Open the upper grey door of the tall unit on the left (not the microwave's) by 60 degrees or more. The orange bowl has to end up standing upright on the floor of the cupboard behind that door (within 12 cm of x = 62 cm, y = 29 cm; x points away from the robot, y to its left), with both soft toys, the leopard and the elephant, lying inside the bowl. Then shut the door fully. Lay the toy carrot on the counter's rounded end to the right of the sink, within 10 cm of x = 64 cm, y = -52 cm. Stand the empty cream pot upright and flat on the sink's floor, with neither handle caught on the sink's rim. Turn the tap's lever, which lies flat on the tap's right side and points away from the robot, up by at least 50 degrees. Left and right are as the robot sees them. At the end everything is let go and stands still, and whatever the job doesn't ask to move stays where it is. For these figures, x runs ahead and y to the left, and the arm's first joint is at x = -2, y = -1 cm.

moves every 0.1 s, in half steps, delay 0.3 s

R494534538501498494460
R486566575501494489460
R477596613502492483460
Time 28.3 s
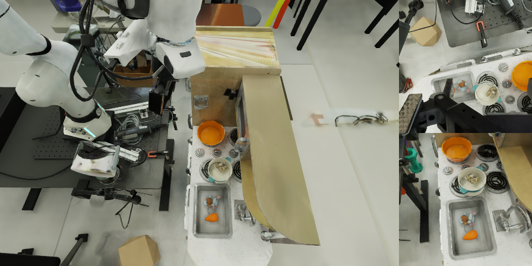C561 R480614332477597497524509597088e381544371

R468610636501492479467
R464608644500492474477
R464602644501492469486
R468598643501494466500
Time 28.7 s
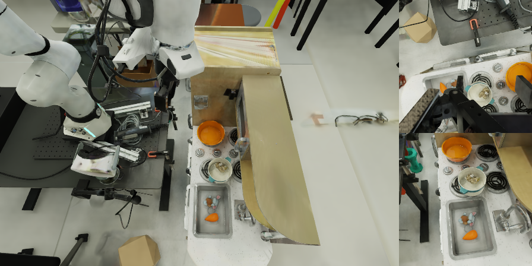C561 R480623341480598497520507598060e377544372

R471594640500494464500
R476592640500494464500
R478590640501494463500
R483588639501492463500
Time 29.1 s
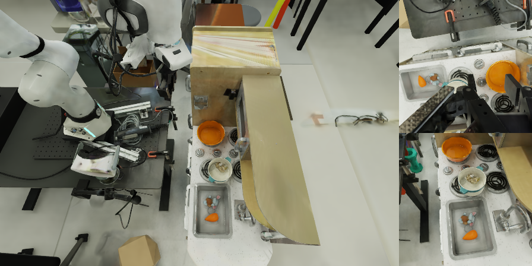C561 R478640363492600496515505599042e366545375

R486586636501492463500
R489582637501492463500
R493580639503492465500
R504576637504494466500
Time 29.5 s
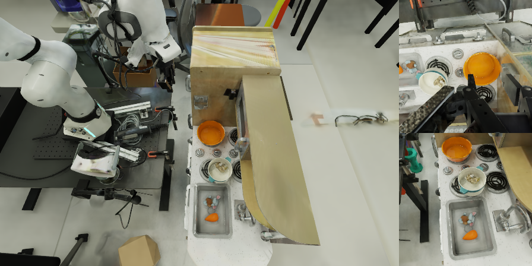C561 R476654385510599496510503599042e358547377

R515576634505494468500
R537570611504494476500
R556566583503496482500
R576558544504498492500
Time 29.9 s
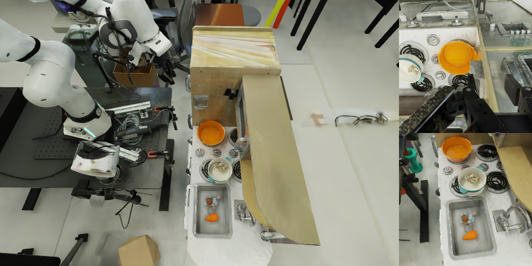C561 R476665406529596497505502600042e359547380

R587550523506500498500
R576542511507502502500
R559538507508502504500
R537526511508502504500
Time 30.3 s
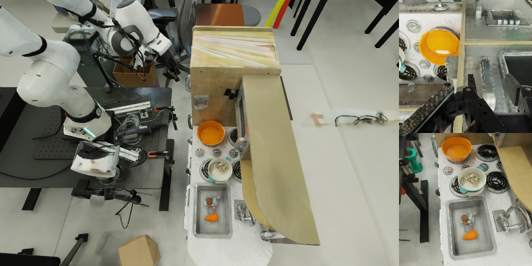C561 R481674417539592497502503600042e372546388

R523514513507500502500
R514504514
R510498513
R510498510
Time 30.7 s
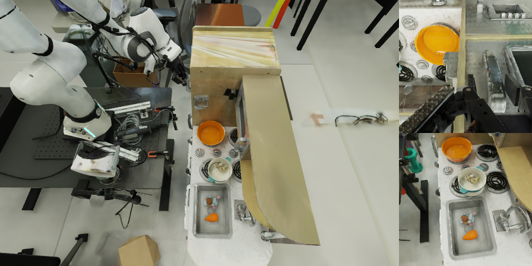C561 R488680416537593498503501600042e386546388

R511498507
R508498504
R507500502
hold
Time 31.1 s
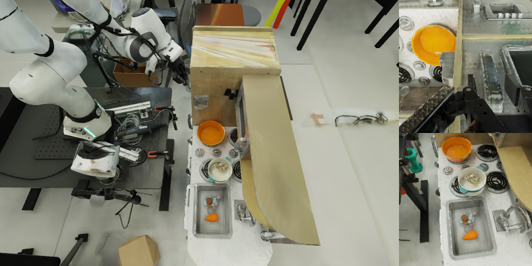C561 R488680417537593499502500600042e388546387

hold
hold
hold
hold
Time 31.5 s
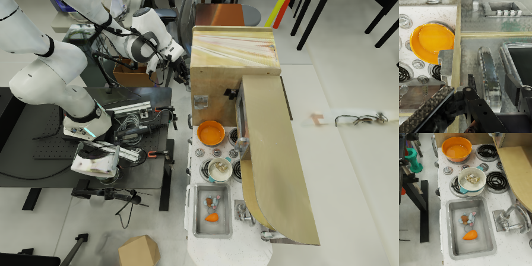C561 R490680418537593499502500600042e389546387

hold
R499498498499500498460
R499498498499500498460
R499498498499500498462
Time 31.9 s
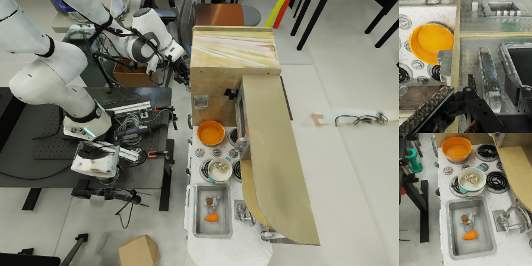C561 R490680418537593500502499600042e389546386

R499498498499502498472
R500498497500502500481
R500498497500502500481
R500498497498502501481
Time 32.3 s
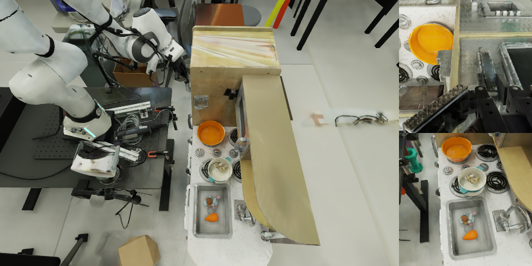C561 R489680418537593500502499600019e389546386

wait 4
R483502498498510501490
R466506499498518501490
R437508507498532501490
R412508514497544500490
R399506527497550500490
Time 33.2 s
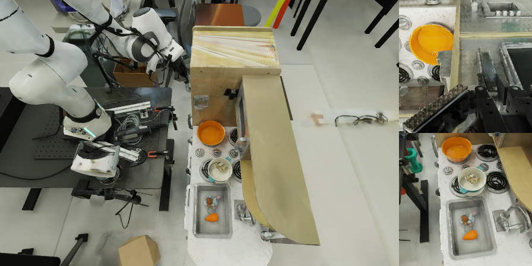C561 R489680418537593499504499600019e388546387

R392502538496552498490
R401502543498548497490
R414502546498544497490
R437502537499530498490
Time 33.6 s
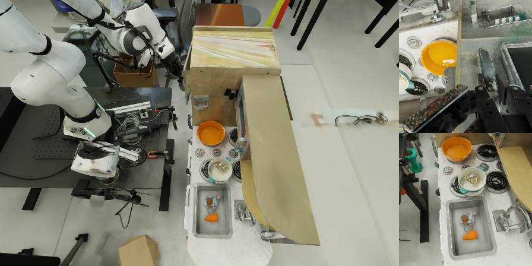C561 R480680421535593491525499597020e378546392

R454504526499520498490
R474504516500510500523
R485504507498504501523
R490504503498500501523
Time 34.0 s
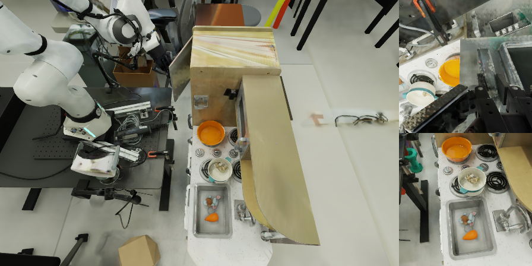C561 R468680426533593483547499589020e366548396

R491504502498500501514
R491504502498500501505
R493504501
R493504501
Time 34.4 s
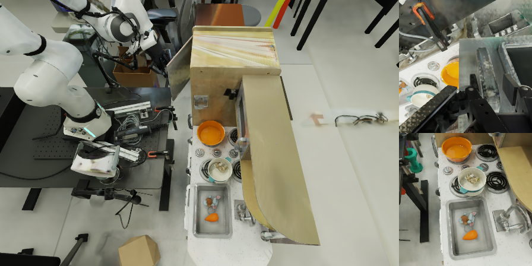C561 R466680428533593483549499587040e364549396

R494504499
hold
hold
hold
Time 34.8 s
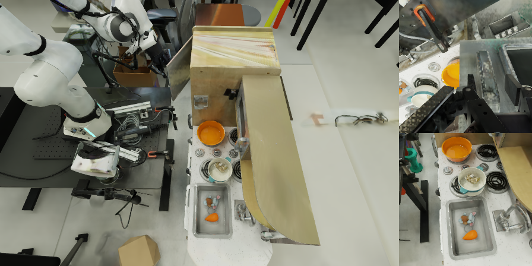C561 R466681428533593482549499587042e364549397

hold
R492452503
R483404511
R486372514500484500500
R491356515500470500500
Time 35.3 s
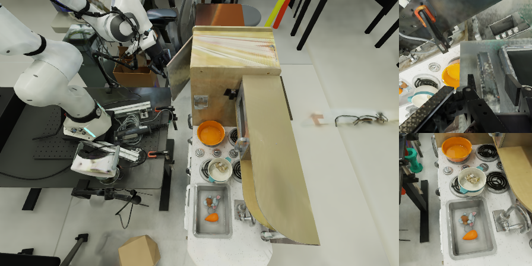C561 R465680428532593482550500587042e363549396

R499364506500456503500
R505376496501448507500
R509390493500444510500
R514398492502442512500
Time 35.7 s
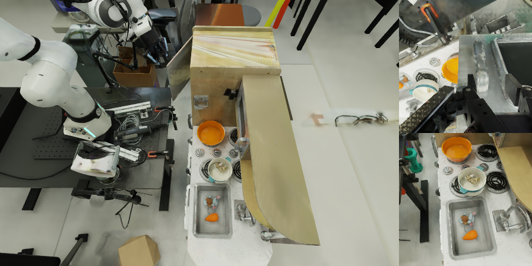C561 R463665431533593484545500589042e351550389

R532420485502440512460
R547438478500440513460
R574468464500440513461
R596492457500440513471
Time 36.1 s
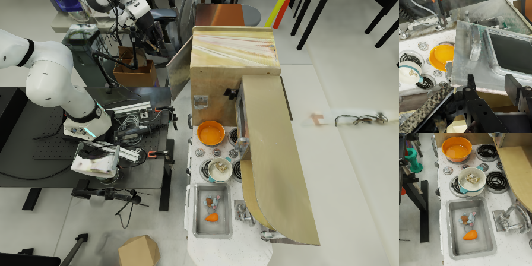C561 R464647430533594492521501598041e343553379

R602522455500444516481
R604544458500446516490
R580576472500460513500
R554602485499470508500
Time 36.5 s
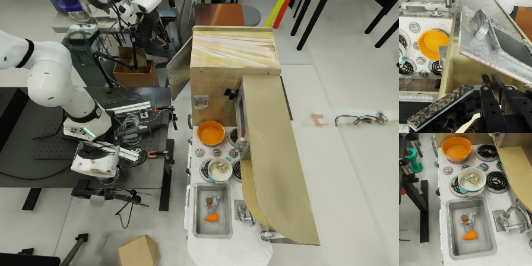C561 R471640424530595501493501600005e347551374

R528614500499480506500
R513618507500486503500
R497590512500490500500
R486560514499492498500
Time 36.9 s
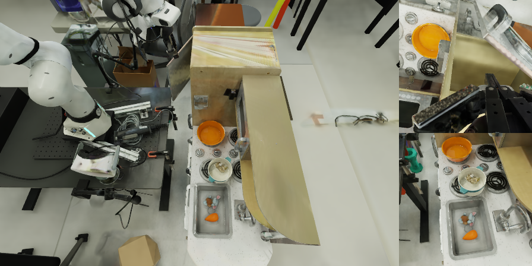C561 R480649419523597506476500597000e360546374

R471530521499494496500
R462512526499496496500
R440504537
R422500549
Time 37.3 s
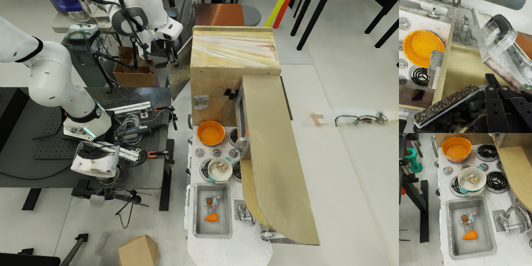C561 R478661421520598506473499596000e367545375

R410496567501500494500
R404494579501500494500
R410492589
R418490596502502496500
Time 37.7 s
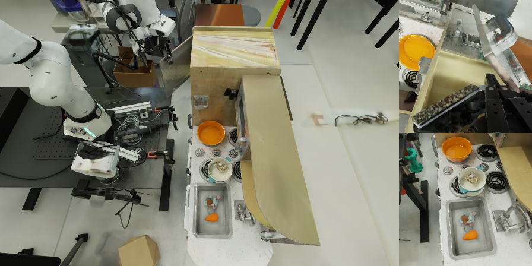C561 R470662429521598506471500596000e363546375

R435494592
R450496588
R463502578
R470508575
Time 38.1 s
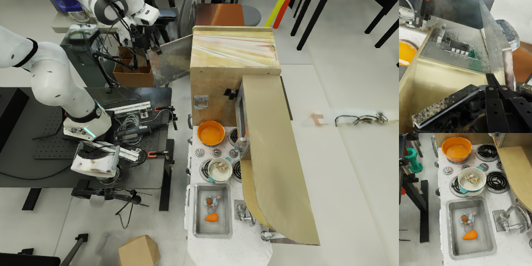C561 R456660444524597507471500596000e356547374

R484512554
R495514535
R505512519
R509508511
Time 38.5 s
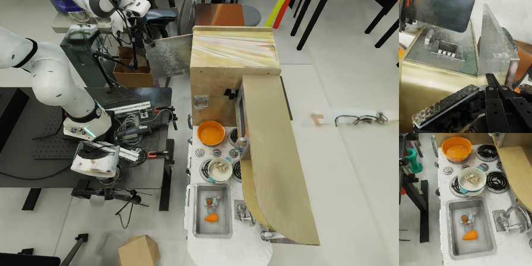C561 R448659454526596507472500596000e354548375

R510506510
R509506508
R511506507
R508504504
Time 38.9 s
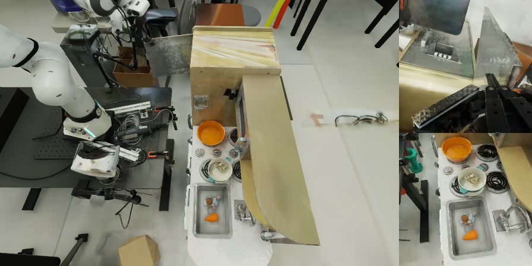C561 R447660457525597507472500596000e356547376

R510502500
R509500498
R508498497
R505498496
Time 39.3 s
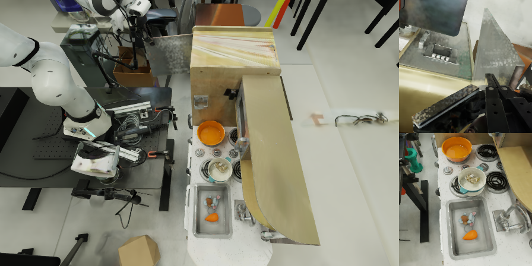C561 R447661458523597508472499596000e358547377

R502498496
hold
hold
hold
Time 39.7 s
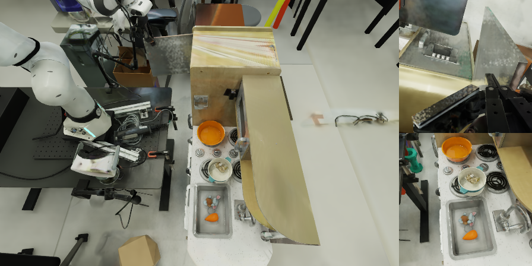C561 R448661458523597507472499596000e359547377

hold
R509498454498500501500
R520498410
R531510375507504505500
R532520360515506509500
R536530372528510513500
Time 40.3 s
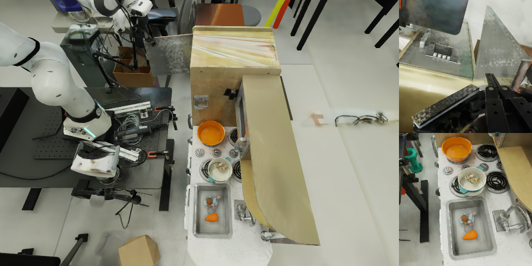C561 R449661456523597507473499596000e359547377

R540538389540512514500
R547542401547514514500
R555544408548516515500
R563548409547518514500
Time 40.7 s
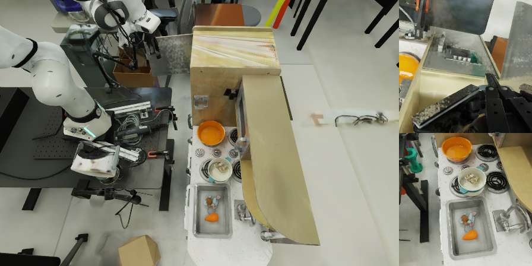C561 R458664436518598512480492598000e358547371

R570552408547518514500
R575558405540520512500
R582560401536522510500
R586564396527524509500
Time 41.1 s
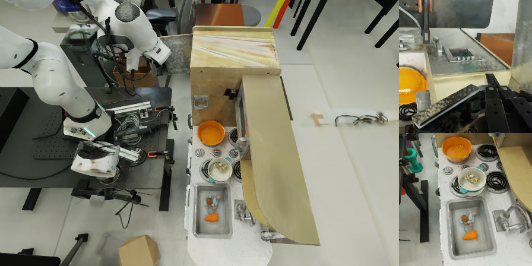C561 R466669419513593534493467594000e366546364

R585566394523524510500
R586570390516526508500
R590574388512528506500
R589580383504532505500
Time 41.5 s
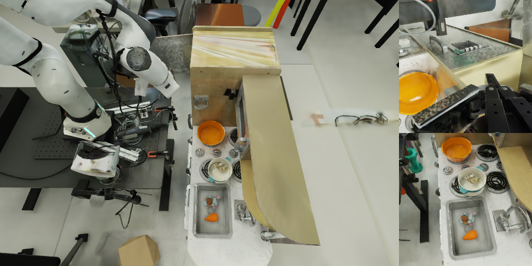C561 R476677401514586549509449586000e380545363

R589584378498534504500
R590588372491536502500
R592588368487538500500
R595588366483540498500
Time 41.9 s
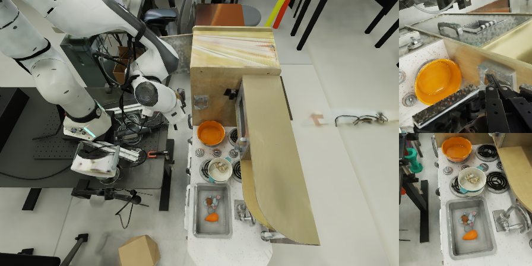C561 R488685383521583552527444579000e397547370

R596588364482542497500
R598588363481540495500
R598590360479540493500
R599590357478536489500
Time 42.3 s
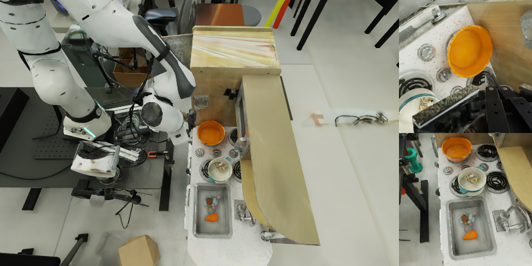C561 R499696362530586541544449574000e415553378

R599590355477534487500
R598588353479530483500
R597586352481528482500
R598584350483524478500
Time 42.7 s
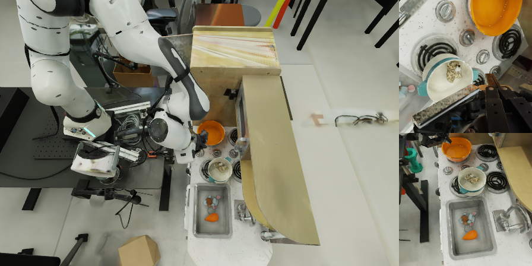C561 R512706341540588526558453566000e431565381

R600582349483520475500
R600578349485514471500
R601576351485510468500
R600574349487506464500
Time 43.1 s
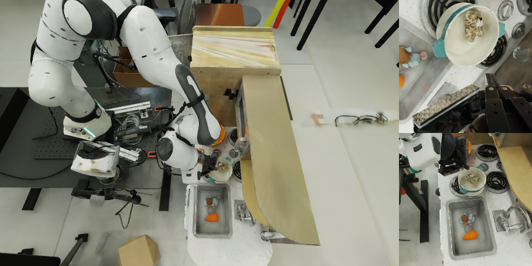C561 R524716318551585513564453561000e445579377

R600574349487504462500
R595570356489502463500
R591568361489502463500
R589562378488502466500
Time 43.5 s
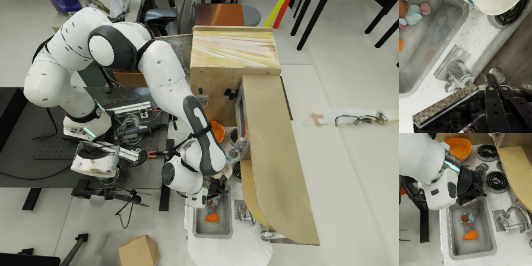C561 R536725296563578504561448559000e453596367

R589556391489502467500
R587552410490500472500
R587550423492500473500
R588550453493500478500
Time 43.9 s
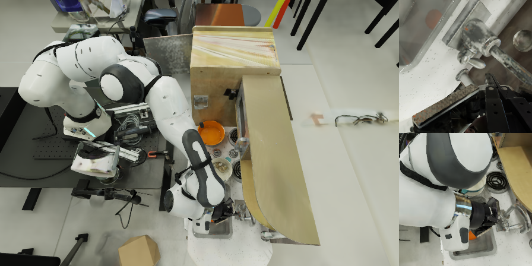C561 R545733275574567499554441560000e456614353

R589550477495500484500
R582552496497502490500
R575550504498506494500
R560542508499506496500
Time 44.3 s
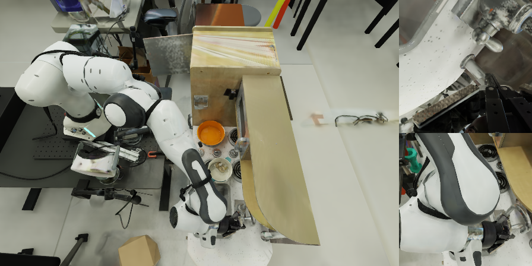C561 R554740264580560499548438562000e454631344

R546534507499506496500e459596471
R526536500499506498500
R511536488499508498500
R506522482500508497500
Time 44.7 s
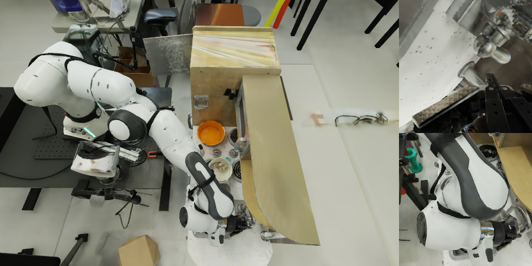C561 R563747266581559498547438563000e450645341

R506512488499506496500
R509504493499504496500
R512496496499504496500
R512494496
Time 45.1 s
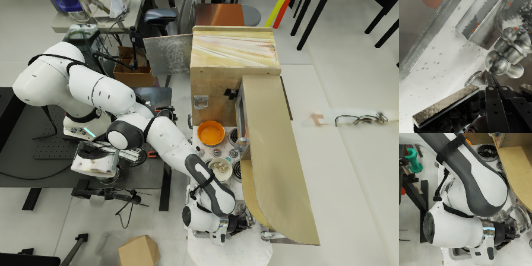C561 R563753266580560497549439562000e446653339

R509494495
R505498496
hold
hold
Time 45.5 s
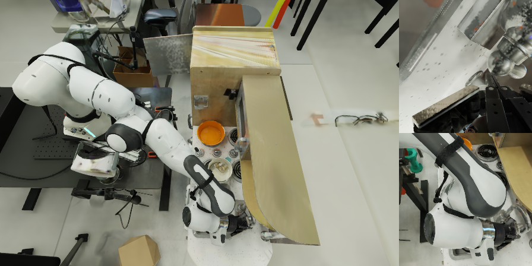C561 R564753265580560496549438562000e445656338

R497504500
R497506502
R495508504
R498506504
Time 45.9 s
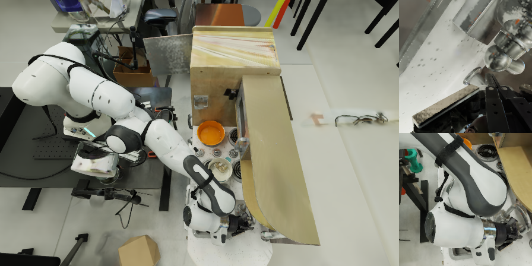C561 R565752265581558495548438561000e444657337

hold
hold
hold
R504500517500486500500
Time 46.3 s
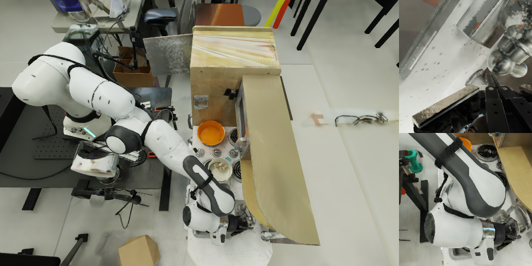C561 R564753265581559495549438561000e444658337

R506500533500472500500
R505498532500474500500
R501496517500482500500
R501492517500480500500
R501486517499476498500
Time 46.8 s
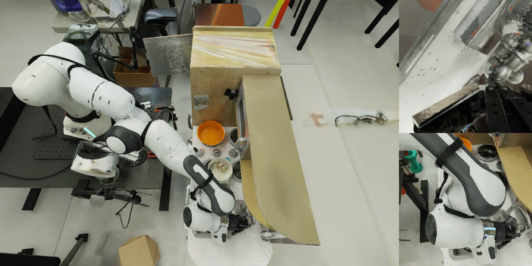C561 R565753267581559499546438564000e444658337

R500482516499472498500
R498478517502472499500
R498474517502472499500
R497472518502472499500
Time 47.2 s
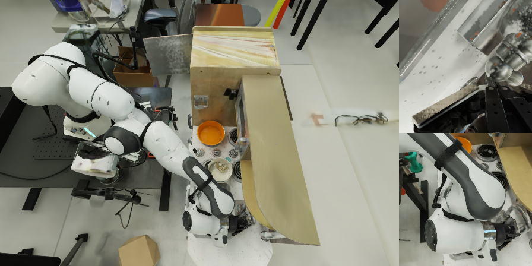C561 R564753268580560504542439567000e443658336

R495472517500472497500
R494472518500472497500
R491472517500472497500
R489474519502474499500
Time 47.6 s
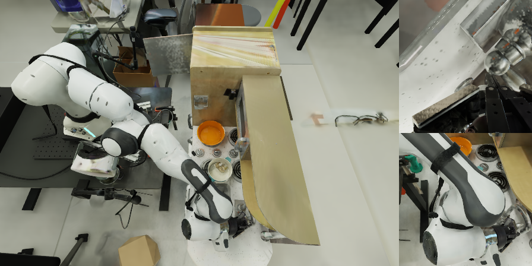C561 R563752268579560512536438570000e442657334

R488476520502474499500
R487478518502476499500e503464482
R485478520502476499500e505464483
R488474520502478496500
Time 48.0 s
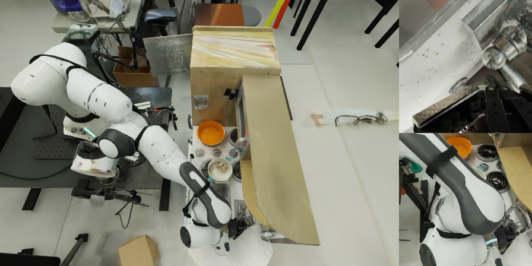C561 R562750268578560519529438573000e441656332

R495476519502482493500
R498480520503486495500
R501482520503490495500
R502482519503490495500
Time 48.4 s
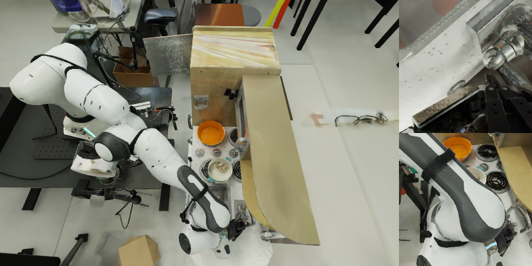C561 R559749268575561525524439576000e440655329

R502482519505492496500
R502482519505492496500
R502484519503492498500
R502488519503494498500
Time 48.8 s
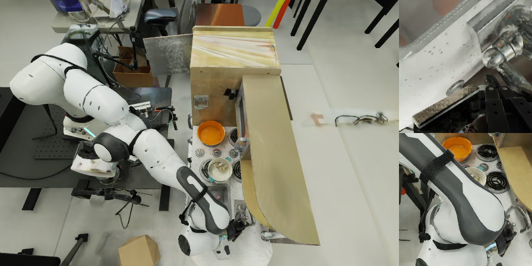C561 R559749268575560526522439576000e440654329

R502494519
R502500519
R502502519
R505502519
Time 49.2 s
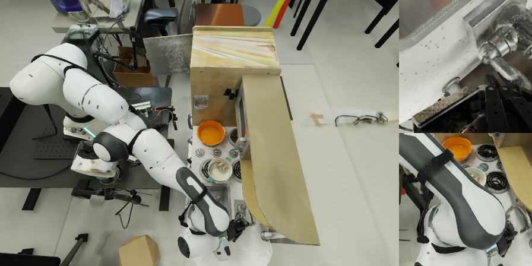C561 R559747268576559528520439577000e440653328

R505502519
R505502519
R505502519
R506502521
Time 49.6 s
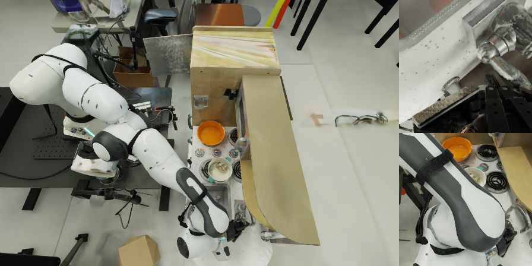C561 R559746268576559528519439577000e441651328

R506502521
R508504519
R508504519
R508504519
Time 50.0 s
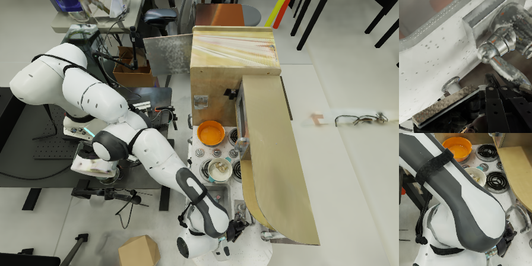C561 R559746268576559528519439577000e441651328

R501510504503504500500
R494516492504512502500
R475528484504520505500
R459540477503526508500
R444544475502526509500
R436540474497526510500
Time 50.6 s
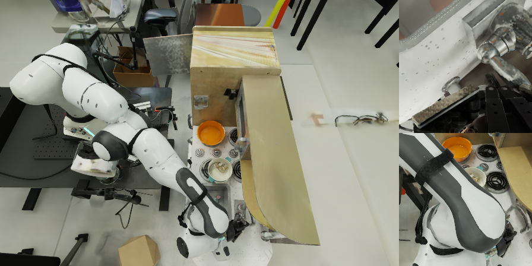C561 R558746268576559528520438576000e441650329

R429522475493526511500
R424510476492528512500e526398507
R424486471486524514500e525382508
R424464469481520515500
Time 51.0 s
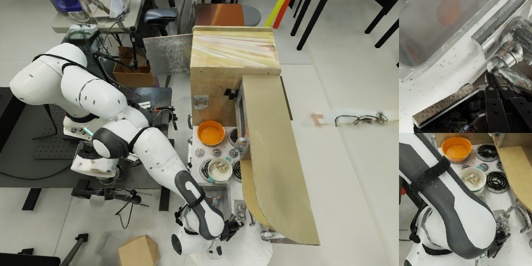C561 R553751268577559525527435572000e444645329

R435454467472502520500
R447454466466486525500
R455470469458468531500
R457486465452458536500
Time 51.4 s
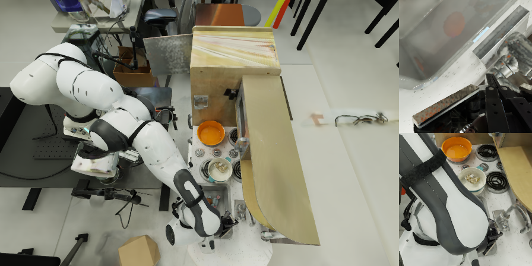C561 R547750270576562519532439572000e447633331

R453504463450452540500
R449514461451448541500
R430534466453450540540
R414552466454454539540
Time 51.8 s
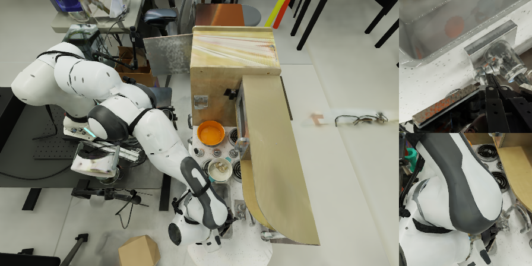C561 R544744274564574523521455587000e450624335

R395580474455462536540
R380600481452468533540
R396596475442466533536
R417582466433464535527
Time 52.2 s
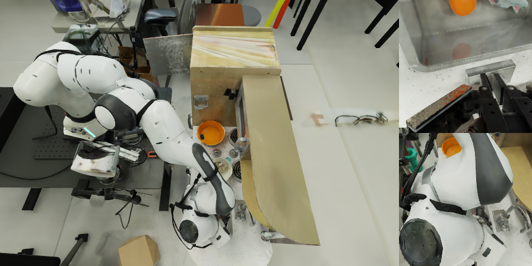C561 R536748277542588524500473596017e453623341

R453546453444474526518e518536558
R480514442457486514509e509526531
R494494431470496504500
R495484420479504499500
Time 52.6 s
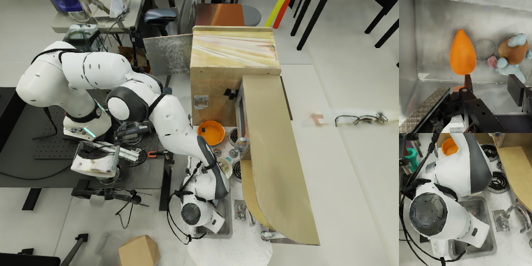C561 R521764284523596514483490598053e456626350

R496484418480506498500
R497484423483506498500
R500490439486504498500
R504498461490502497500
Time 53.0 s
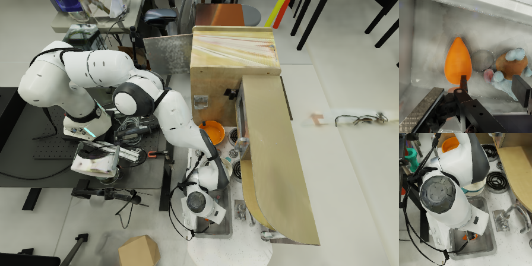C561 R519766285518598507477498597058e457627354

R511504481
R511508494
R508508501
R504506502
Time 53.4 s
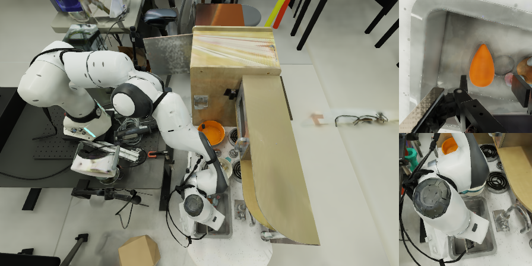C561 R518763276519598500479504598058e457627353

hold
hold
hold
hold
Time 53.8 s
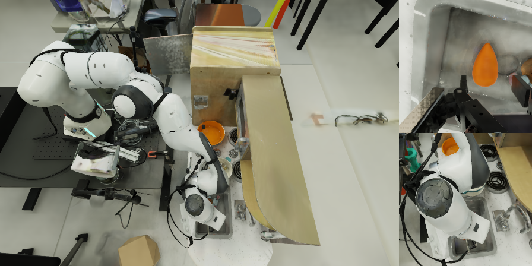C561 R519764276519598499478505597058e457629353

hold
hold
hold
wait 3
R508508501501502504500
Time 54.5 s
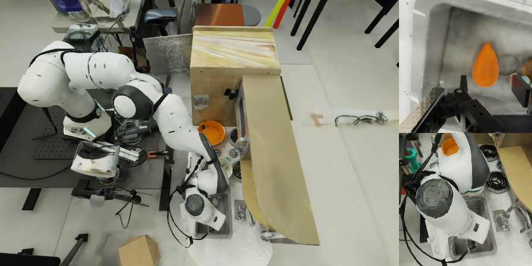C561 R519764276519598499478505597058e457629353

R515518503501502507500
R524530504500500510500
R523542507500498513500
R515554506500498513500
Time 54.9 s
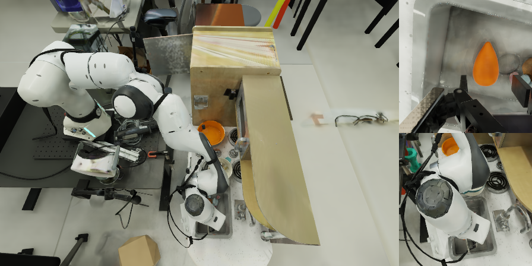C561 R520764276520598499479505598058e457630353

R508564504500498513500
R498564501499498511500
R493560498500498510500e482554471
R489550496500500510500e482540468
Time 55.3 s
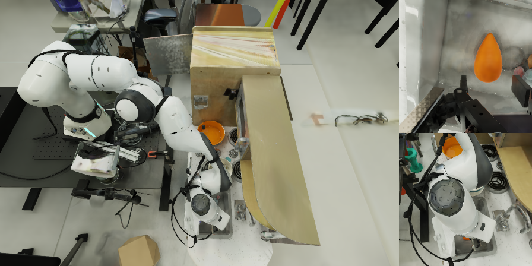C561 R524768276518598499480505598058e456635353

R491538492502500506500
R497524490
R501514492
R503510495
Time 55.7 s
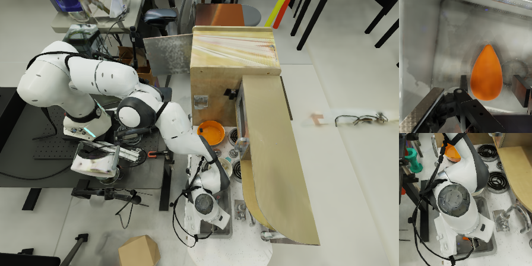C561 R522775277513599498480504598058e455641351

R504510499
R503510500
R501510502
R502510499
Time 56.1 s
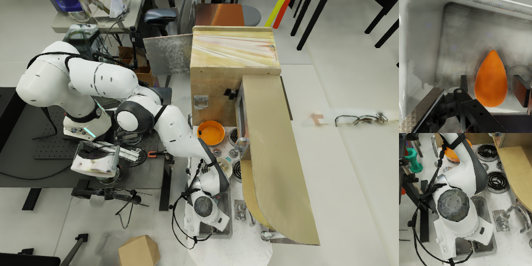C561 R522776276513599499480504598058e454642349

R500508497
R500504497
hold
hold
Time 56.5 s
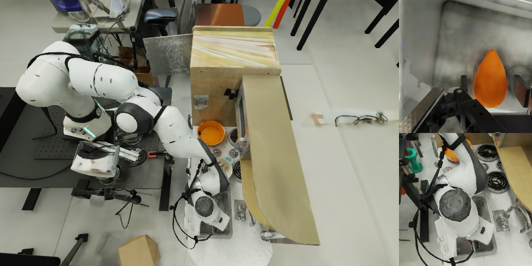C561 R522777276512599499480503598058e454643348

hold
hold
hold
hold
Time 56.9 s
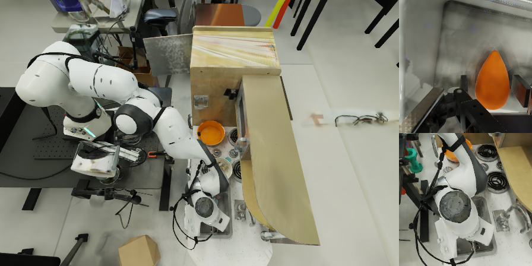C561 R522778276513599499480503598058e453644348

R498500501498500501460
R498500501498500501460
R498500501498500501460
R498500501500500500460
R497500502500500500463
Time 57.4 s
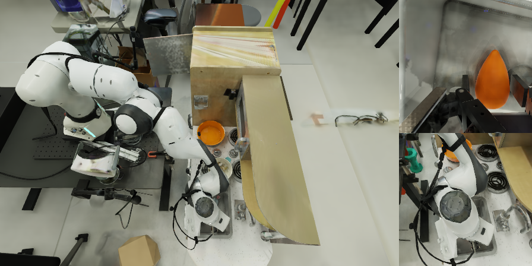C561 R522778276513599499480504598050e453644348

R497500502500500500463
R497500502500500500463
hold
hold
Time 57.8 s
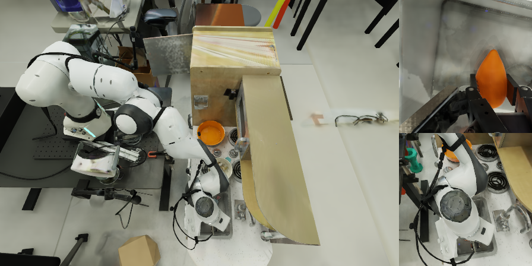C561 R522778276513599499480504598037e453644348

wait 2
R490470500500500503490
R485438497
R491394479497498502490
R503356459494494499490
R520344435488488494490
R528350419484482492490e500404484
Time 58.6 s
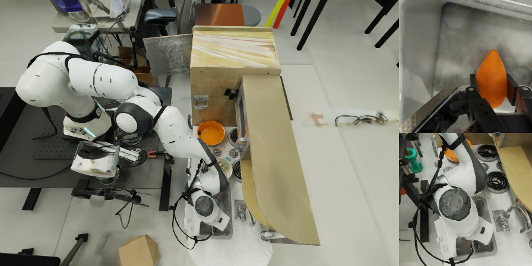C561 R521776275512599498480505598037e454641349

R531380394475474492490e491446466
R533410371468468489490
R507466359471472492490
R486510350473476496490
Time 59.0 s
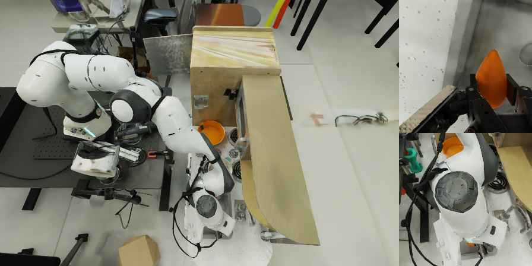C561 R526756265516598489477514596037e456630349

R486526389483482498490
R497528428489486499490
R515518468493490498490
R526504487498490497490
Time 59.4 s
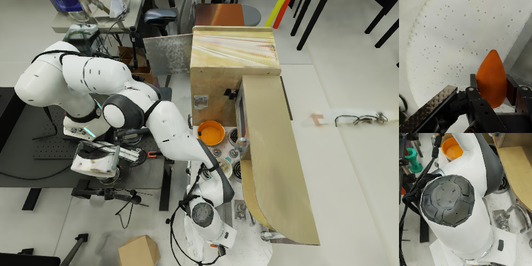C561 R526748246520595477468528590037e453630343

R527496492498492497490
R521494491499494498490
R511496488
R503500490
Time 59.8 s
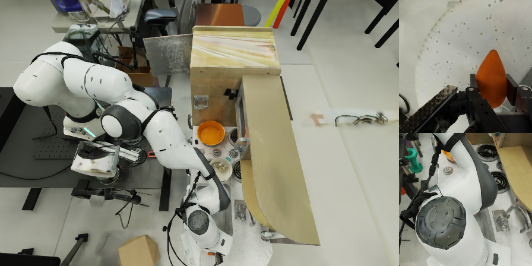C561 R524752241520595475465531589037e451636339

R497502492
R496504498
hold
R499500506
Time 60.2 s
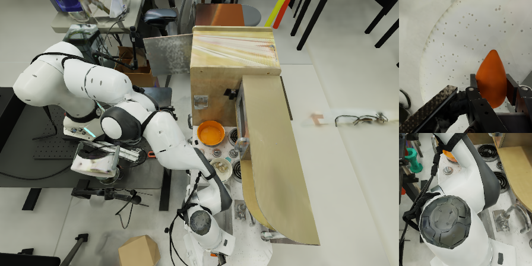C561 R527751240522594474464532587037e451637338

R499498506
R500498503
hold
hold
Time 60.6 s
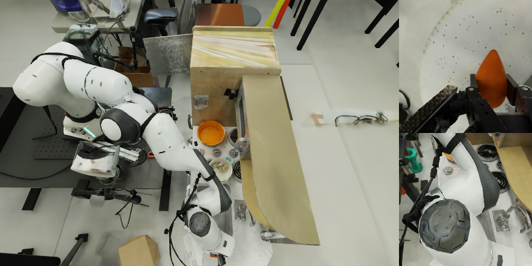C561 R526752240522594475464532587037e450637337

hold
hold
hold
hold
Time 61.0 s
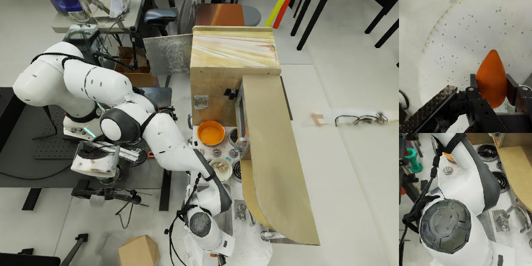C561 R526752240522594475463531588037e450638337

hold
R504512499499500498490
R508528497
R509538495
R507544492
R500542490
R494538489
R496524488e481524477
R501514489e484516480
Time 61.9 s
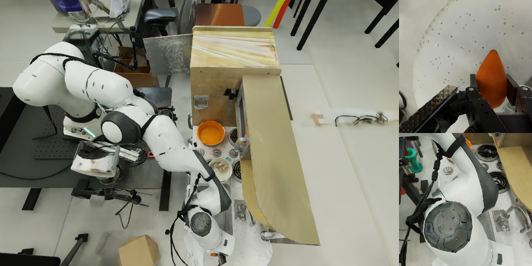C561 R527755240522594475462531587037e449641337

R507504489501506494526
R511500488499506493526
R511500491499506493526
R512502496499506493518
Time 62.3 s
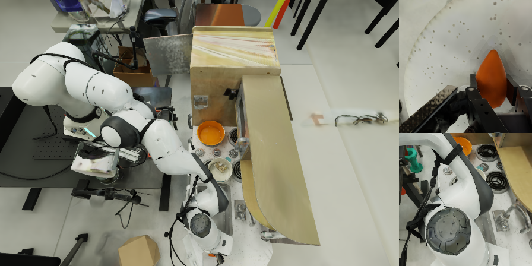C561 R525759240520595476460530587037e448644335

R508502497499504493510
R505504496
R500504497
hold
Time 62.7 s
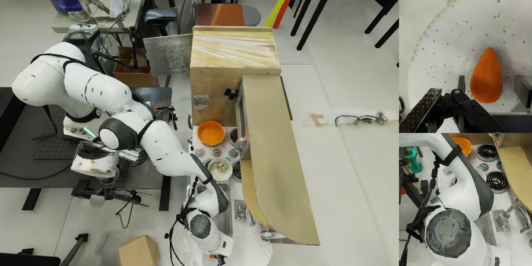C561 R526759239521595476462531587062e447644334

hold
hold
hold
hold
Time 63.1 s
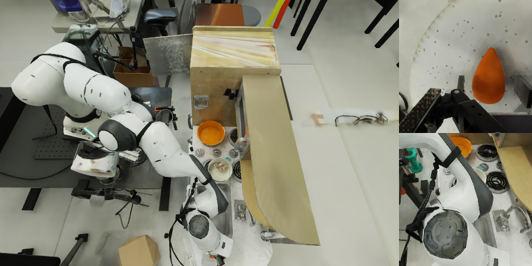C561 R526759239523594475464532588063e446644333

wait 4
R485484507500500503500
R470468514501502504500
R461448521502502506500
R455432533505502506500
R465434561512506506500
R472444586518512506500
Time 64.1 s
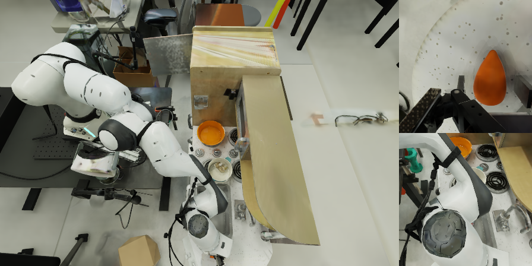C561 R525759238522594474464533587063e447643334

R473480629529522510500
R469512663538532516500
R462532681543540519500
R458536682542542520500e523442561
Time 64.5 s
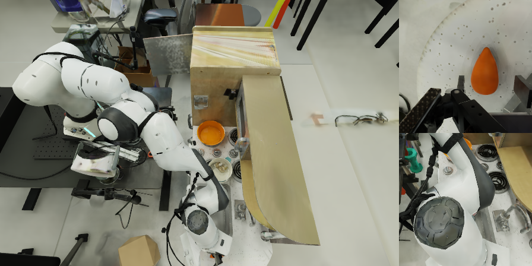C561 R523752242520595475465530589063e451633338

R456530673539542520500e520446553
R458524669541540519500
R462518664542540520500
R463514660542540520500
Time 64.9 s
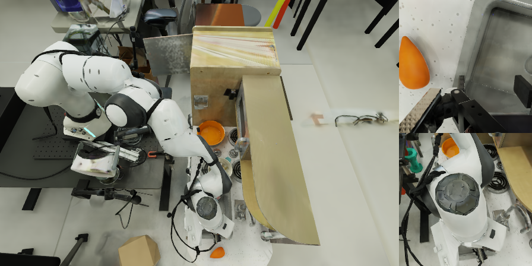C561 R522759266510599490479512597063e455628346

R469502615531530516500
R472490571520520512500
R475480536513512507500
R476476522509508505500
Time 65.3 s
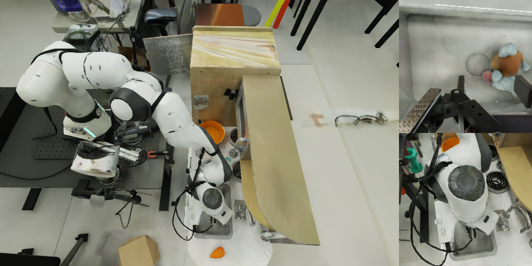C561 R520766288502600507496493600063e457627351

R478476520509508505500
R479476519508508504500
R481480515508506504500
R484486512504504502500
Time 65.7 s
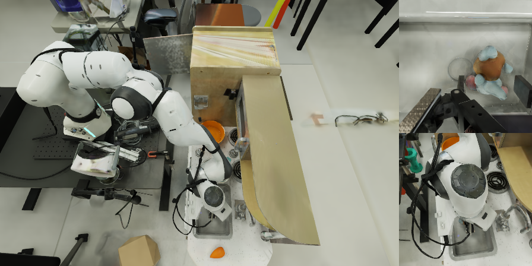C561 R519767293500599511500489599063e457626352

R489494509
R494502505
R499506506
R504506502
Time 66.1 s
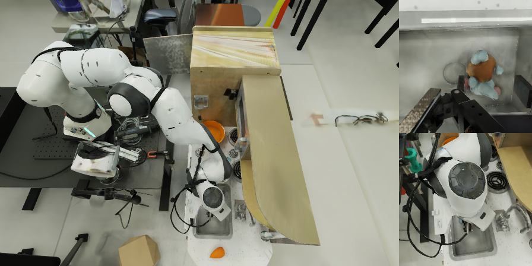C561 R517763294499599514503486599063e457623352

R507506499
R506504495
R505504493
R505504493
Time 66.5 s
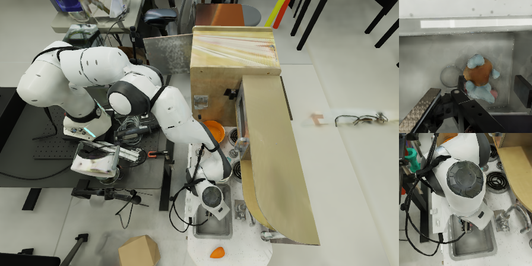C561 R516763296499599515503485599063e457622353

R505504493
R505504493
R505504493
R503504495
R503504495
R502504496
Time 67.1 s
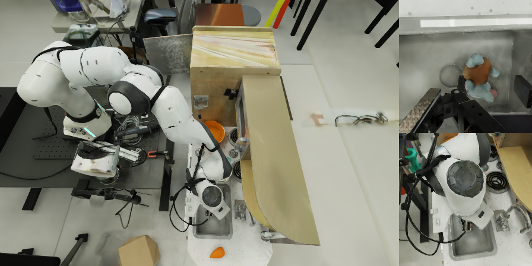C561 R516763296499599515503485599063e457622353

R502504496
R502504496
R500504497
hold
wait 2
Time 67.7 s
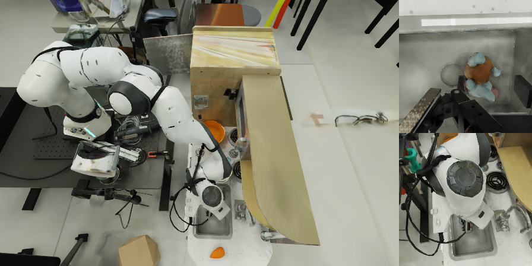C561 R517764295499599514503486599063e457622353

hold
hold
hold
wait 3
R504520502497498500500
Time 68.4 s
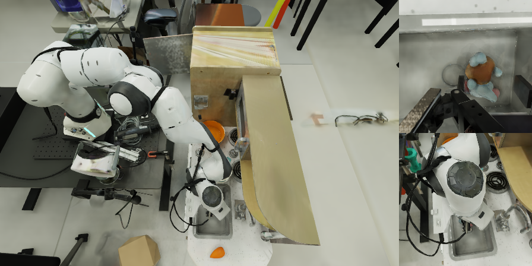C561 R517764295499599514503486599063e457623353

R505542503493498498500
R509558505492498496500
R512568508493498495500
R510564513
R507554509
R505540506
R504528505500500500500
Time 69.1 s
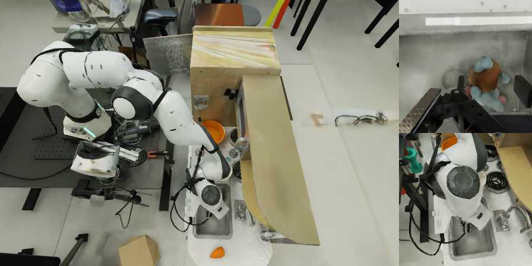C561 R517771295500599511503489599063e457628353

R507516502
R508508501
R507502502
R507500502
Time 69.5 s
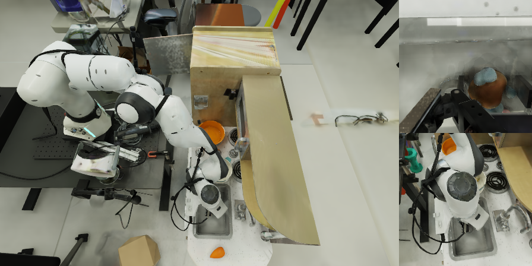C561 R516777296500600510502490600063e457633353

R505500503
R504500505
R501502504
R500502503
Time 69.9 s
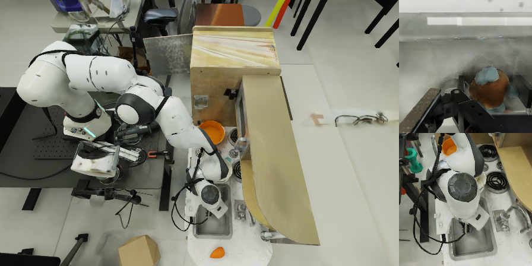C561 R517778296500600510501490600063e457634353

hold
hold
hold
hold
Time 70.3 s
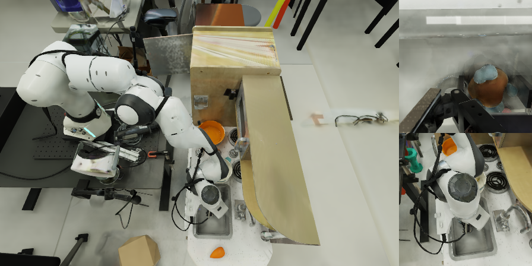C561 R517778296501599510502490599063e457634353

R498500501500500500460
R498500501500500500460
R498498501500500500460
R497502505500500500460
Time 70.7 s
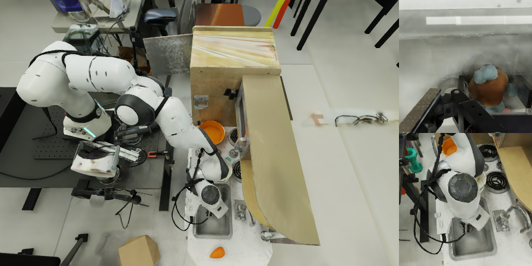C561 R517778296500599510503490599061e456634353

R495502507500498500460
R496502508500498500460
R496502508500498500460
R495502507
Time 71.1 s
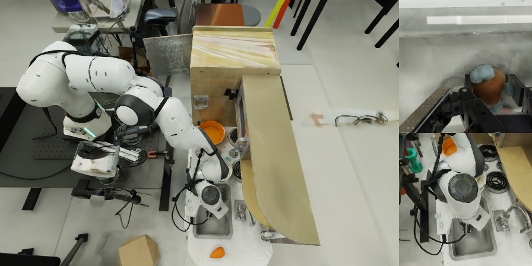C561 R517778295501600510503490599049e456634352

R495502507
R495502507
R495502507
R488472507501498502490
R481444508
R471414508506486495490
R467386506512472486490
R475360504517460473490
R484346502521452465490
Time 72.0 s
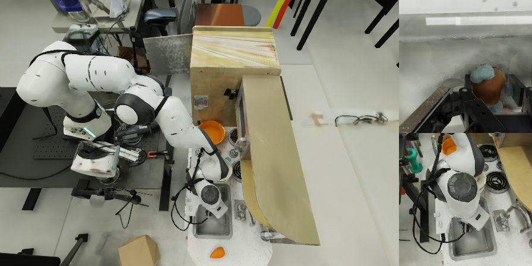C561 R516776296500599511502489599048e457632352

R488340504524450460490
R487342510526448459490
R482356532526452462490
R480372549523454464490e440374463
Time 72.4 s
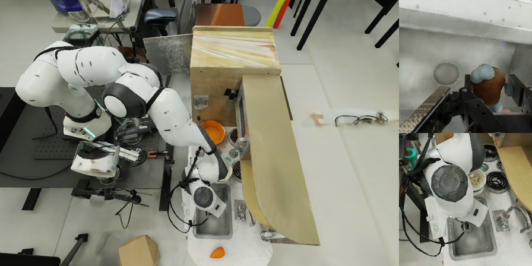C561 R514762297507598517481484597048e455617349

R480394577521460468490e447388481
R477412600517464473490
R475432622514472479490
R476444640511476481490
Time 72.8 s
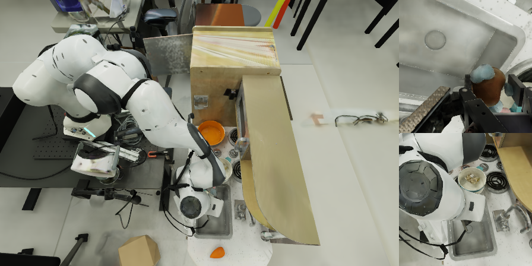C561 R514745300517594531455479587048e449600343

R483456649509482483490
R488464648503488485490
R495472645499492486490
R501476640497494487490
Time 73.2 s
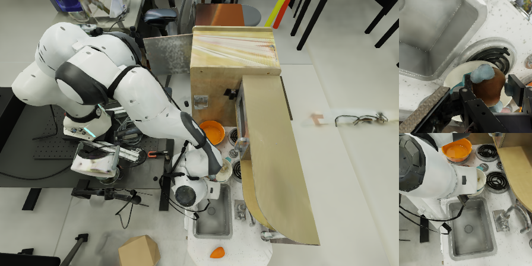C561 R513737319520589542439477576048e445590344

R508482632497496490490
R514486624495496491490
R521492616495500494490
R526496612495502494490
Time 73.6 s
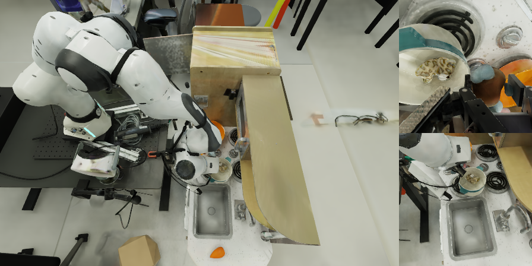C561 R514735344522586546433479572048e444584351

R530500612495502494490e511502543
R532506610495504494490e514510543
R527516611496504498490
R522528611497504500490
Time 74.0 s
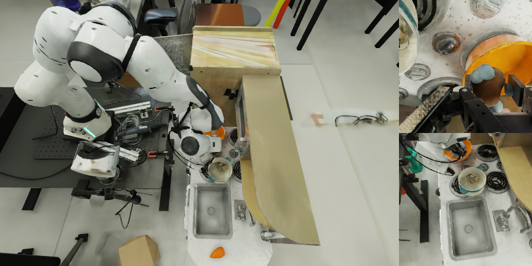C561 R519735367523586546431481570048e446583358

R518528568496506501490
R516524526496508501490
R515516490497510500490
R517510473499510498490
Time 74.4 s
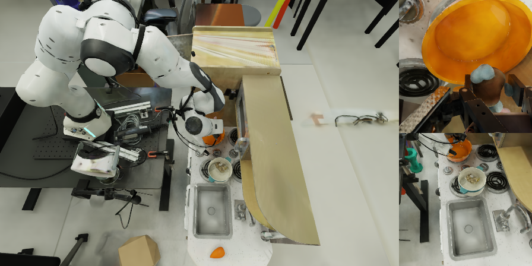C561 R521736388523585547429482568048e448584364

R516508472499510498490
R514506473499510498490
R511508478499506498490
R506506485
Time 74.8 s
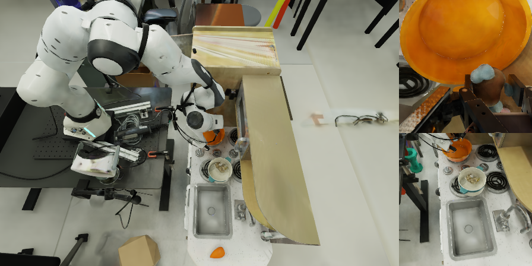C561 R521737392523586546430482569048e449586367

R502504493
R502502499
hold
hold
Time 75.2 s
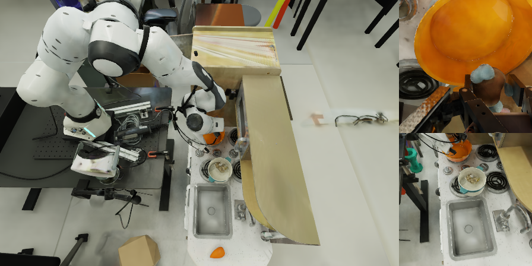C561 R523738389525586545433482572048e449586366

hold
hold
hold
hold
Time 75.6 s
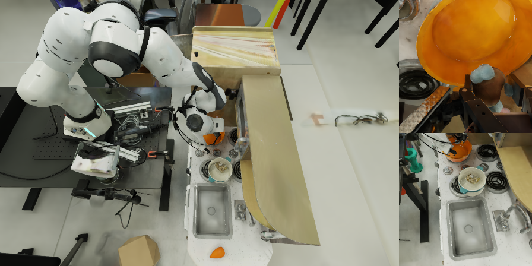C561 R523738388525586545432482571048e449587366

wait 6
R501526504
R505552509
R507572509
R509584508
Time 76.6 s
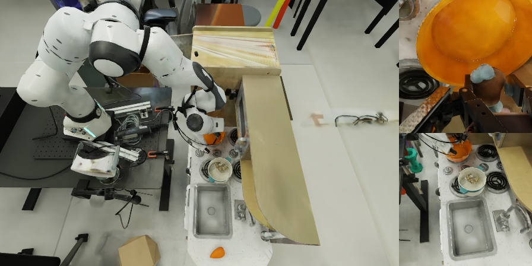C561 R523738388525586545432483571048e450587367

R507578505
R506566501
R504548499
R503532498
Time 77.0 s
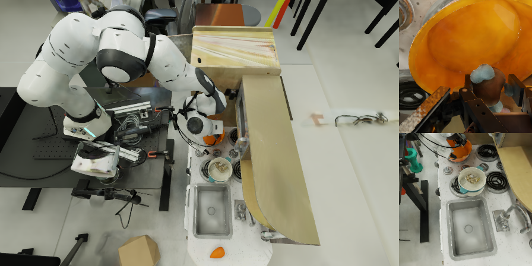C561 R523746390524586546432482571048e452593367

R506518498
R506510498
R506506498497500500518
R506504498497500500518
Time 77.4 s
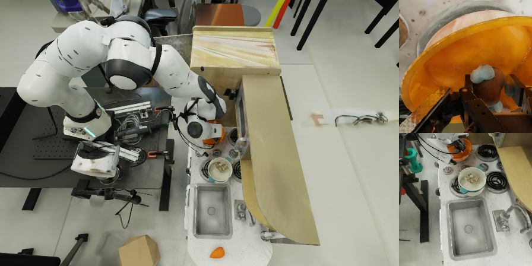C561 R522753390524586546432481570048e455599366

R504504499497500500518
R503506498497500500511
R503506500
R501504502
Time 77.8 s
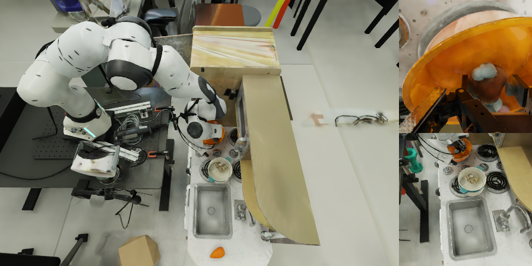C561 R522753390524586546431482571059e455599366

hold
hold
hold
hold
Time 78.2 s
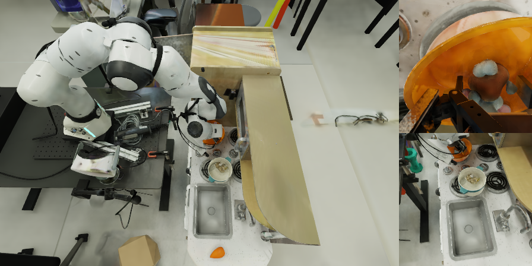C561 R523754390524586545432483571066e455600366

hold
hold
hold
hold
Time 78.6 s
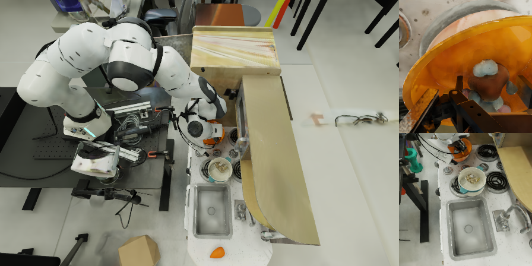C561 R523754390524586544431483571066e455600366

hold
hold
hold
hold
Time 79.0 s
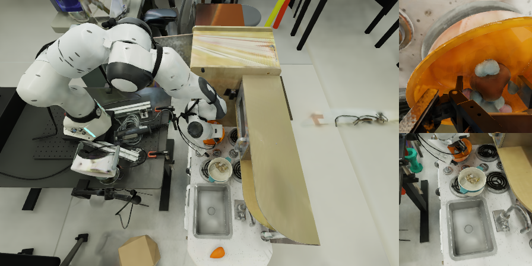C561 R523754390525586545431483571066e455599365

hold
R483476488
R469452474500500503500
R448424454501500504500
R433400438
R436378416504504505500
R439364401505508503500
R469372400508526507480
R493386408509544511480
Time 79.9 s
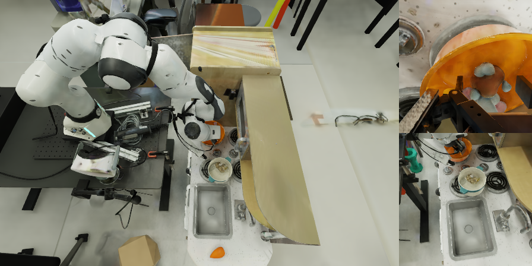C561 R519748383524587543431483571066e452593363

R517410425512560516483
R531432439513570520493
R534450447515576522500
R539462443513580523500
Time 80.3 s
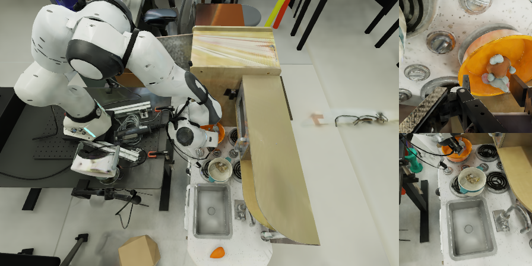C561 R518733366528587540442482579049e444581358

R541472439512582524500
R544478439510584523500
R539488443509584524500
R538498444509584524500
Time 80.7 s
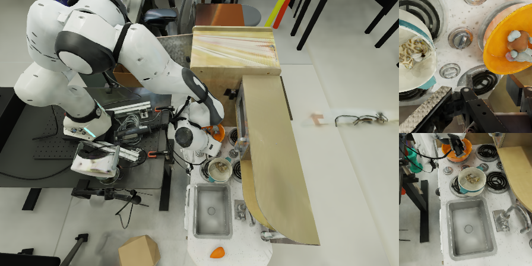C561 R523727357534587535477472593046e442577359

R532512447509584524500
R529524449509584524500
R524536450509584524500
R523544451507586522500
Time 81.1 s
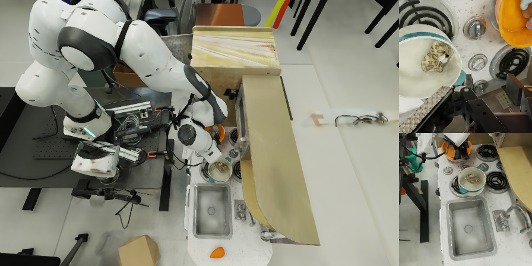C561 R528724348536590525519466592046e443578361

R523548451507586522500
R523548451506586523500
R523546451506584523500
R525544454506584521500
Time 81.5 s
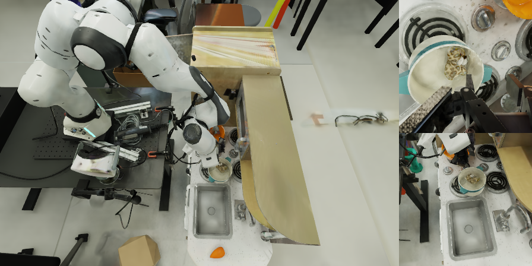C561 R530729341533593516558466574046e447583366

R516550456507584522500
R506554457509584524500
R504540466507562518500
R508522478503538510500
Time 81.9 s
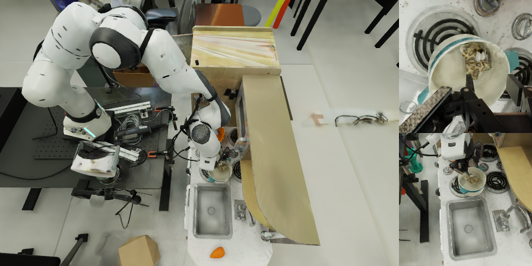C561 R531736334527596506587473542046e452590372

R511506491504520505500
R513494497502510503500
R513490500504508502500
R508490501
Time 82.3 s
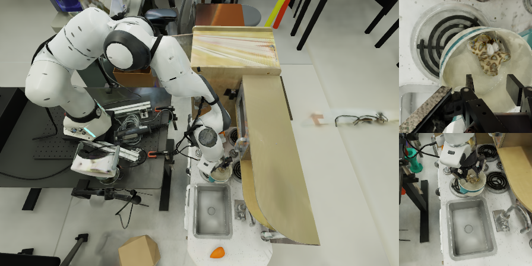C561 R530743329520598502597480516046e455598377

R504496502
hold
R497502502
R497502500
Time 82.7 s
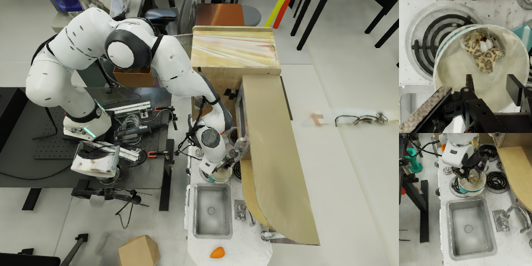C561 R532742329519598503597480512046e455599378

hold
hold
hold
hold
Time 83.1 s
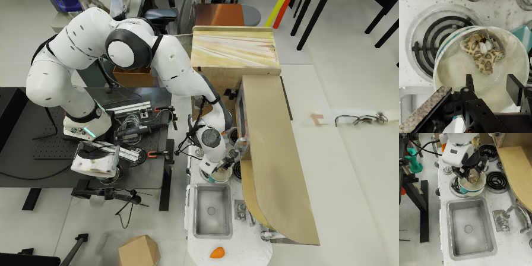C561 R532742329519598503597481511046e455599379

hold
R508518504499496498500
R515538506499492498500
R521556507499492498500
R523568507499492498500
R520564502500494497489
R517558499500496497489
R512542496502498496492
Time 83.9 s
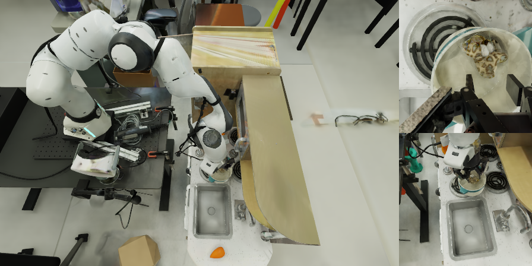C561 R532746330518598502597482513046e456602379

R511530494
R510518497501500494500
R512508498502500493500
R513504500502500493500
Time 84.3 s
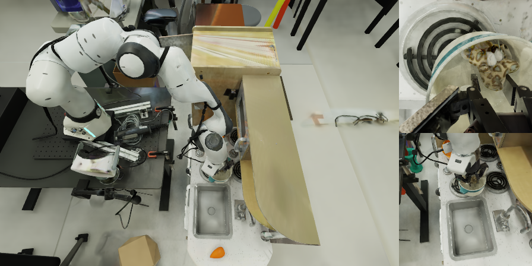C561 R533754330516599502597484515035e458609379

R512504498502500493500
R512504498502500493500
R510504500502500493500
R509504498
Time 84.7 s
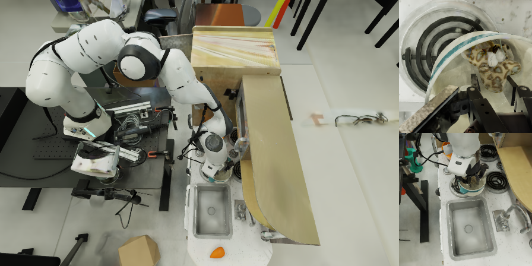C561 R533755330516599502597484515035e458610378

R504504499
R500504500
R497504502
R497504502
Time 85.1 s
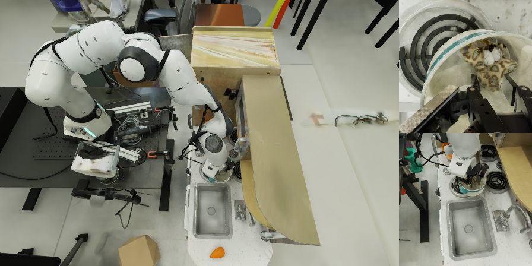C561 R534755330518598503597482515035e458611377

R497504502
R495504504
R495504504
R495504504
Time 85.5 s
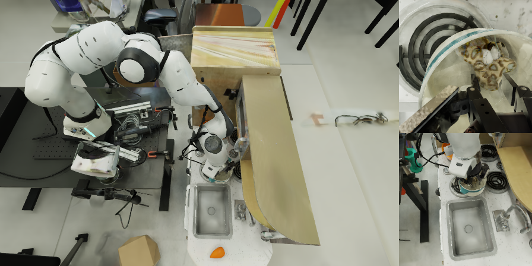C561 R535755330519598503597481515035e458611376

R495504504
R495504504500500500465
R495504504500500500465
R495504504500500500469
R494504502498500501478
R494504502500500503483
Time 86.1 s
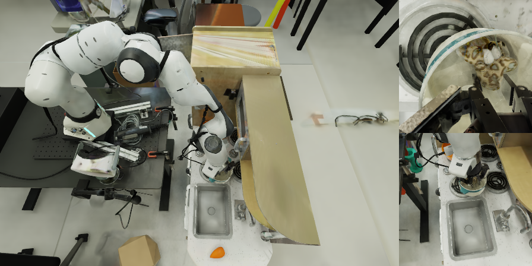C561 R535755330519598503597480515027e458611376

R494504502500500503483
R494502502500500503483
R494502502
R494502502
R494502502
R494502502
R487488500
R479474499
R468442498499502506490
R456408496501502507490
R449378494501492502490
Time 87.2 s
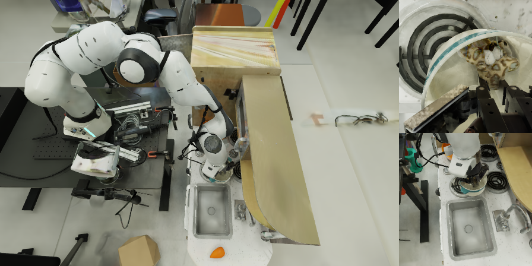C561 R535755330519598503597480515017e458610377

R442356495502480496490
R451370519504462489490
R461392538505448483490
R477420561504442479490
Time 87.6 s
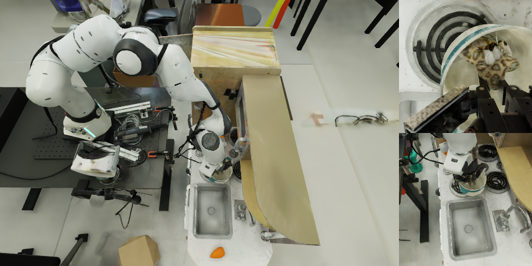C561 R530749328517598501597483517017e457604378

R489440573501438476490
R493450575500436474490e462432446
R495454571498436476490e464442445
R494454566498438476490
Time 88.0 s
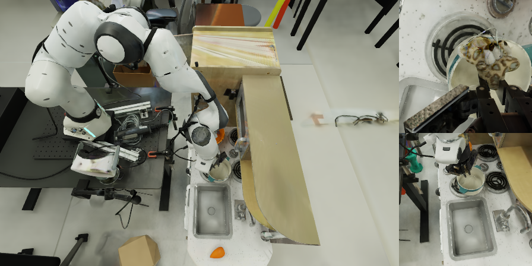C561 R525738334522597507589477540017e452591376

R496452562497438474490
R496452559497438474490
R496452559497436474490
R496454559496438475490
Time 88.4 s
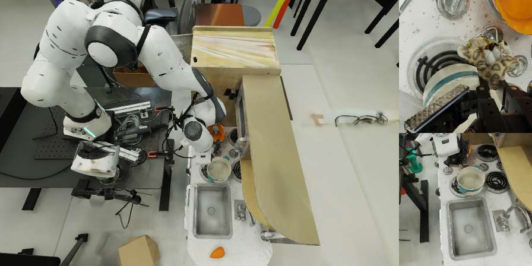C561 R523737348527595516568469566017e449586370

R496456562497438474490
R495456568498436476490
R495458571500436474490
R490462577500436474490
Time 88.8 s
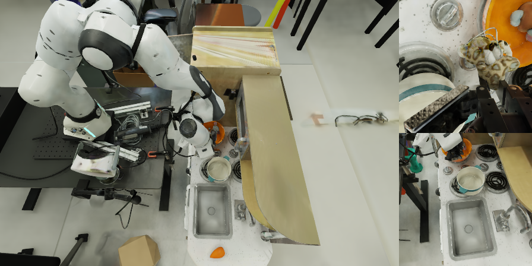C561 R521736359529592525540465585017e447583367

R486466585500436474490
R482472596500438474490
R479476606500438474490
R488474571499456480490
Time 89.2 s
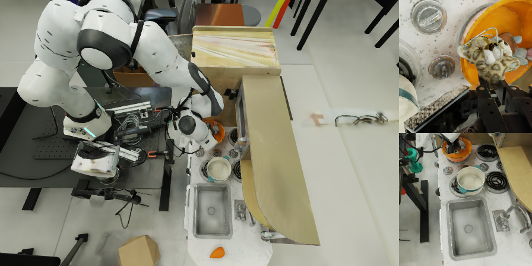C561 R519735372528590534506463593017e446582367

R497472535500474484490
R507472505500490490490
R511472491501496492490
R511472488501498492490
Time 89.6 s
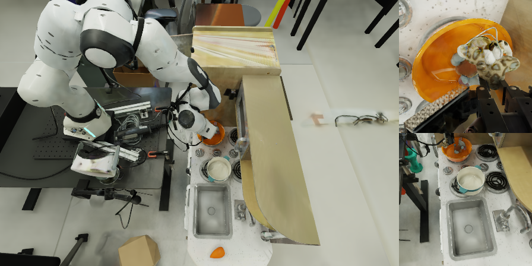C561 R515736387525587542477463590017e446581368

R511472488501498492490
R510472490501500494490
R505478491
R501486494
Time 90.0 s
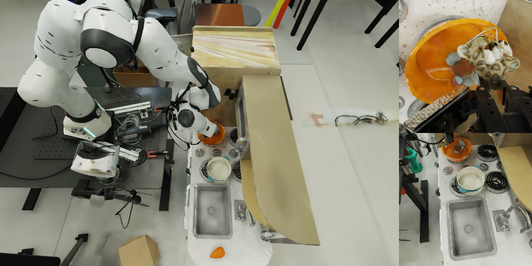C561 R515735388525587543474464589017e446581369

R498494497
R496502501
R498504501
R498506501
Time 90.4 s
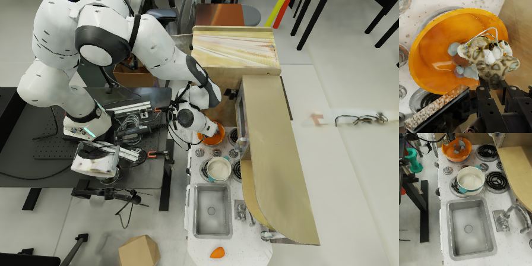C561 R517732387527586543473464589017e445579368

R501504502
R503504500
R503504500
R503504500
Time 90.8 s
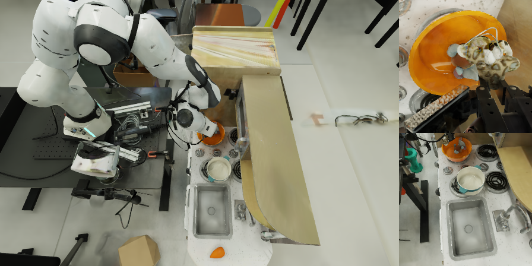C561 R516732387527586543473464589017e445579368

R503504500
R503504500
R507530502502500499490
R511558504502500496490
R514576504
R517588502
R516580500
R513568500
R510548497
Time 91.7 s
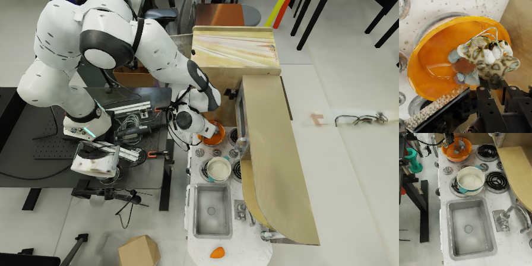C561 R516737387528586544472464589017e447582368

R509534495
R509522495
R511514494
R511510494500500500522
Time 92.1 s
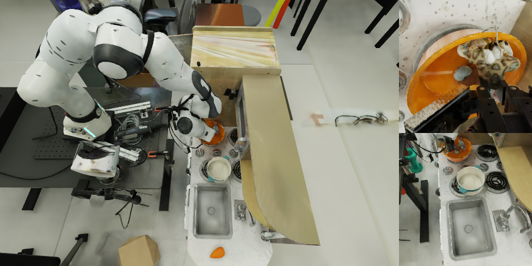C561 R515746388527586544472463589016e451589367

R509508495500500500522
R509508495500500500522
R508508497500500500513
R505508496
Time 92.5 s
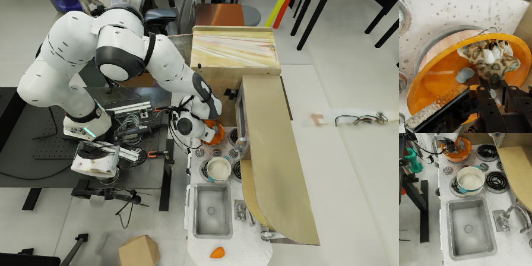C561 R516747388528585544472463589021e452591367

R503508498
R502506499
hold
hold
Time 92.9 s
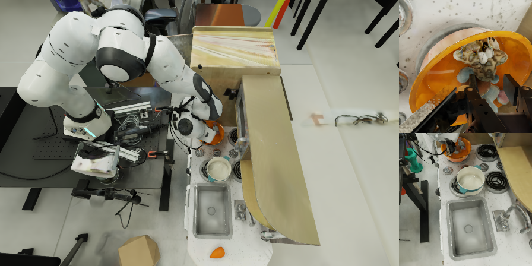C561 R516747388528585544472463589039e452591367

R500498503
R500496503
R500496503
hold
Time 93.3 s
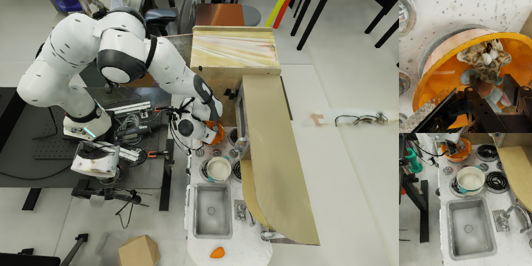C561 R517748387528585544472464589039e452592366

hold
hold
hold
hold
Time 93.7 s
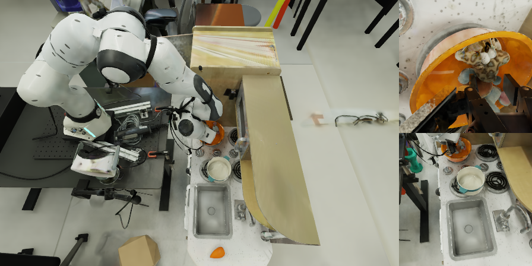C561 R517748388528585544472463589039e452592366

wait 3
R484474487
R472448474
R473434447498502501500
R477424426496502501500
R503418398488506502500
R525418378480508501500
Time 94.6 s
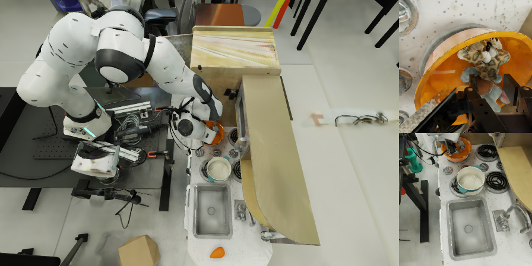C561 R516746386528586543472464589039e451590365

R539432369466514502500
R545448367454520501500
R533486371443524505500
R527518374435526508500
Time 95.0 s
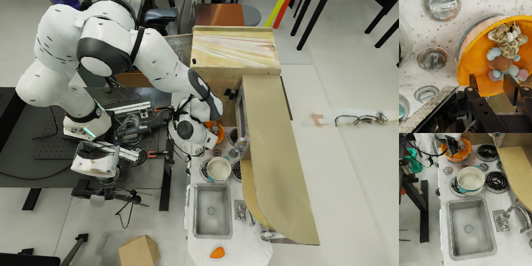C561 R519736369529589536475471592039e447583363

R515528416452518507500
R511532456471508505500
R507526479487504503500
R505518481494502502500
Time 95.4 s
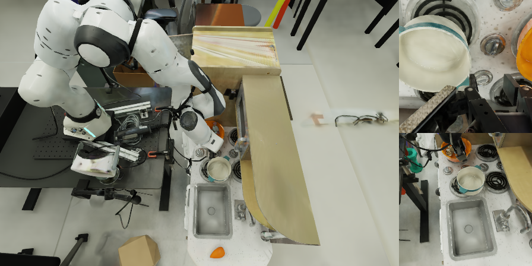C561 R524731348531595507487497599039e446581368

R505510481
R504508486
R502508496
R501508504
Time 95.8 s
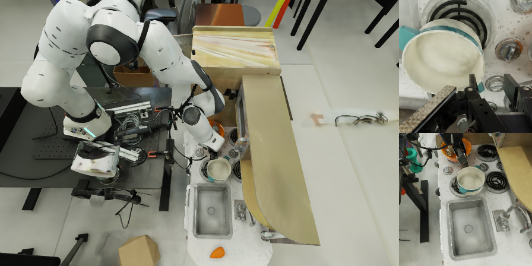C561 R525733345529596498490505599039e449585373

R501508507
R499504506
hold
hold
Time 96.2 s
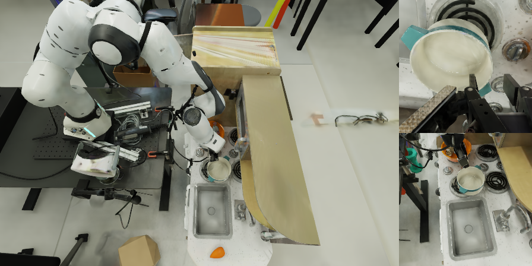C561 R525734344529596496490507599039e449586374

hold
hold
hold
hold
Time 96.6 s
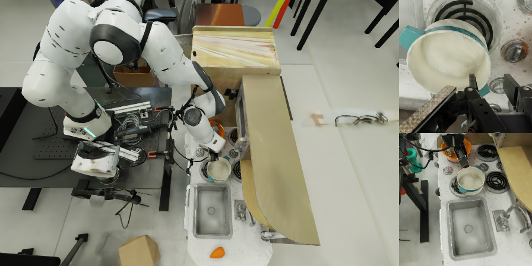C561 R525735344529596497490506599039e450586374

R505518503501498502500
R511538507500496503500
R517554505
R521566501
R517564499
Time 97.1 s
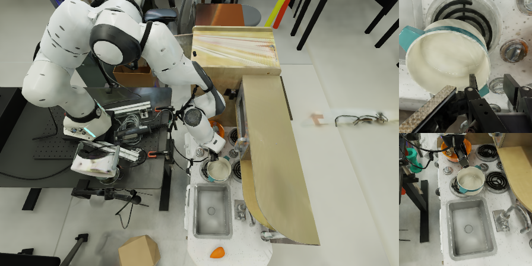C561 R525735345528596498489506599039e450587374

R514558499
R510544500498500501500
R506534501
R504520499
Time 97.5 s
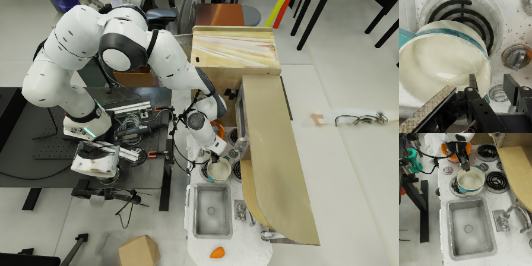C561 R527742345527596498488505599039e453593374

R504512499
R504506499
R504504499
R504504499
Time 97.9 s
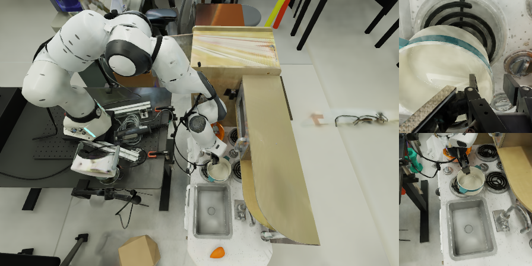C561 R527747345526597498487506599039e455597374

R502504499
R502504496
R500502497
hold
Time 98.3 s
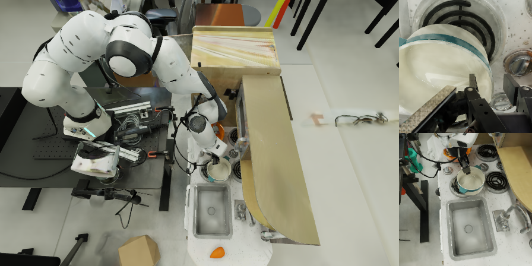C561 R527747345526596498488505599039e455597374

hold
hold
hold
hold
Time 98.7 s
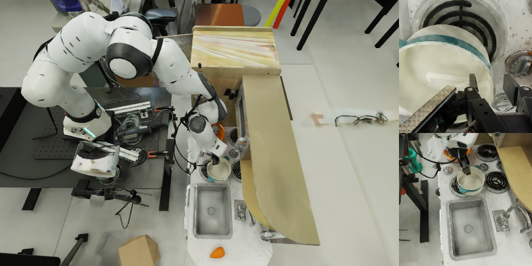C561 R528748345527596498489506599039e455598373

hold
R499500498500498500462
R499500498500498500462
R499500498500498500465
R500500500500498500475
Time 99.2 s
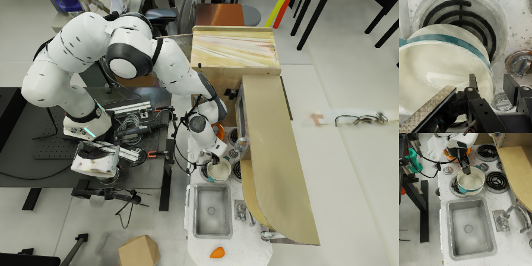C561 R528748345527596497488506599037e455598373

R500500500500500500484
R500500500500500500494
hold
hold
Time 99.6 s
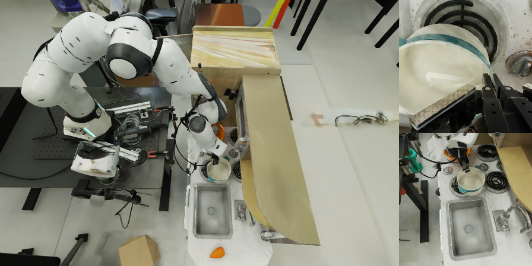C561 R528748345527596497487506599005e455598373

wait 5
R497476492
R493452485501498502496
R482452445501492502496
R469456410501486502496
R456466394504472502496
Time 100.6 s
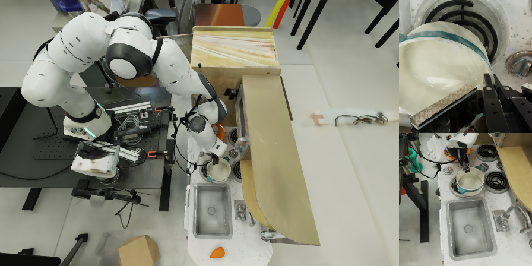C561 R528747344527596497487507599004e455597373

R452472388507460502496
R453476397507454502496
R461476409507454499496
R464484416506458501496
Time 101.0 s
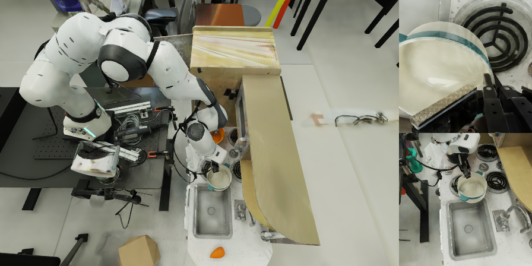C561 R526744331527596497479509597004e453595366

R467492417504462499496
R460504414506466501496e475502427
R453514409506468501496
R467514439506478501496
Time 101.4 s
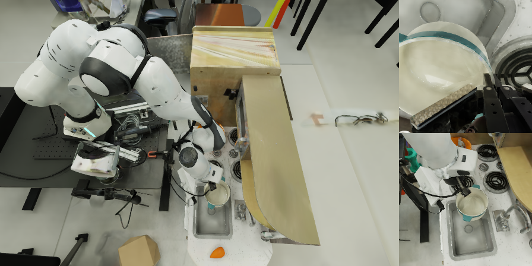C561 R519743312526596503458509591004e450594352

R485510471506486501496
R501506502506492501496
R512502518506494501496
R512500521506496501496
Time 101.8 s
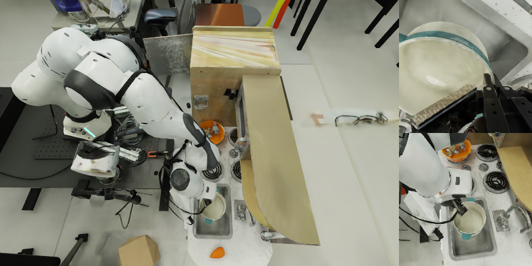C561 R512745298525597507447508584004e446594343

R507500515
R503500508
hold
hold
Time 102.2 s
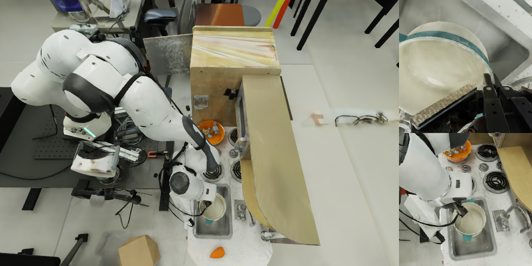C561 R513745299525596509445507583004e446595341

R498500497
R498500497
hold
hold
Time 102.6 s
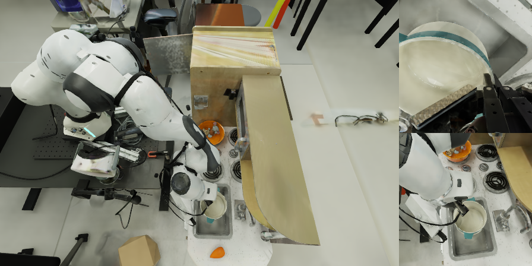C561 R513745300525596510444506582004e446595342

hold
hold
hold
hold
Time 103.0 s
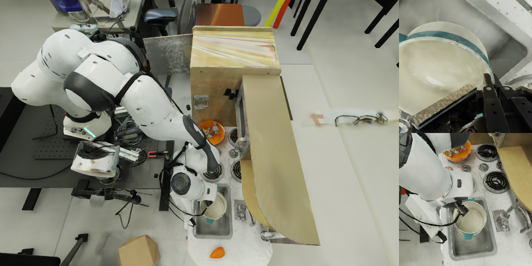C561 R513745299525596510444506582004e446595342

hold
R503530498
R509560495499500498496
R511586494
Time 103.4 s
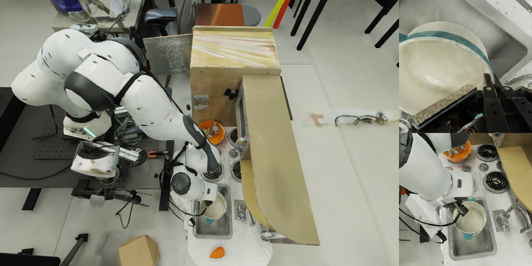C561 R513745299524596510444505583004e447595342

R515600493498500497496
R512598493
R509588493498500494496
R508566491497500492496
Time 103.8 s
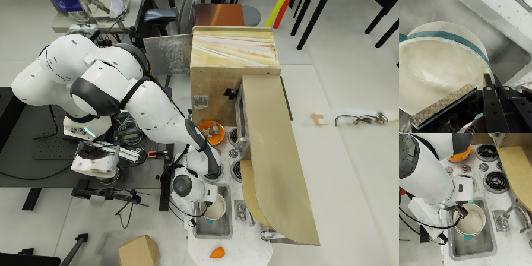C561 R513752299523597511444504583004e448600341

R508548491497500492496
R508530491498500491496
R508518494498500491496
R508508494498500491496
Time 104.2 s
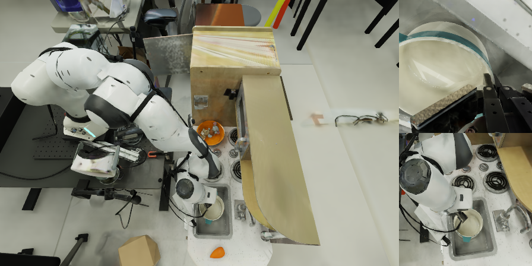C561 R512765300521597511444503583004e451611340

R508502494497502492496
R509498495497502492496
R508498497497502492496
R508500497497500492522
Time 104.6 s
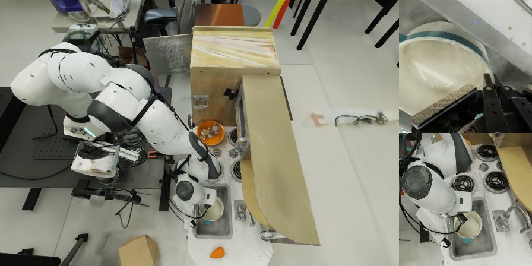C561 R512768300521597511444503582004e451614339

R508500497498500494522
R505500496498500494520
R502500496499500496511
hold
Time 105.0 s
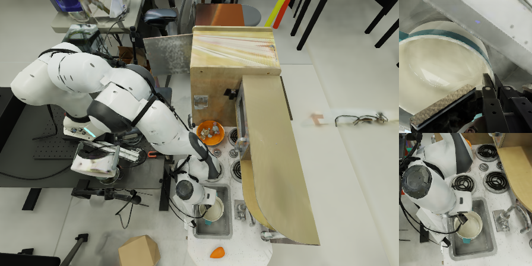C561 R512768300523597510444504583010e451614338

hold
hold
hold
R501500504
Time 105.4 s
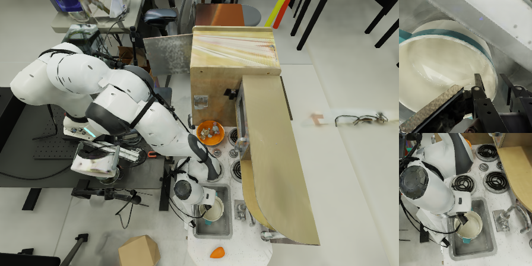C561 R513768299525596510445506583026e450615337

hold
hold
hold
hold
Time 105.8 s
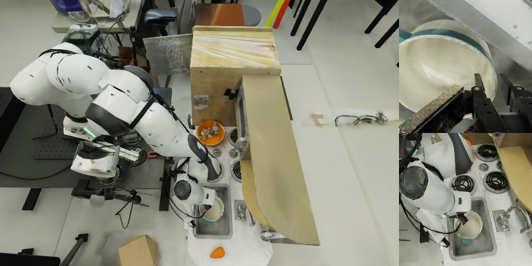C561 R513768299525596510444506583026e450614337

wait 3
R486474501
R472446500500498503500
R461422506504500505500
R453398512505502506500
R469398563513516510500
R487406618523530513500
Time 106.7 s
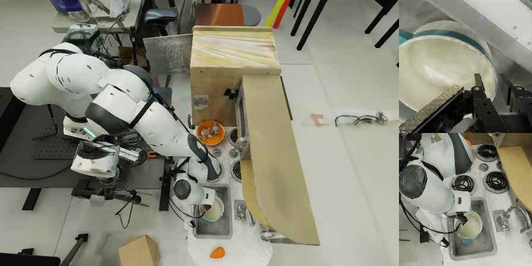C561 R512767299525596509445507583026e450613337

R497420666529542518510
R501430688531546519510
R494436691532550521507
R488438684533552522500
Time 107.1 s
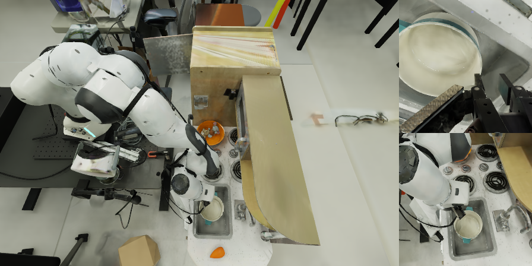C561 R512756305524596512451502587028e449602341

R486436675535554521500
R487436669535554521500e479428560
R490436664536558520500
R492438663538560519500
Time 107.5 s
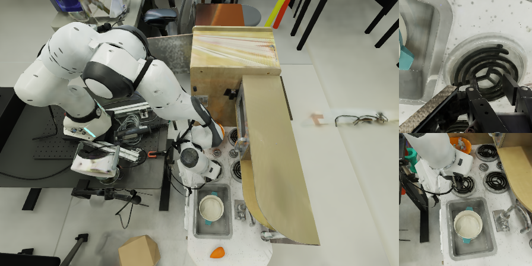C561 R516750334521596520473486595037e451594355

R487450612530544515500
R481462563520526512500
R479472525512514508500
R478478507511510507500
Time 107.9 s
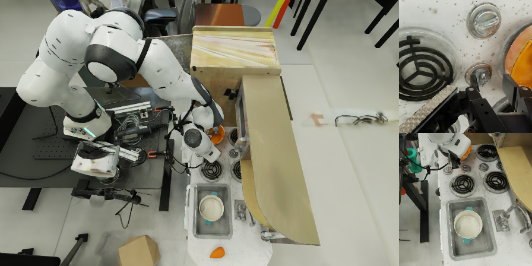C561 R518744358521594529501470596037e450589363

R479480506509508505500
R481480505509506505500
R484480502505504503500
R490484500
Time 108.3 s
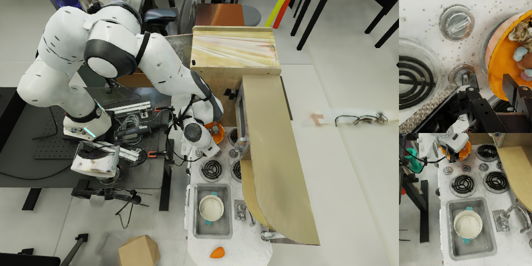C561 R518742363520593531508467594037e449587365

R494490502
R497498502
hold
R500506500
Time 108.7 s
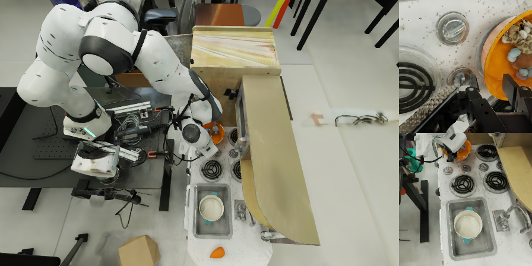C561 R516740363520592533511464593037e448585364

R502506499
R503506500
R503506500
R503506500
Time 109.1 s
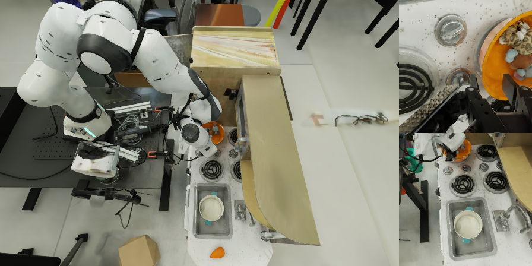C561 R516739364520592534511464593037e447584364

R503506500
R503506500
R503506500
R507524505
R512544511
R518558516
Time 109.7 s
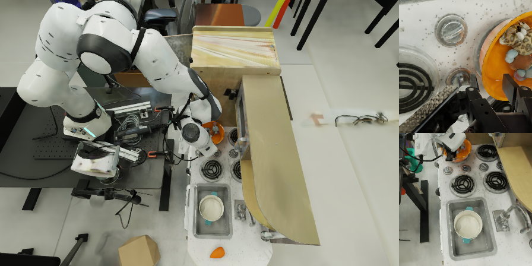C561 R516739364519592534511464593037e448584364

R523566520
R524560517
R520554512
R518540506496502495500
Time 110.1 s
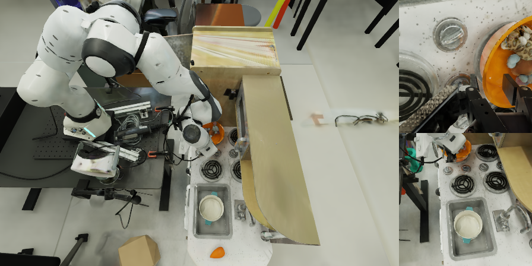C561 R515743366518592534510463592037e449587364

R515530503496502495500
R514518499498502494500
R513510497498502494500
R513504497498502494500
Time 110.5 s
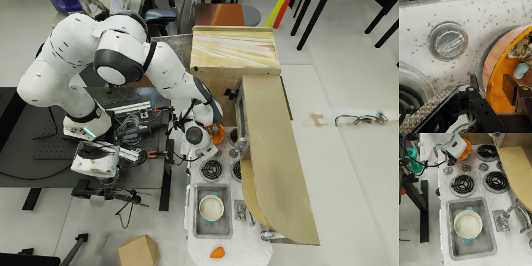C561 R516751368517592535511463592037e452593364

R513502497497502492500
R513502497498502494500
R512502496498502494500
R510504497
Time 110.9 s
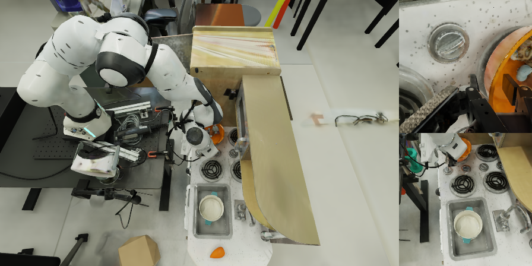C561 R516752368517592535511463592037e453594364

R506504498
R503504498
hold
hold
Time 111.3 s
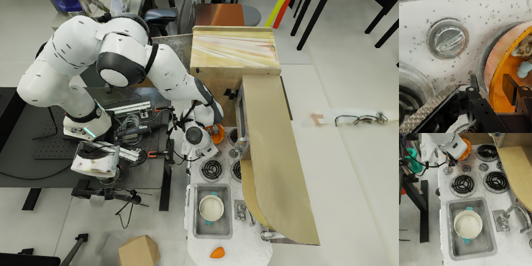C561 R517752368519592534511464593037e453595364

hold
hold
hold
hold
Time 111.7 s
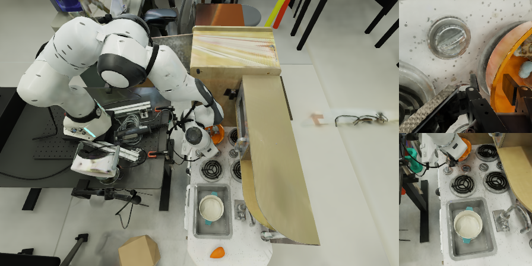C561 R518753368519592533511464593037e453595364

hold
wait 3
R498498501500500500463
R498498501500500500463
R498498501500500500467
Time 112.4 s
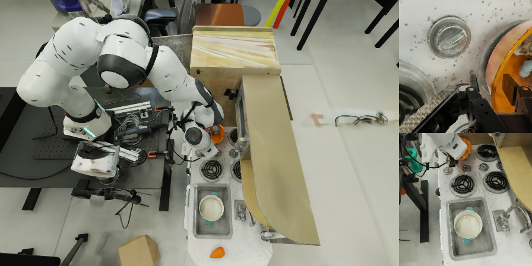C561 R518753368519592534511464593037e453595364

R498498501500500500477
R498498501500500500486
R497498500500500500495
hold
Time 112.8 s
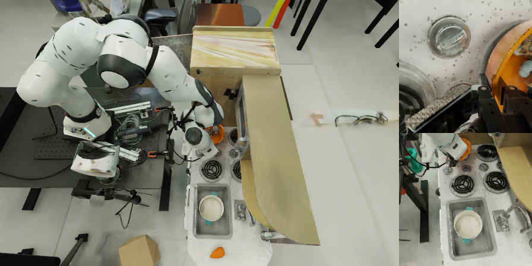C561 R518753368519592534511464593009e453595364

hold
hold
hold
hold
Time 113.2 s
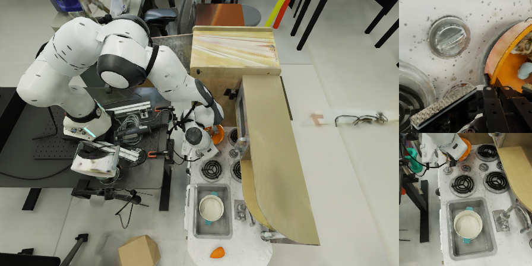C561 R518753368519592534511464593004e453595364

hold
R489470496
R478440492500498503496
R456404476501492504496
R433376461499486506496
R420354448502480506496
R415340442505476506496
R411336443505476506496
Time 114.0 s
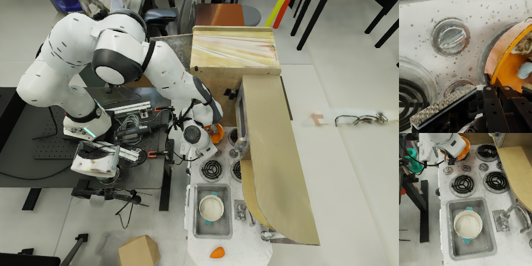C561 R516747366519593533509465593004e450590364

R409336447507476505496
R398352471506474508496
R390366490506470508496
R377386522505468509496
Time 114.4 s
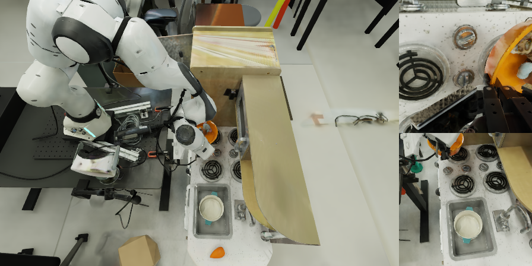C561 R507727355515593534497466594004e439573363

R370402542505464509496
R367418567503464508496
R370428581502462506496
R387438595502468503496
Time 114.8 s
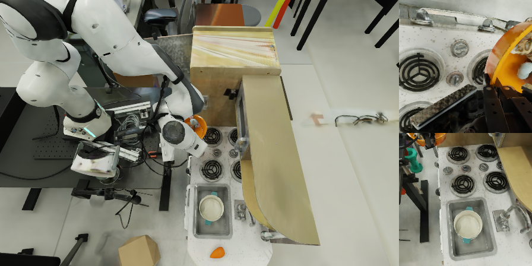C561 R494709352509592537482465592004e424559364

R401444604501472502496
R426454613501482502496
R443462617498490501496
R462472622498502501496
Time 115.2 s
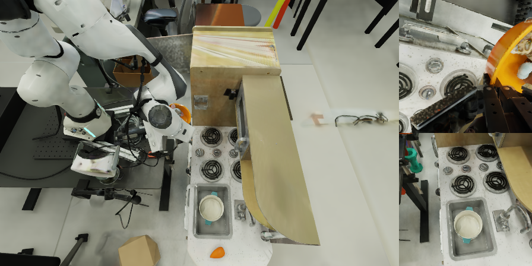C561 R479701363502592539468464587004e409551367

R476480627498510501496
R486486626498516501496
R489488624497520502496
R494488612497526502496
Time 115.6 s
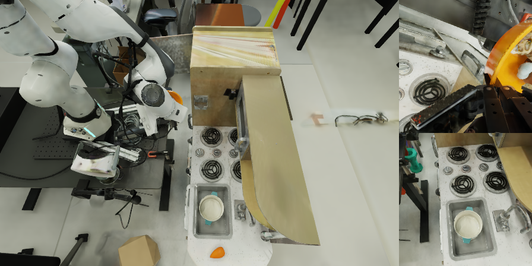C561 R471697380499592539461463585004e399547372

R498488604498530504496
R505486590498536504496
R510484579498542507496
R514484566498548507496
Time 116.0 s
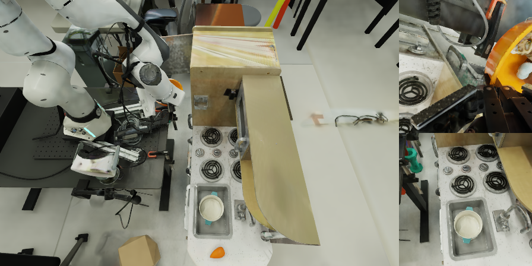C561 R470696398503592539468464588004e396546377

R519482556499554508496
R524482550499558508496
R527480547499560511496
R529480549499560511496
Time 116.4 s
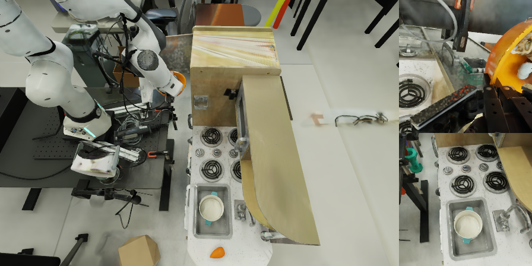C561 R471695409508593536485466593004e395546380

R531482549499560511496
R531484549497558510496
R531486549497558510496
R530488548497558510496
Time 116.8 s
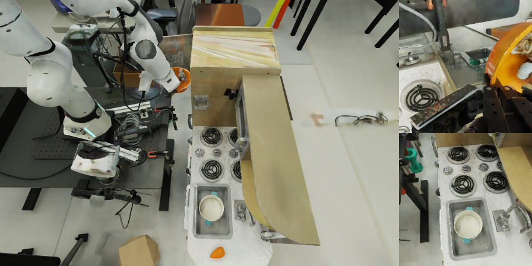C561 R474693414514594531514467593004e394546382

R530492548499560511496
R523498538499544508496
R515502529502528506496
R512506518501516504496
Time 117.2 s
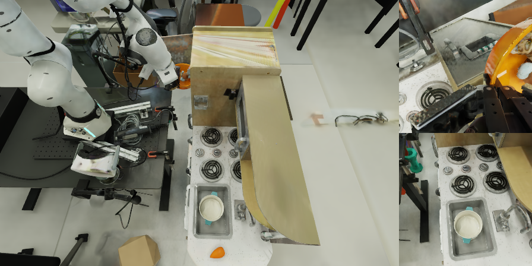C561 R478690419518595525540470587004e393546383

R511506514501510504496
R511506514501506504496
R510506513
R509506511
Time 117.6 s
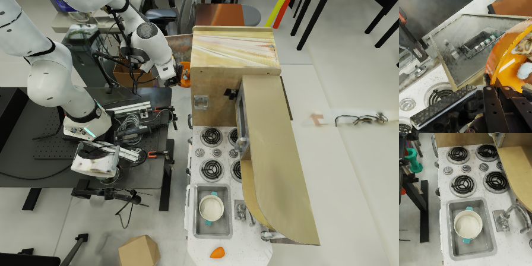C561 R479689421519596522552471581004e394546383

R506506508
R502504503
hold
hold
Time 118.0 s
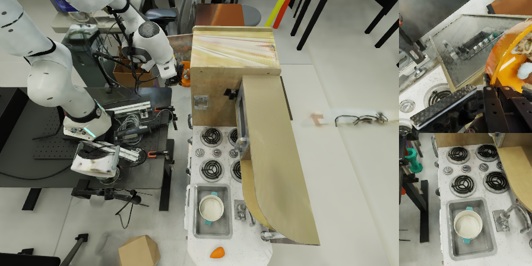C561 R480690423519596522553471580004e395547383

hold
R496496501
R497496502
R497496502
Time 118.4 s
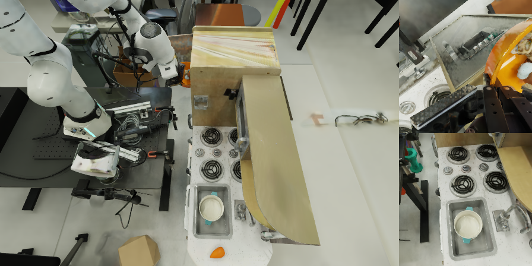C561 R481690423519596522554471579004e397547384

R496498501
R496498501
R497498500
R497496500
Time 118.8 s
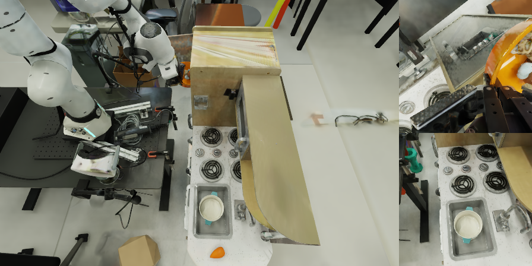C561 R480690423519596522554471579004e396547384

R499496498
R499496498
R512510498499516496496
R524524498497530492496
R538538500496542488496
R545552502496548488496
R549560507497550487496
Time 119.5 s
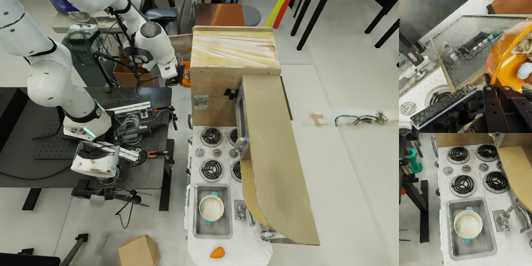C561 R481690423519596521557472577004e397547384

R556562512497552487496e559544606
R572556520498554484496e551552631
R590552526495554481496e543562647
R602552526495554481496
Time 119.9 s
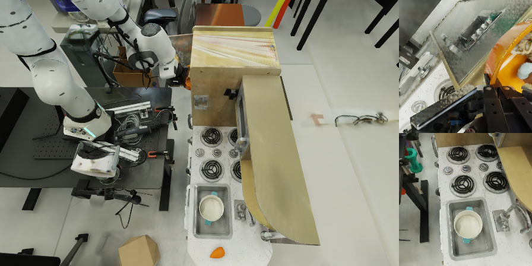C561 R485694422526595514571471564004e402549387

R608552524493552482496
R597554512492546483496
R581556502490538487496
R552554494492524493496
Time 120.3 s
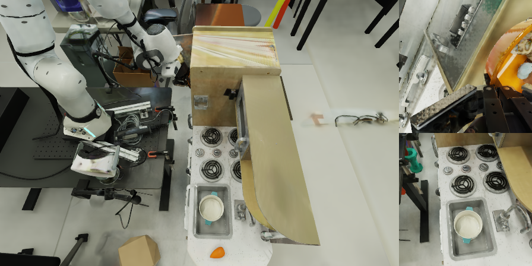C561 R494699426533594506584468543004e407555402

R530552489493514498496
R517544486494508499496
R510540490497506500496
R508532494
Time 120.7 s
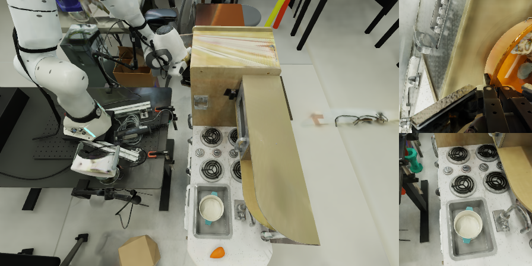C561 R503705428538593498589465529004e409563416

R508526497
R507520499
R507518499
R507518499502502499524
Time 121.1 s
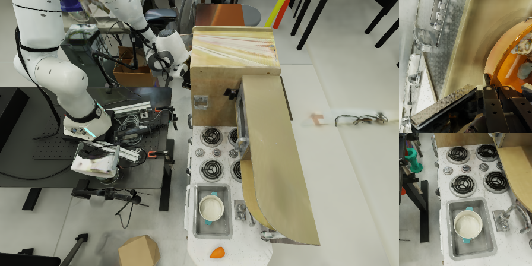C561 R504708426537593495590465527004e411566419

R506516498500500500524
R508512497499498498522
R506506498499498498512
hold
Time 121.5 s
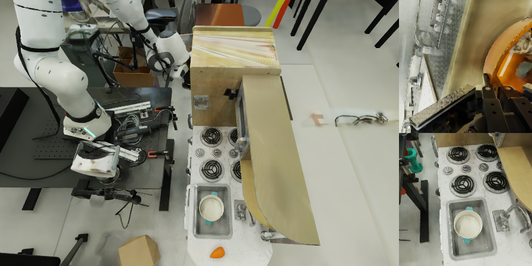C561 R504710427537593495590466526011e412566419

hold
hold
R499496498
R497496500
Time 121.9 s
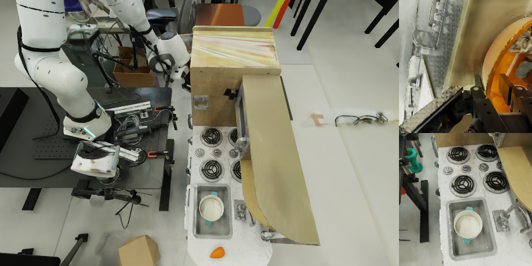C561 R505711426537593495590465525028e413568420

R497496500
R497496500
R497496500
R497496500
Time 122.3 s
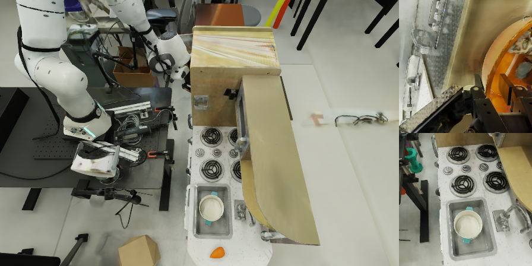C561 R505711426537593495590465526028e413568420

R497496500
R497496500
R497496500
R497496500
R497496500
hold
hold
R498500497
R498500497
R495500497
R496500498
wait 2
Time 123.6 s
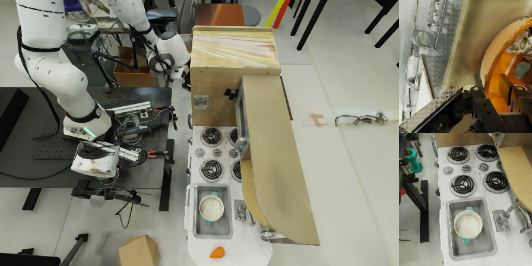C561 R505711426537593495590465526028e413568420

hold
hold
hold
hold
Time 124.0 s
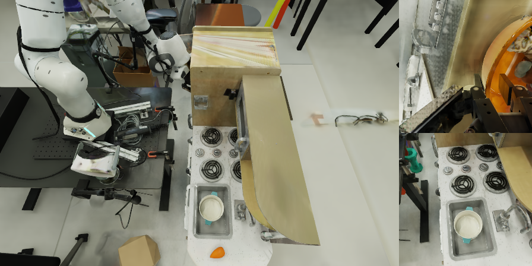C561 R505711426537593495590465526028e413567420

hold
R483480498
R466458496
R445442498504498505500
R429432500509494511500
R416428510525484518500
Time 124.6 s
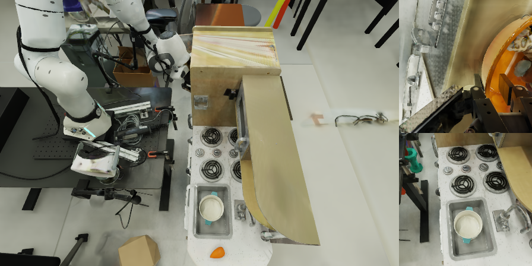C561 R505710426538592494590465527028e411566419

R416432516536478525500
R437436514535478521500
R443418515540476522500
R441408519546472522500
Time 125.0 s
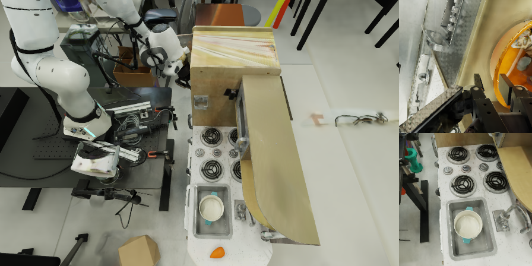C561 R495703427533594499590469529028e404559412

R430406525547466524500
R425408524549464523500
R427410527541462519500
R431412529533462512500
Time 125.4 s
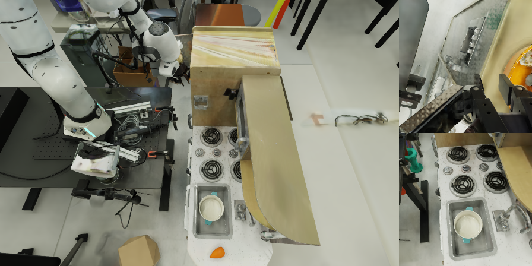C561 R485694429518596522591475534028e402550391

R442412536517462502472
R453412540508464494472
R466410547492462481476
R477408554482460471486
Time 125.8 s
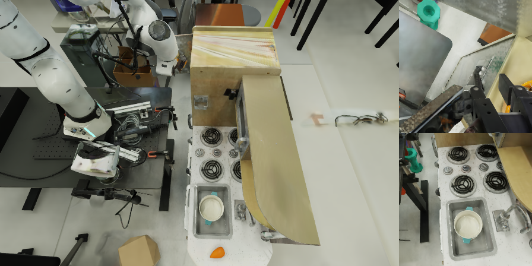C561 R474680435501590544585476547026e391545379

R484404564474462464495
R489402570470464460500
R496400572469466458500
R503398574469468455500
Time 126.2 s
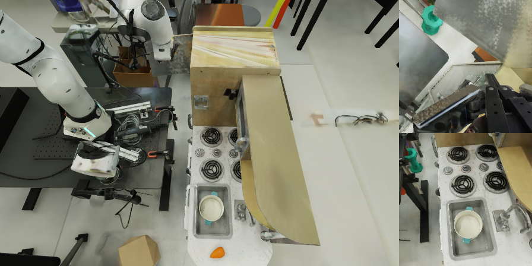C561 R468667443500590543568468566000e380544372

R507404573472470458500
R507410573472474461500
R508436578476482470500
R507460586481490479500
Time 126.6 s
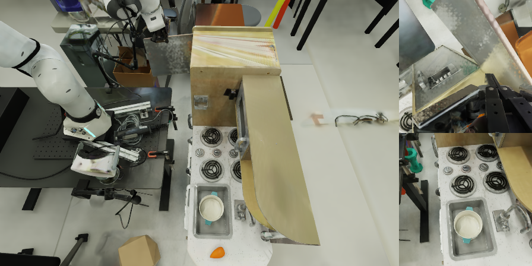C561 R465651455512594532543466583000e370545369

R506496585487498490500
R508526583490504497500
R515566557493508501500
R520594535494508502500
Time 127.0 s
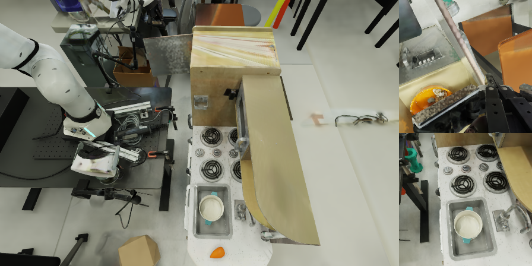C561 R461641467523594526526469591000e367545371

R528608519497508500500
R529612508499508498500
R527588492499506496500
R523562481499506496500
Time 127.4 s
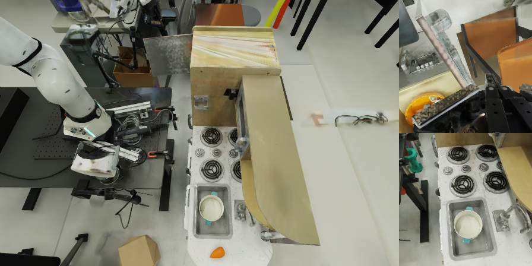C561 R459648473523595522526473593000e372545376

R524532463497502490500
R524514447496500485500
R533506423489496473500
R539502405486492463500e435504493
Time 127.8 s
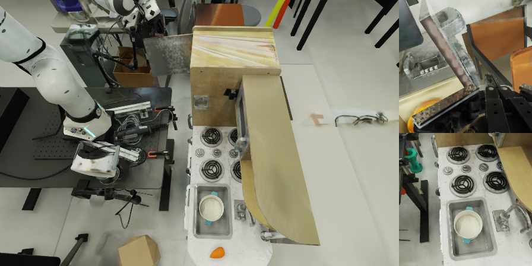C561 R460661470522595520526475593000e377544380

R551496398481490454500e428506503
R557492401480490449500
R568488412480488449500
R579484422483488450500
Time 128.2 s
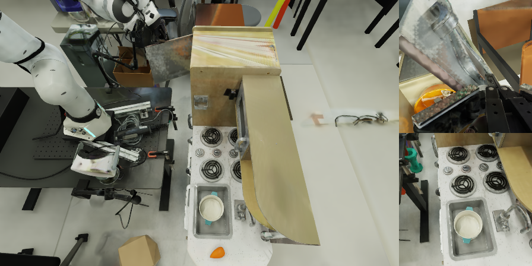C561 R465662460532593515519478596000e373545379

R579484439489490460500
R578486453492494471500
R569490468496496483500
R565492482500498487500
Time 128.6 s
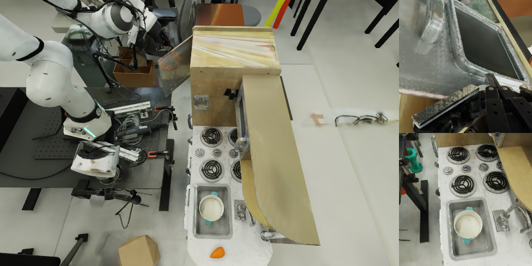C561 R475661446554584508506487599000e365546383

R556492496504498492500
R549494504506498495500
R540494512508498497500
R532496518507498499500
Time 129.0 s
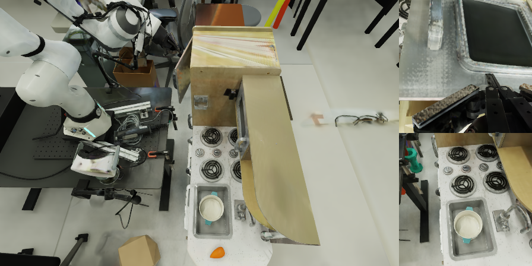C561 R484660437562578504503492600000e364547392

R527498522508498501500
R526498526510498503500
R527500524510498503500
R529500523510498503500
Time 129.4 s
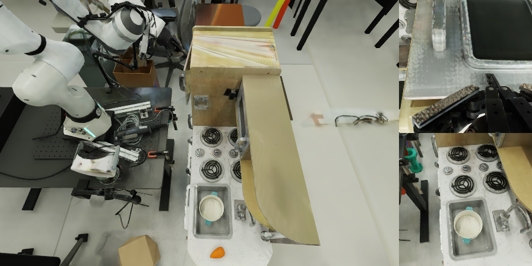C561 R489659434564577503503494600000e366548395

R529502523510498503500
R527504522510498503500
R523504525510498503500
R517504528511498504500
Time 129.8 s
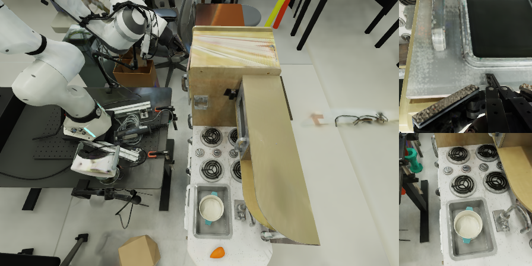C561 R491658434564577502504494600000e368548395

R512502528512496503500
R512502528512496503500
R511502527510498503500
R511502527510498503500
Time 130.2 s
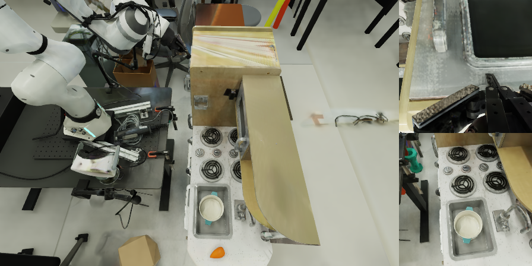C561 R493659433564577502504494600000e370547395

R510502525510498503500
R508502519507498502500
R503502510
R501500504
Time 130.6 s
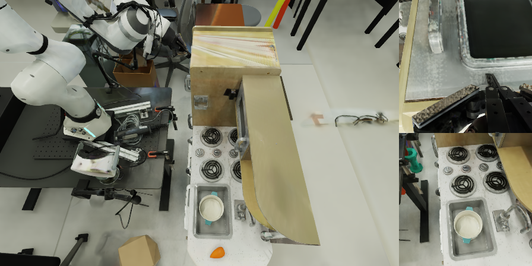C561 R493659435564577504503492600000e372547395

hold
R499496498
R500496497
R500496497
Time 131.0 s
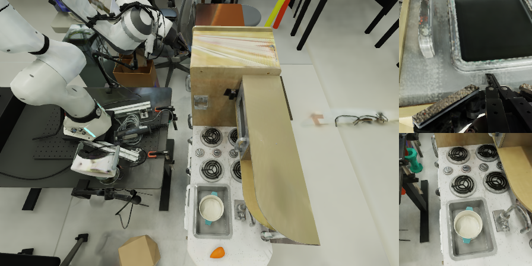C561 R494659437562578507502490599000e374547394

R500496497
R500496497
R500496497
R500496497
R500496497
R477490493
R452486487
R431480478498502501540
R419482465495502504540
R420470461495500504540
R429458462496500501540
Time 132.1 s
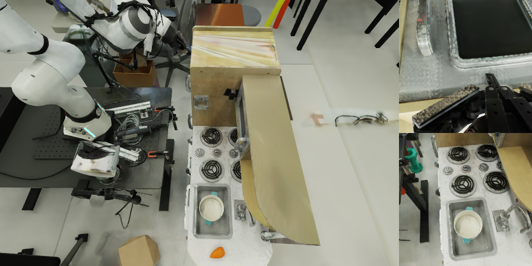C561 R492657438563577508502488599002e371547392

R447472468497500500540
R460490473497500502540
R471510477497500505540
R478522479495500507539
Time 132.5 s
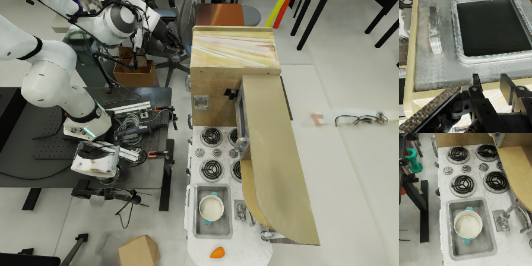C561 R485650435564576508502488599035e360547384

R482526484496500508530
R483526485496498508521
R486520488495498507512
R491512495
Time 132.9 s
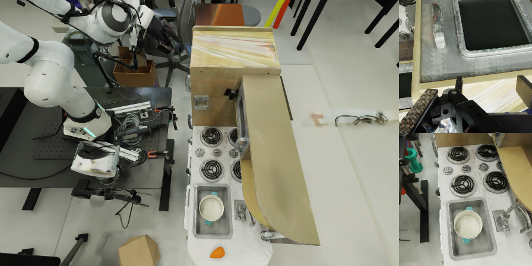C561 R482647434565575507503488599072e354548380

R496506498
hold
hold
hold
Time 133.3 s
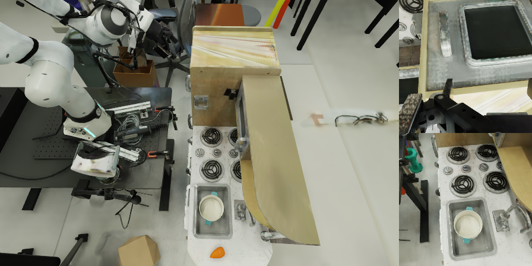C561 R480650432563577506502490599088e354548379

hold
hold
hold
hold
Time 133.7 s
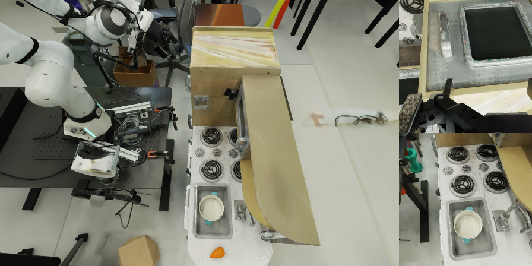C561 R480650432563577506502490600088e354548379

hold
hold
hold
hold
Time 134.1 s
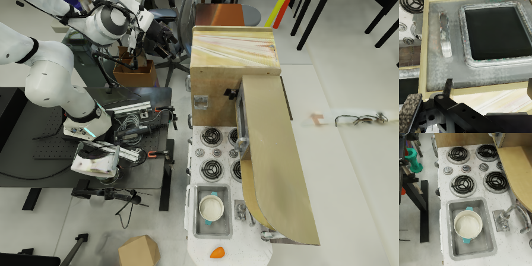C561 R480650432563577506502490600088e354548379

hold
hold
hold
hold
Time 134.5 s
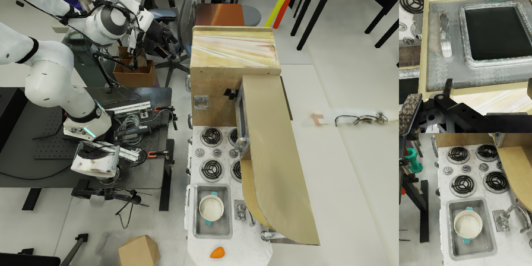C561 R480650432563577506502490600088e354548379

done
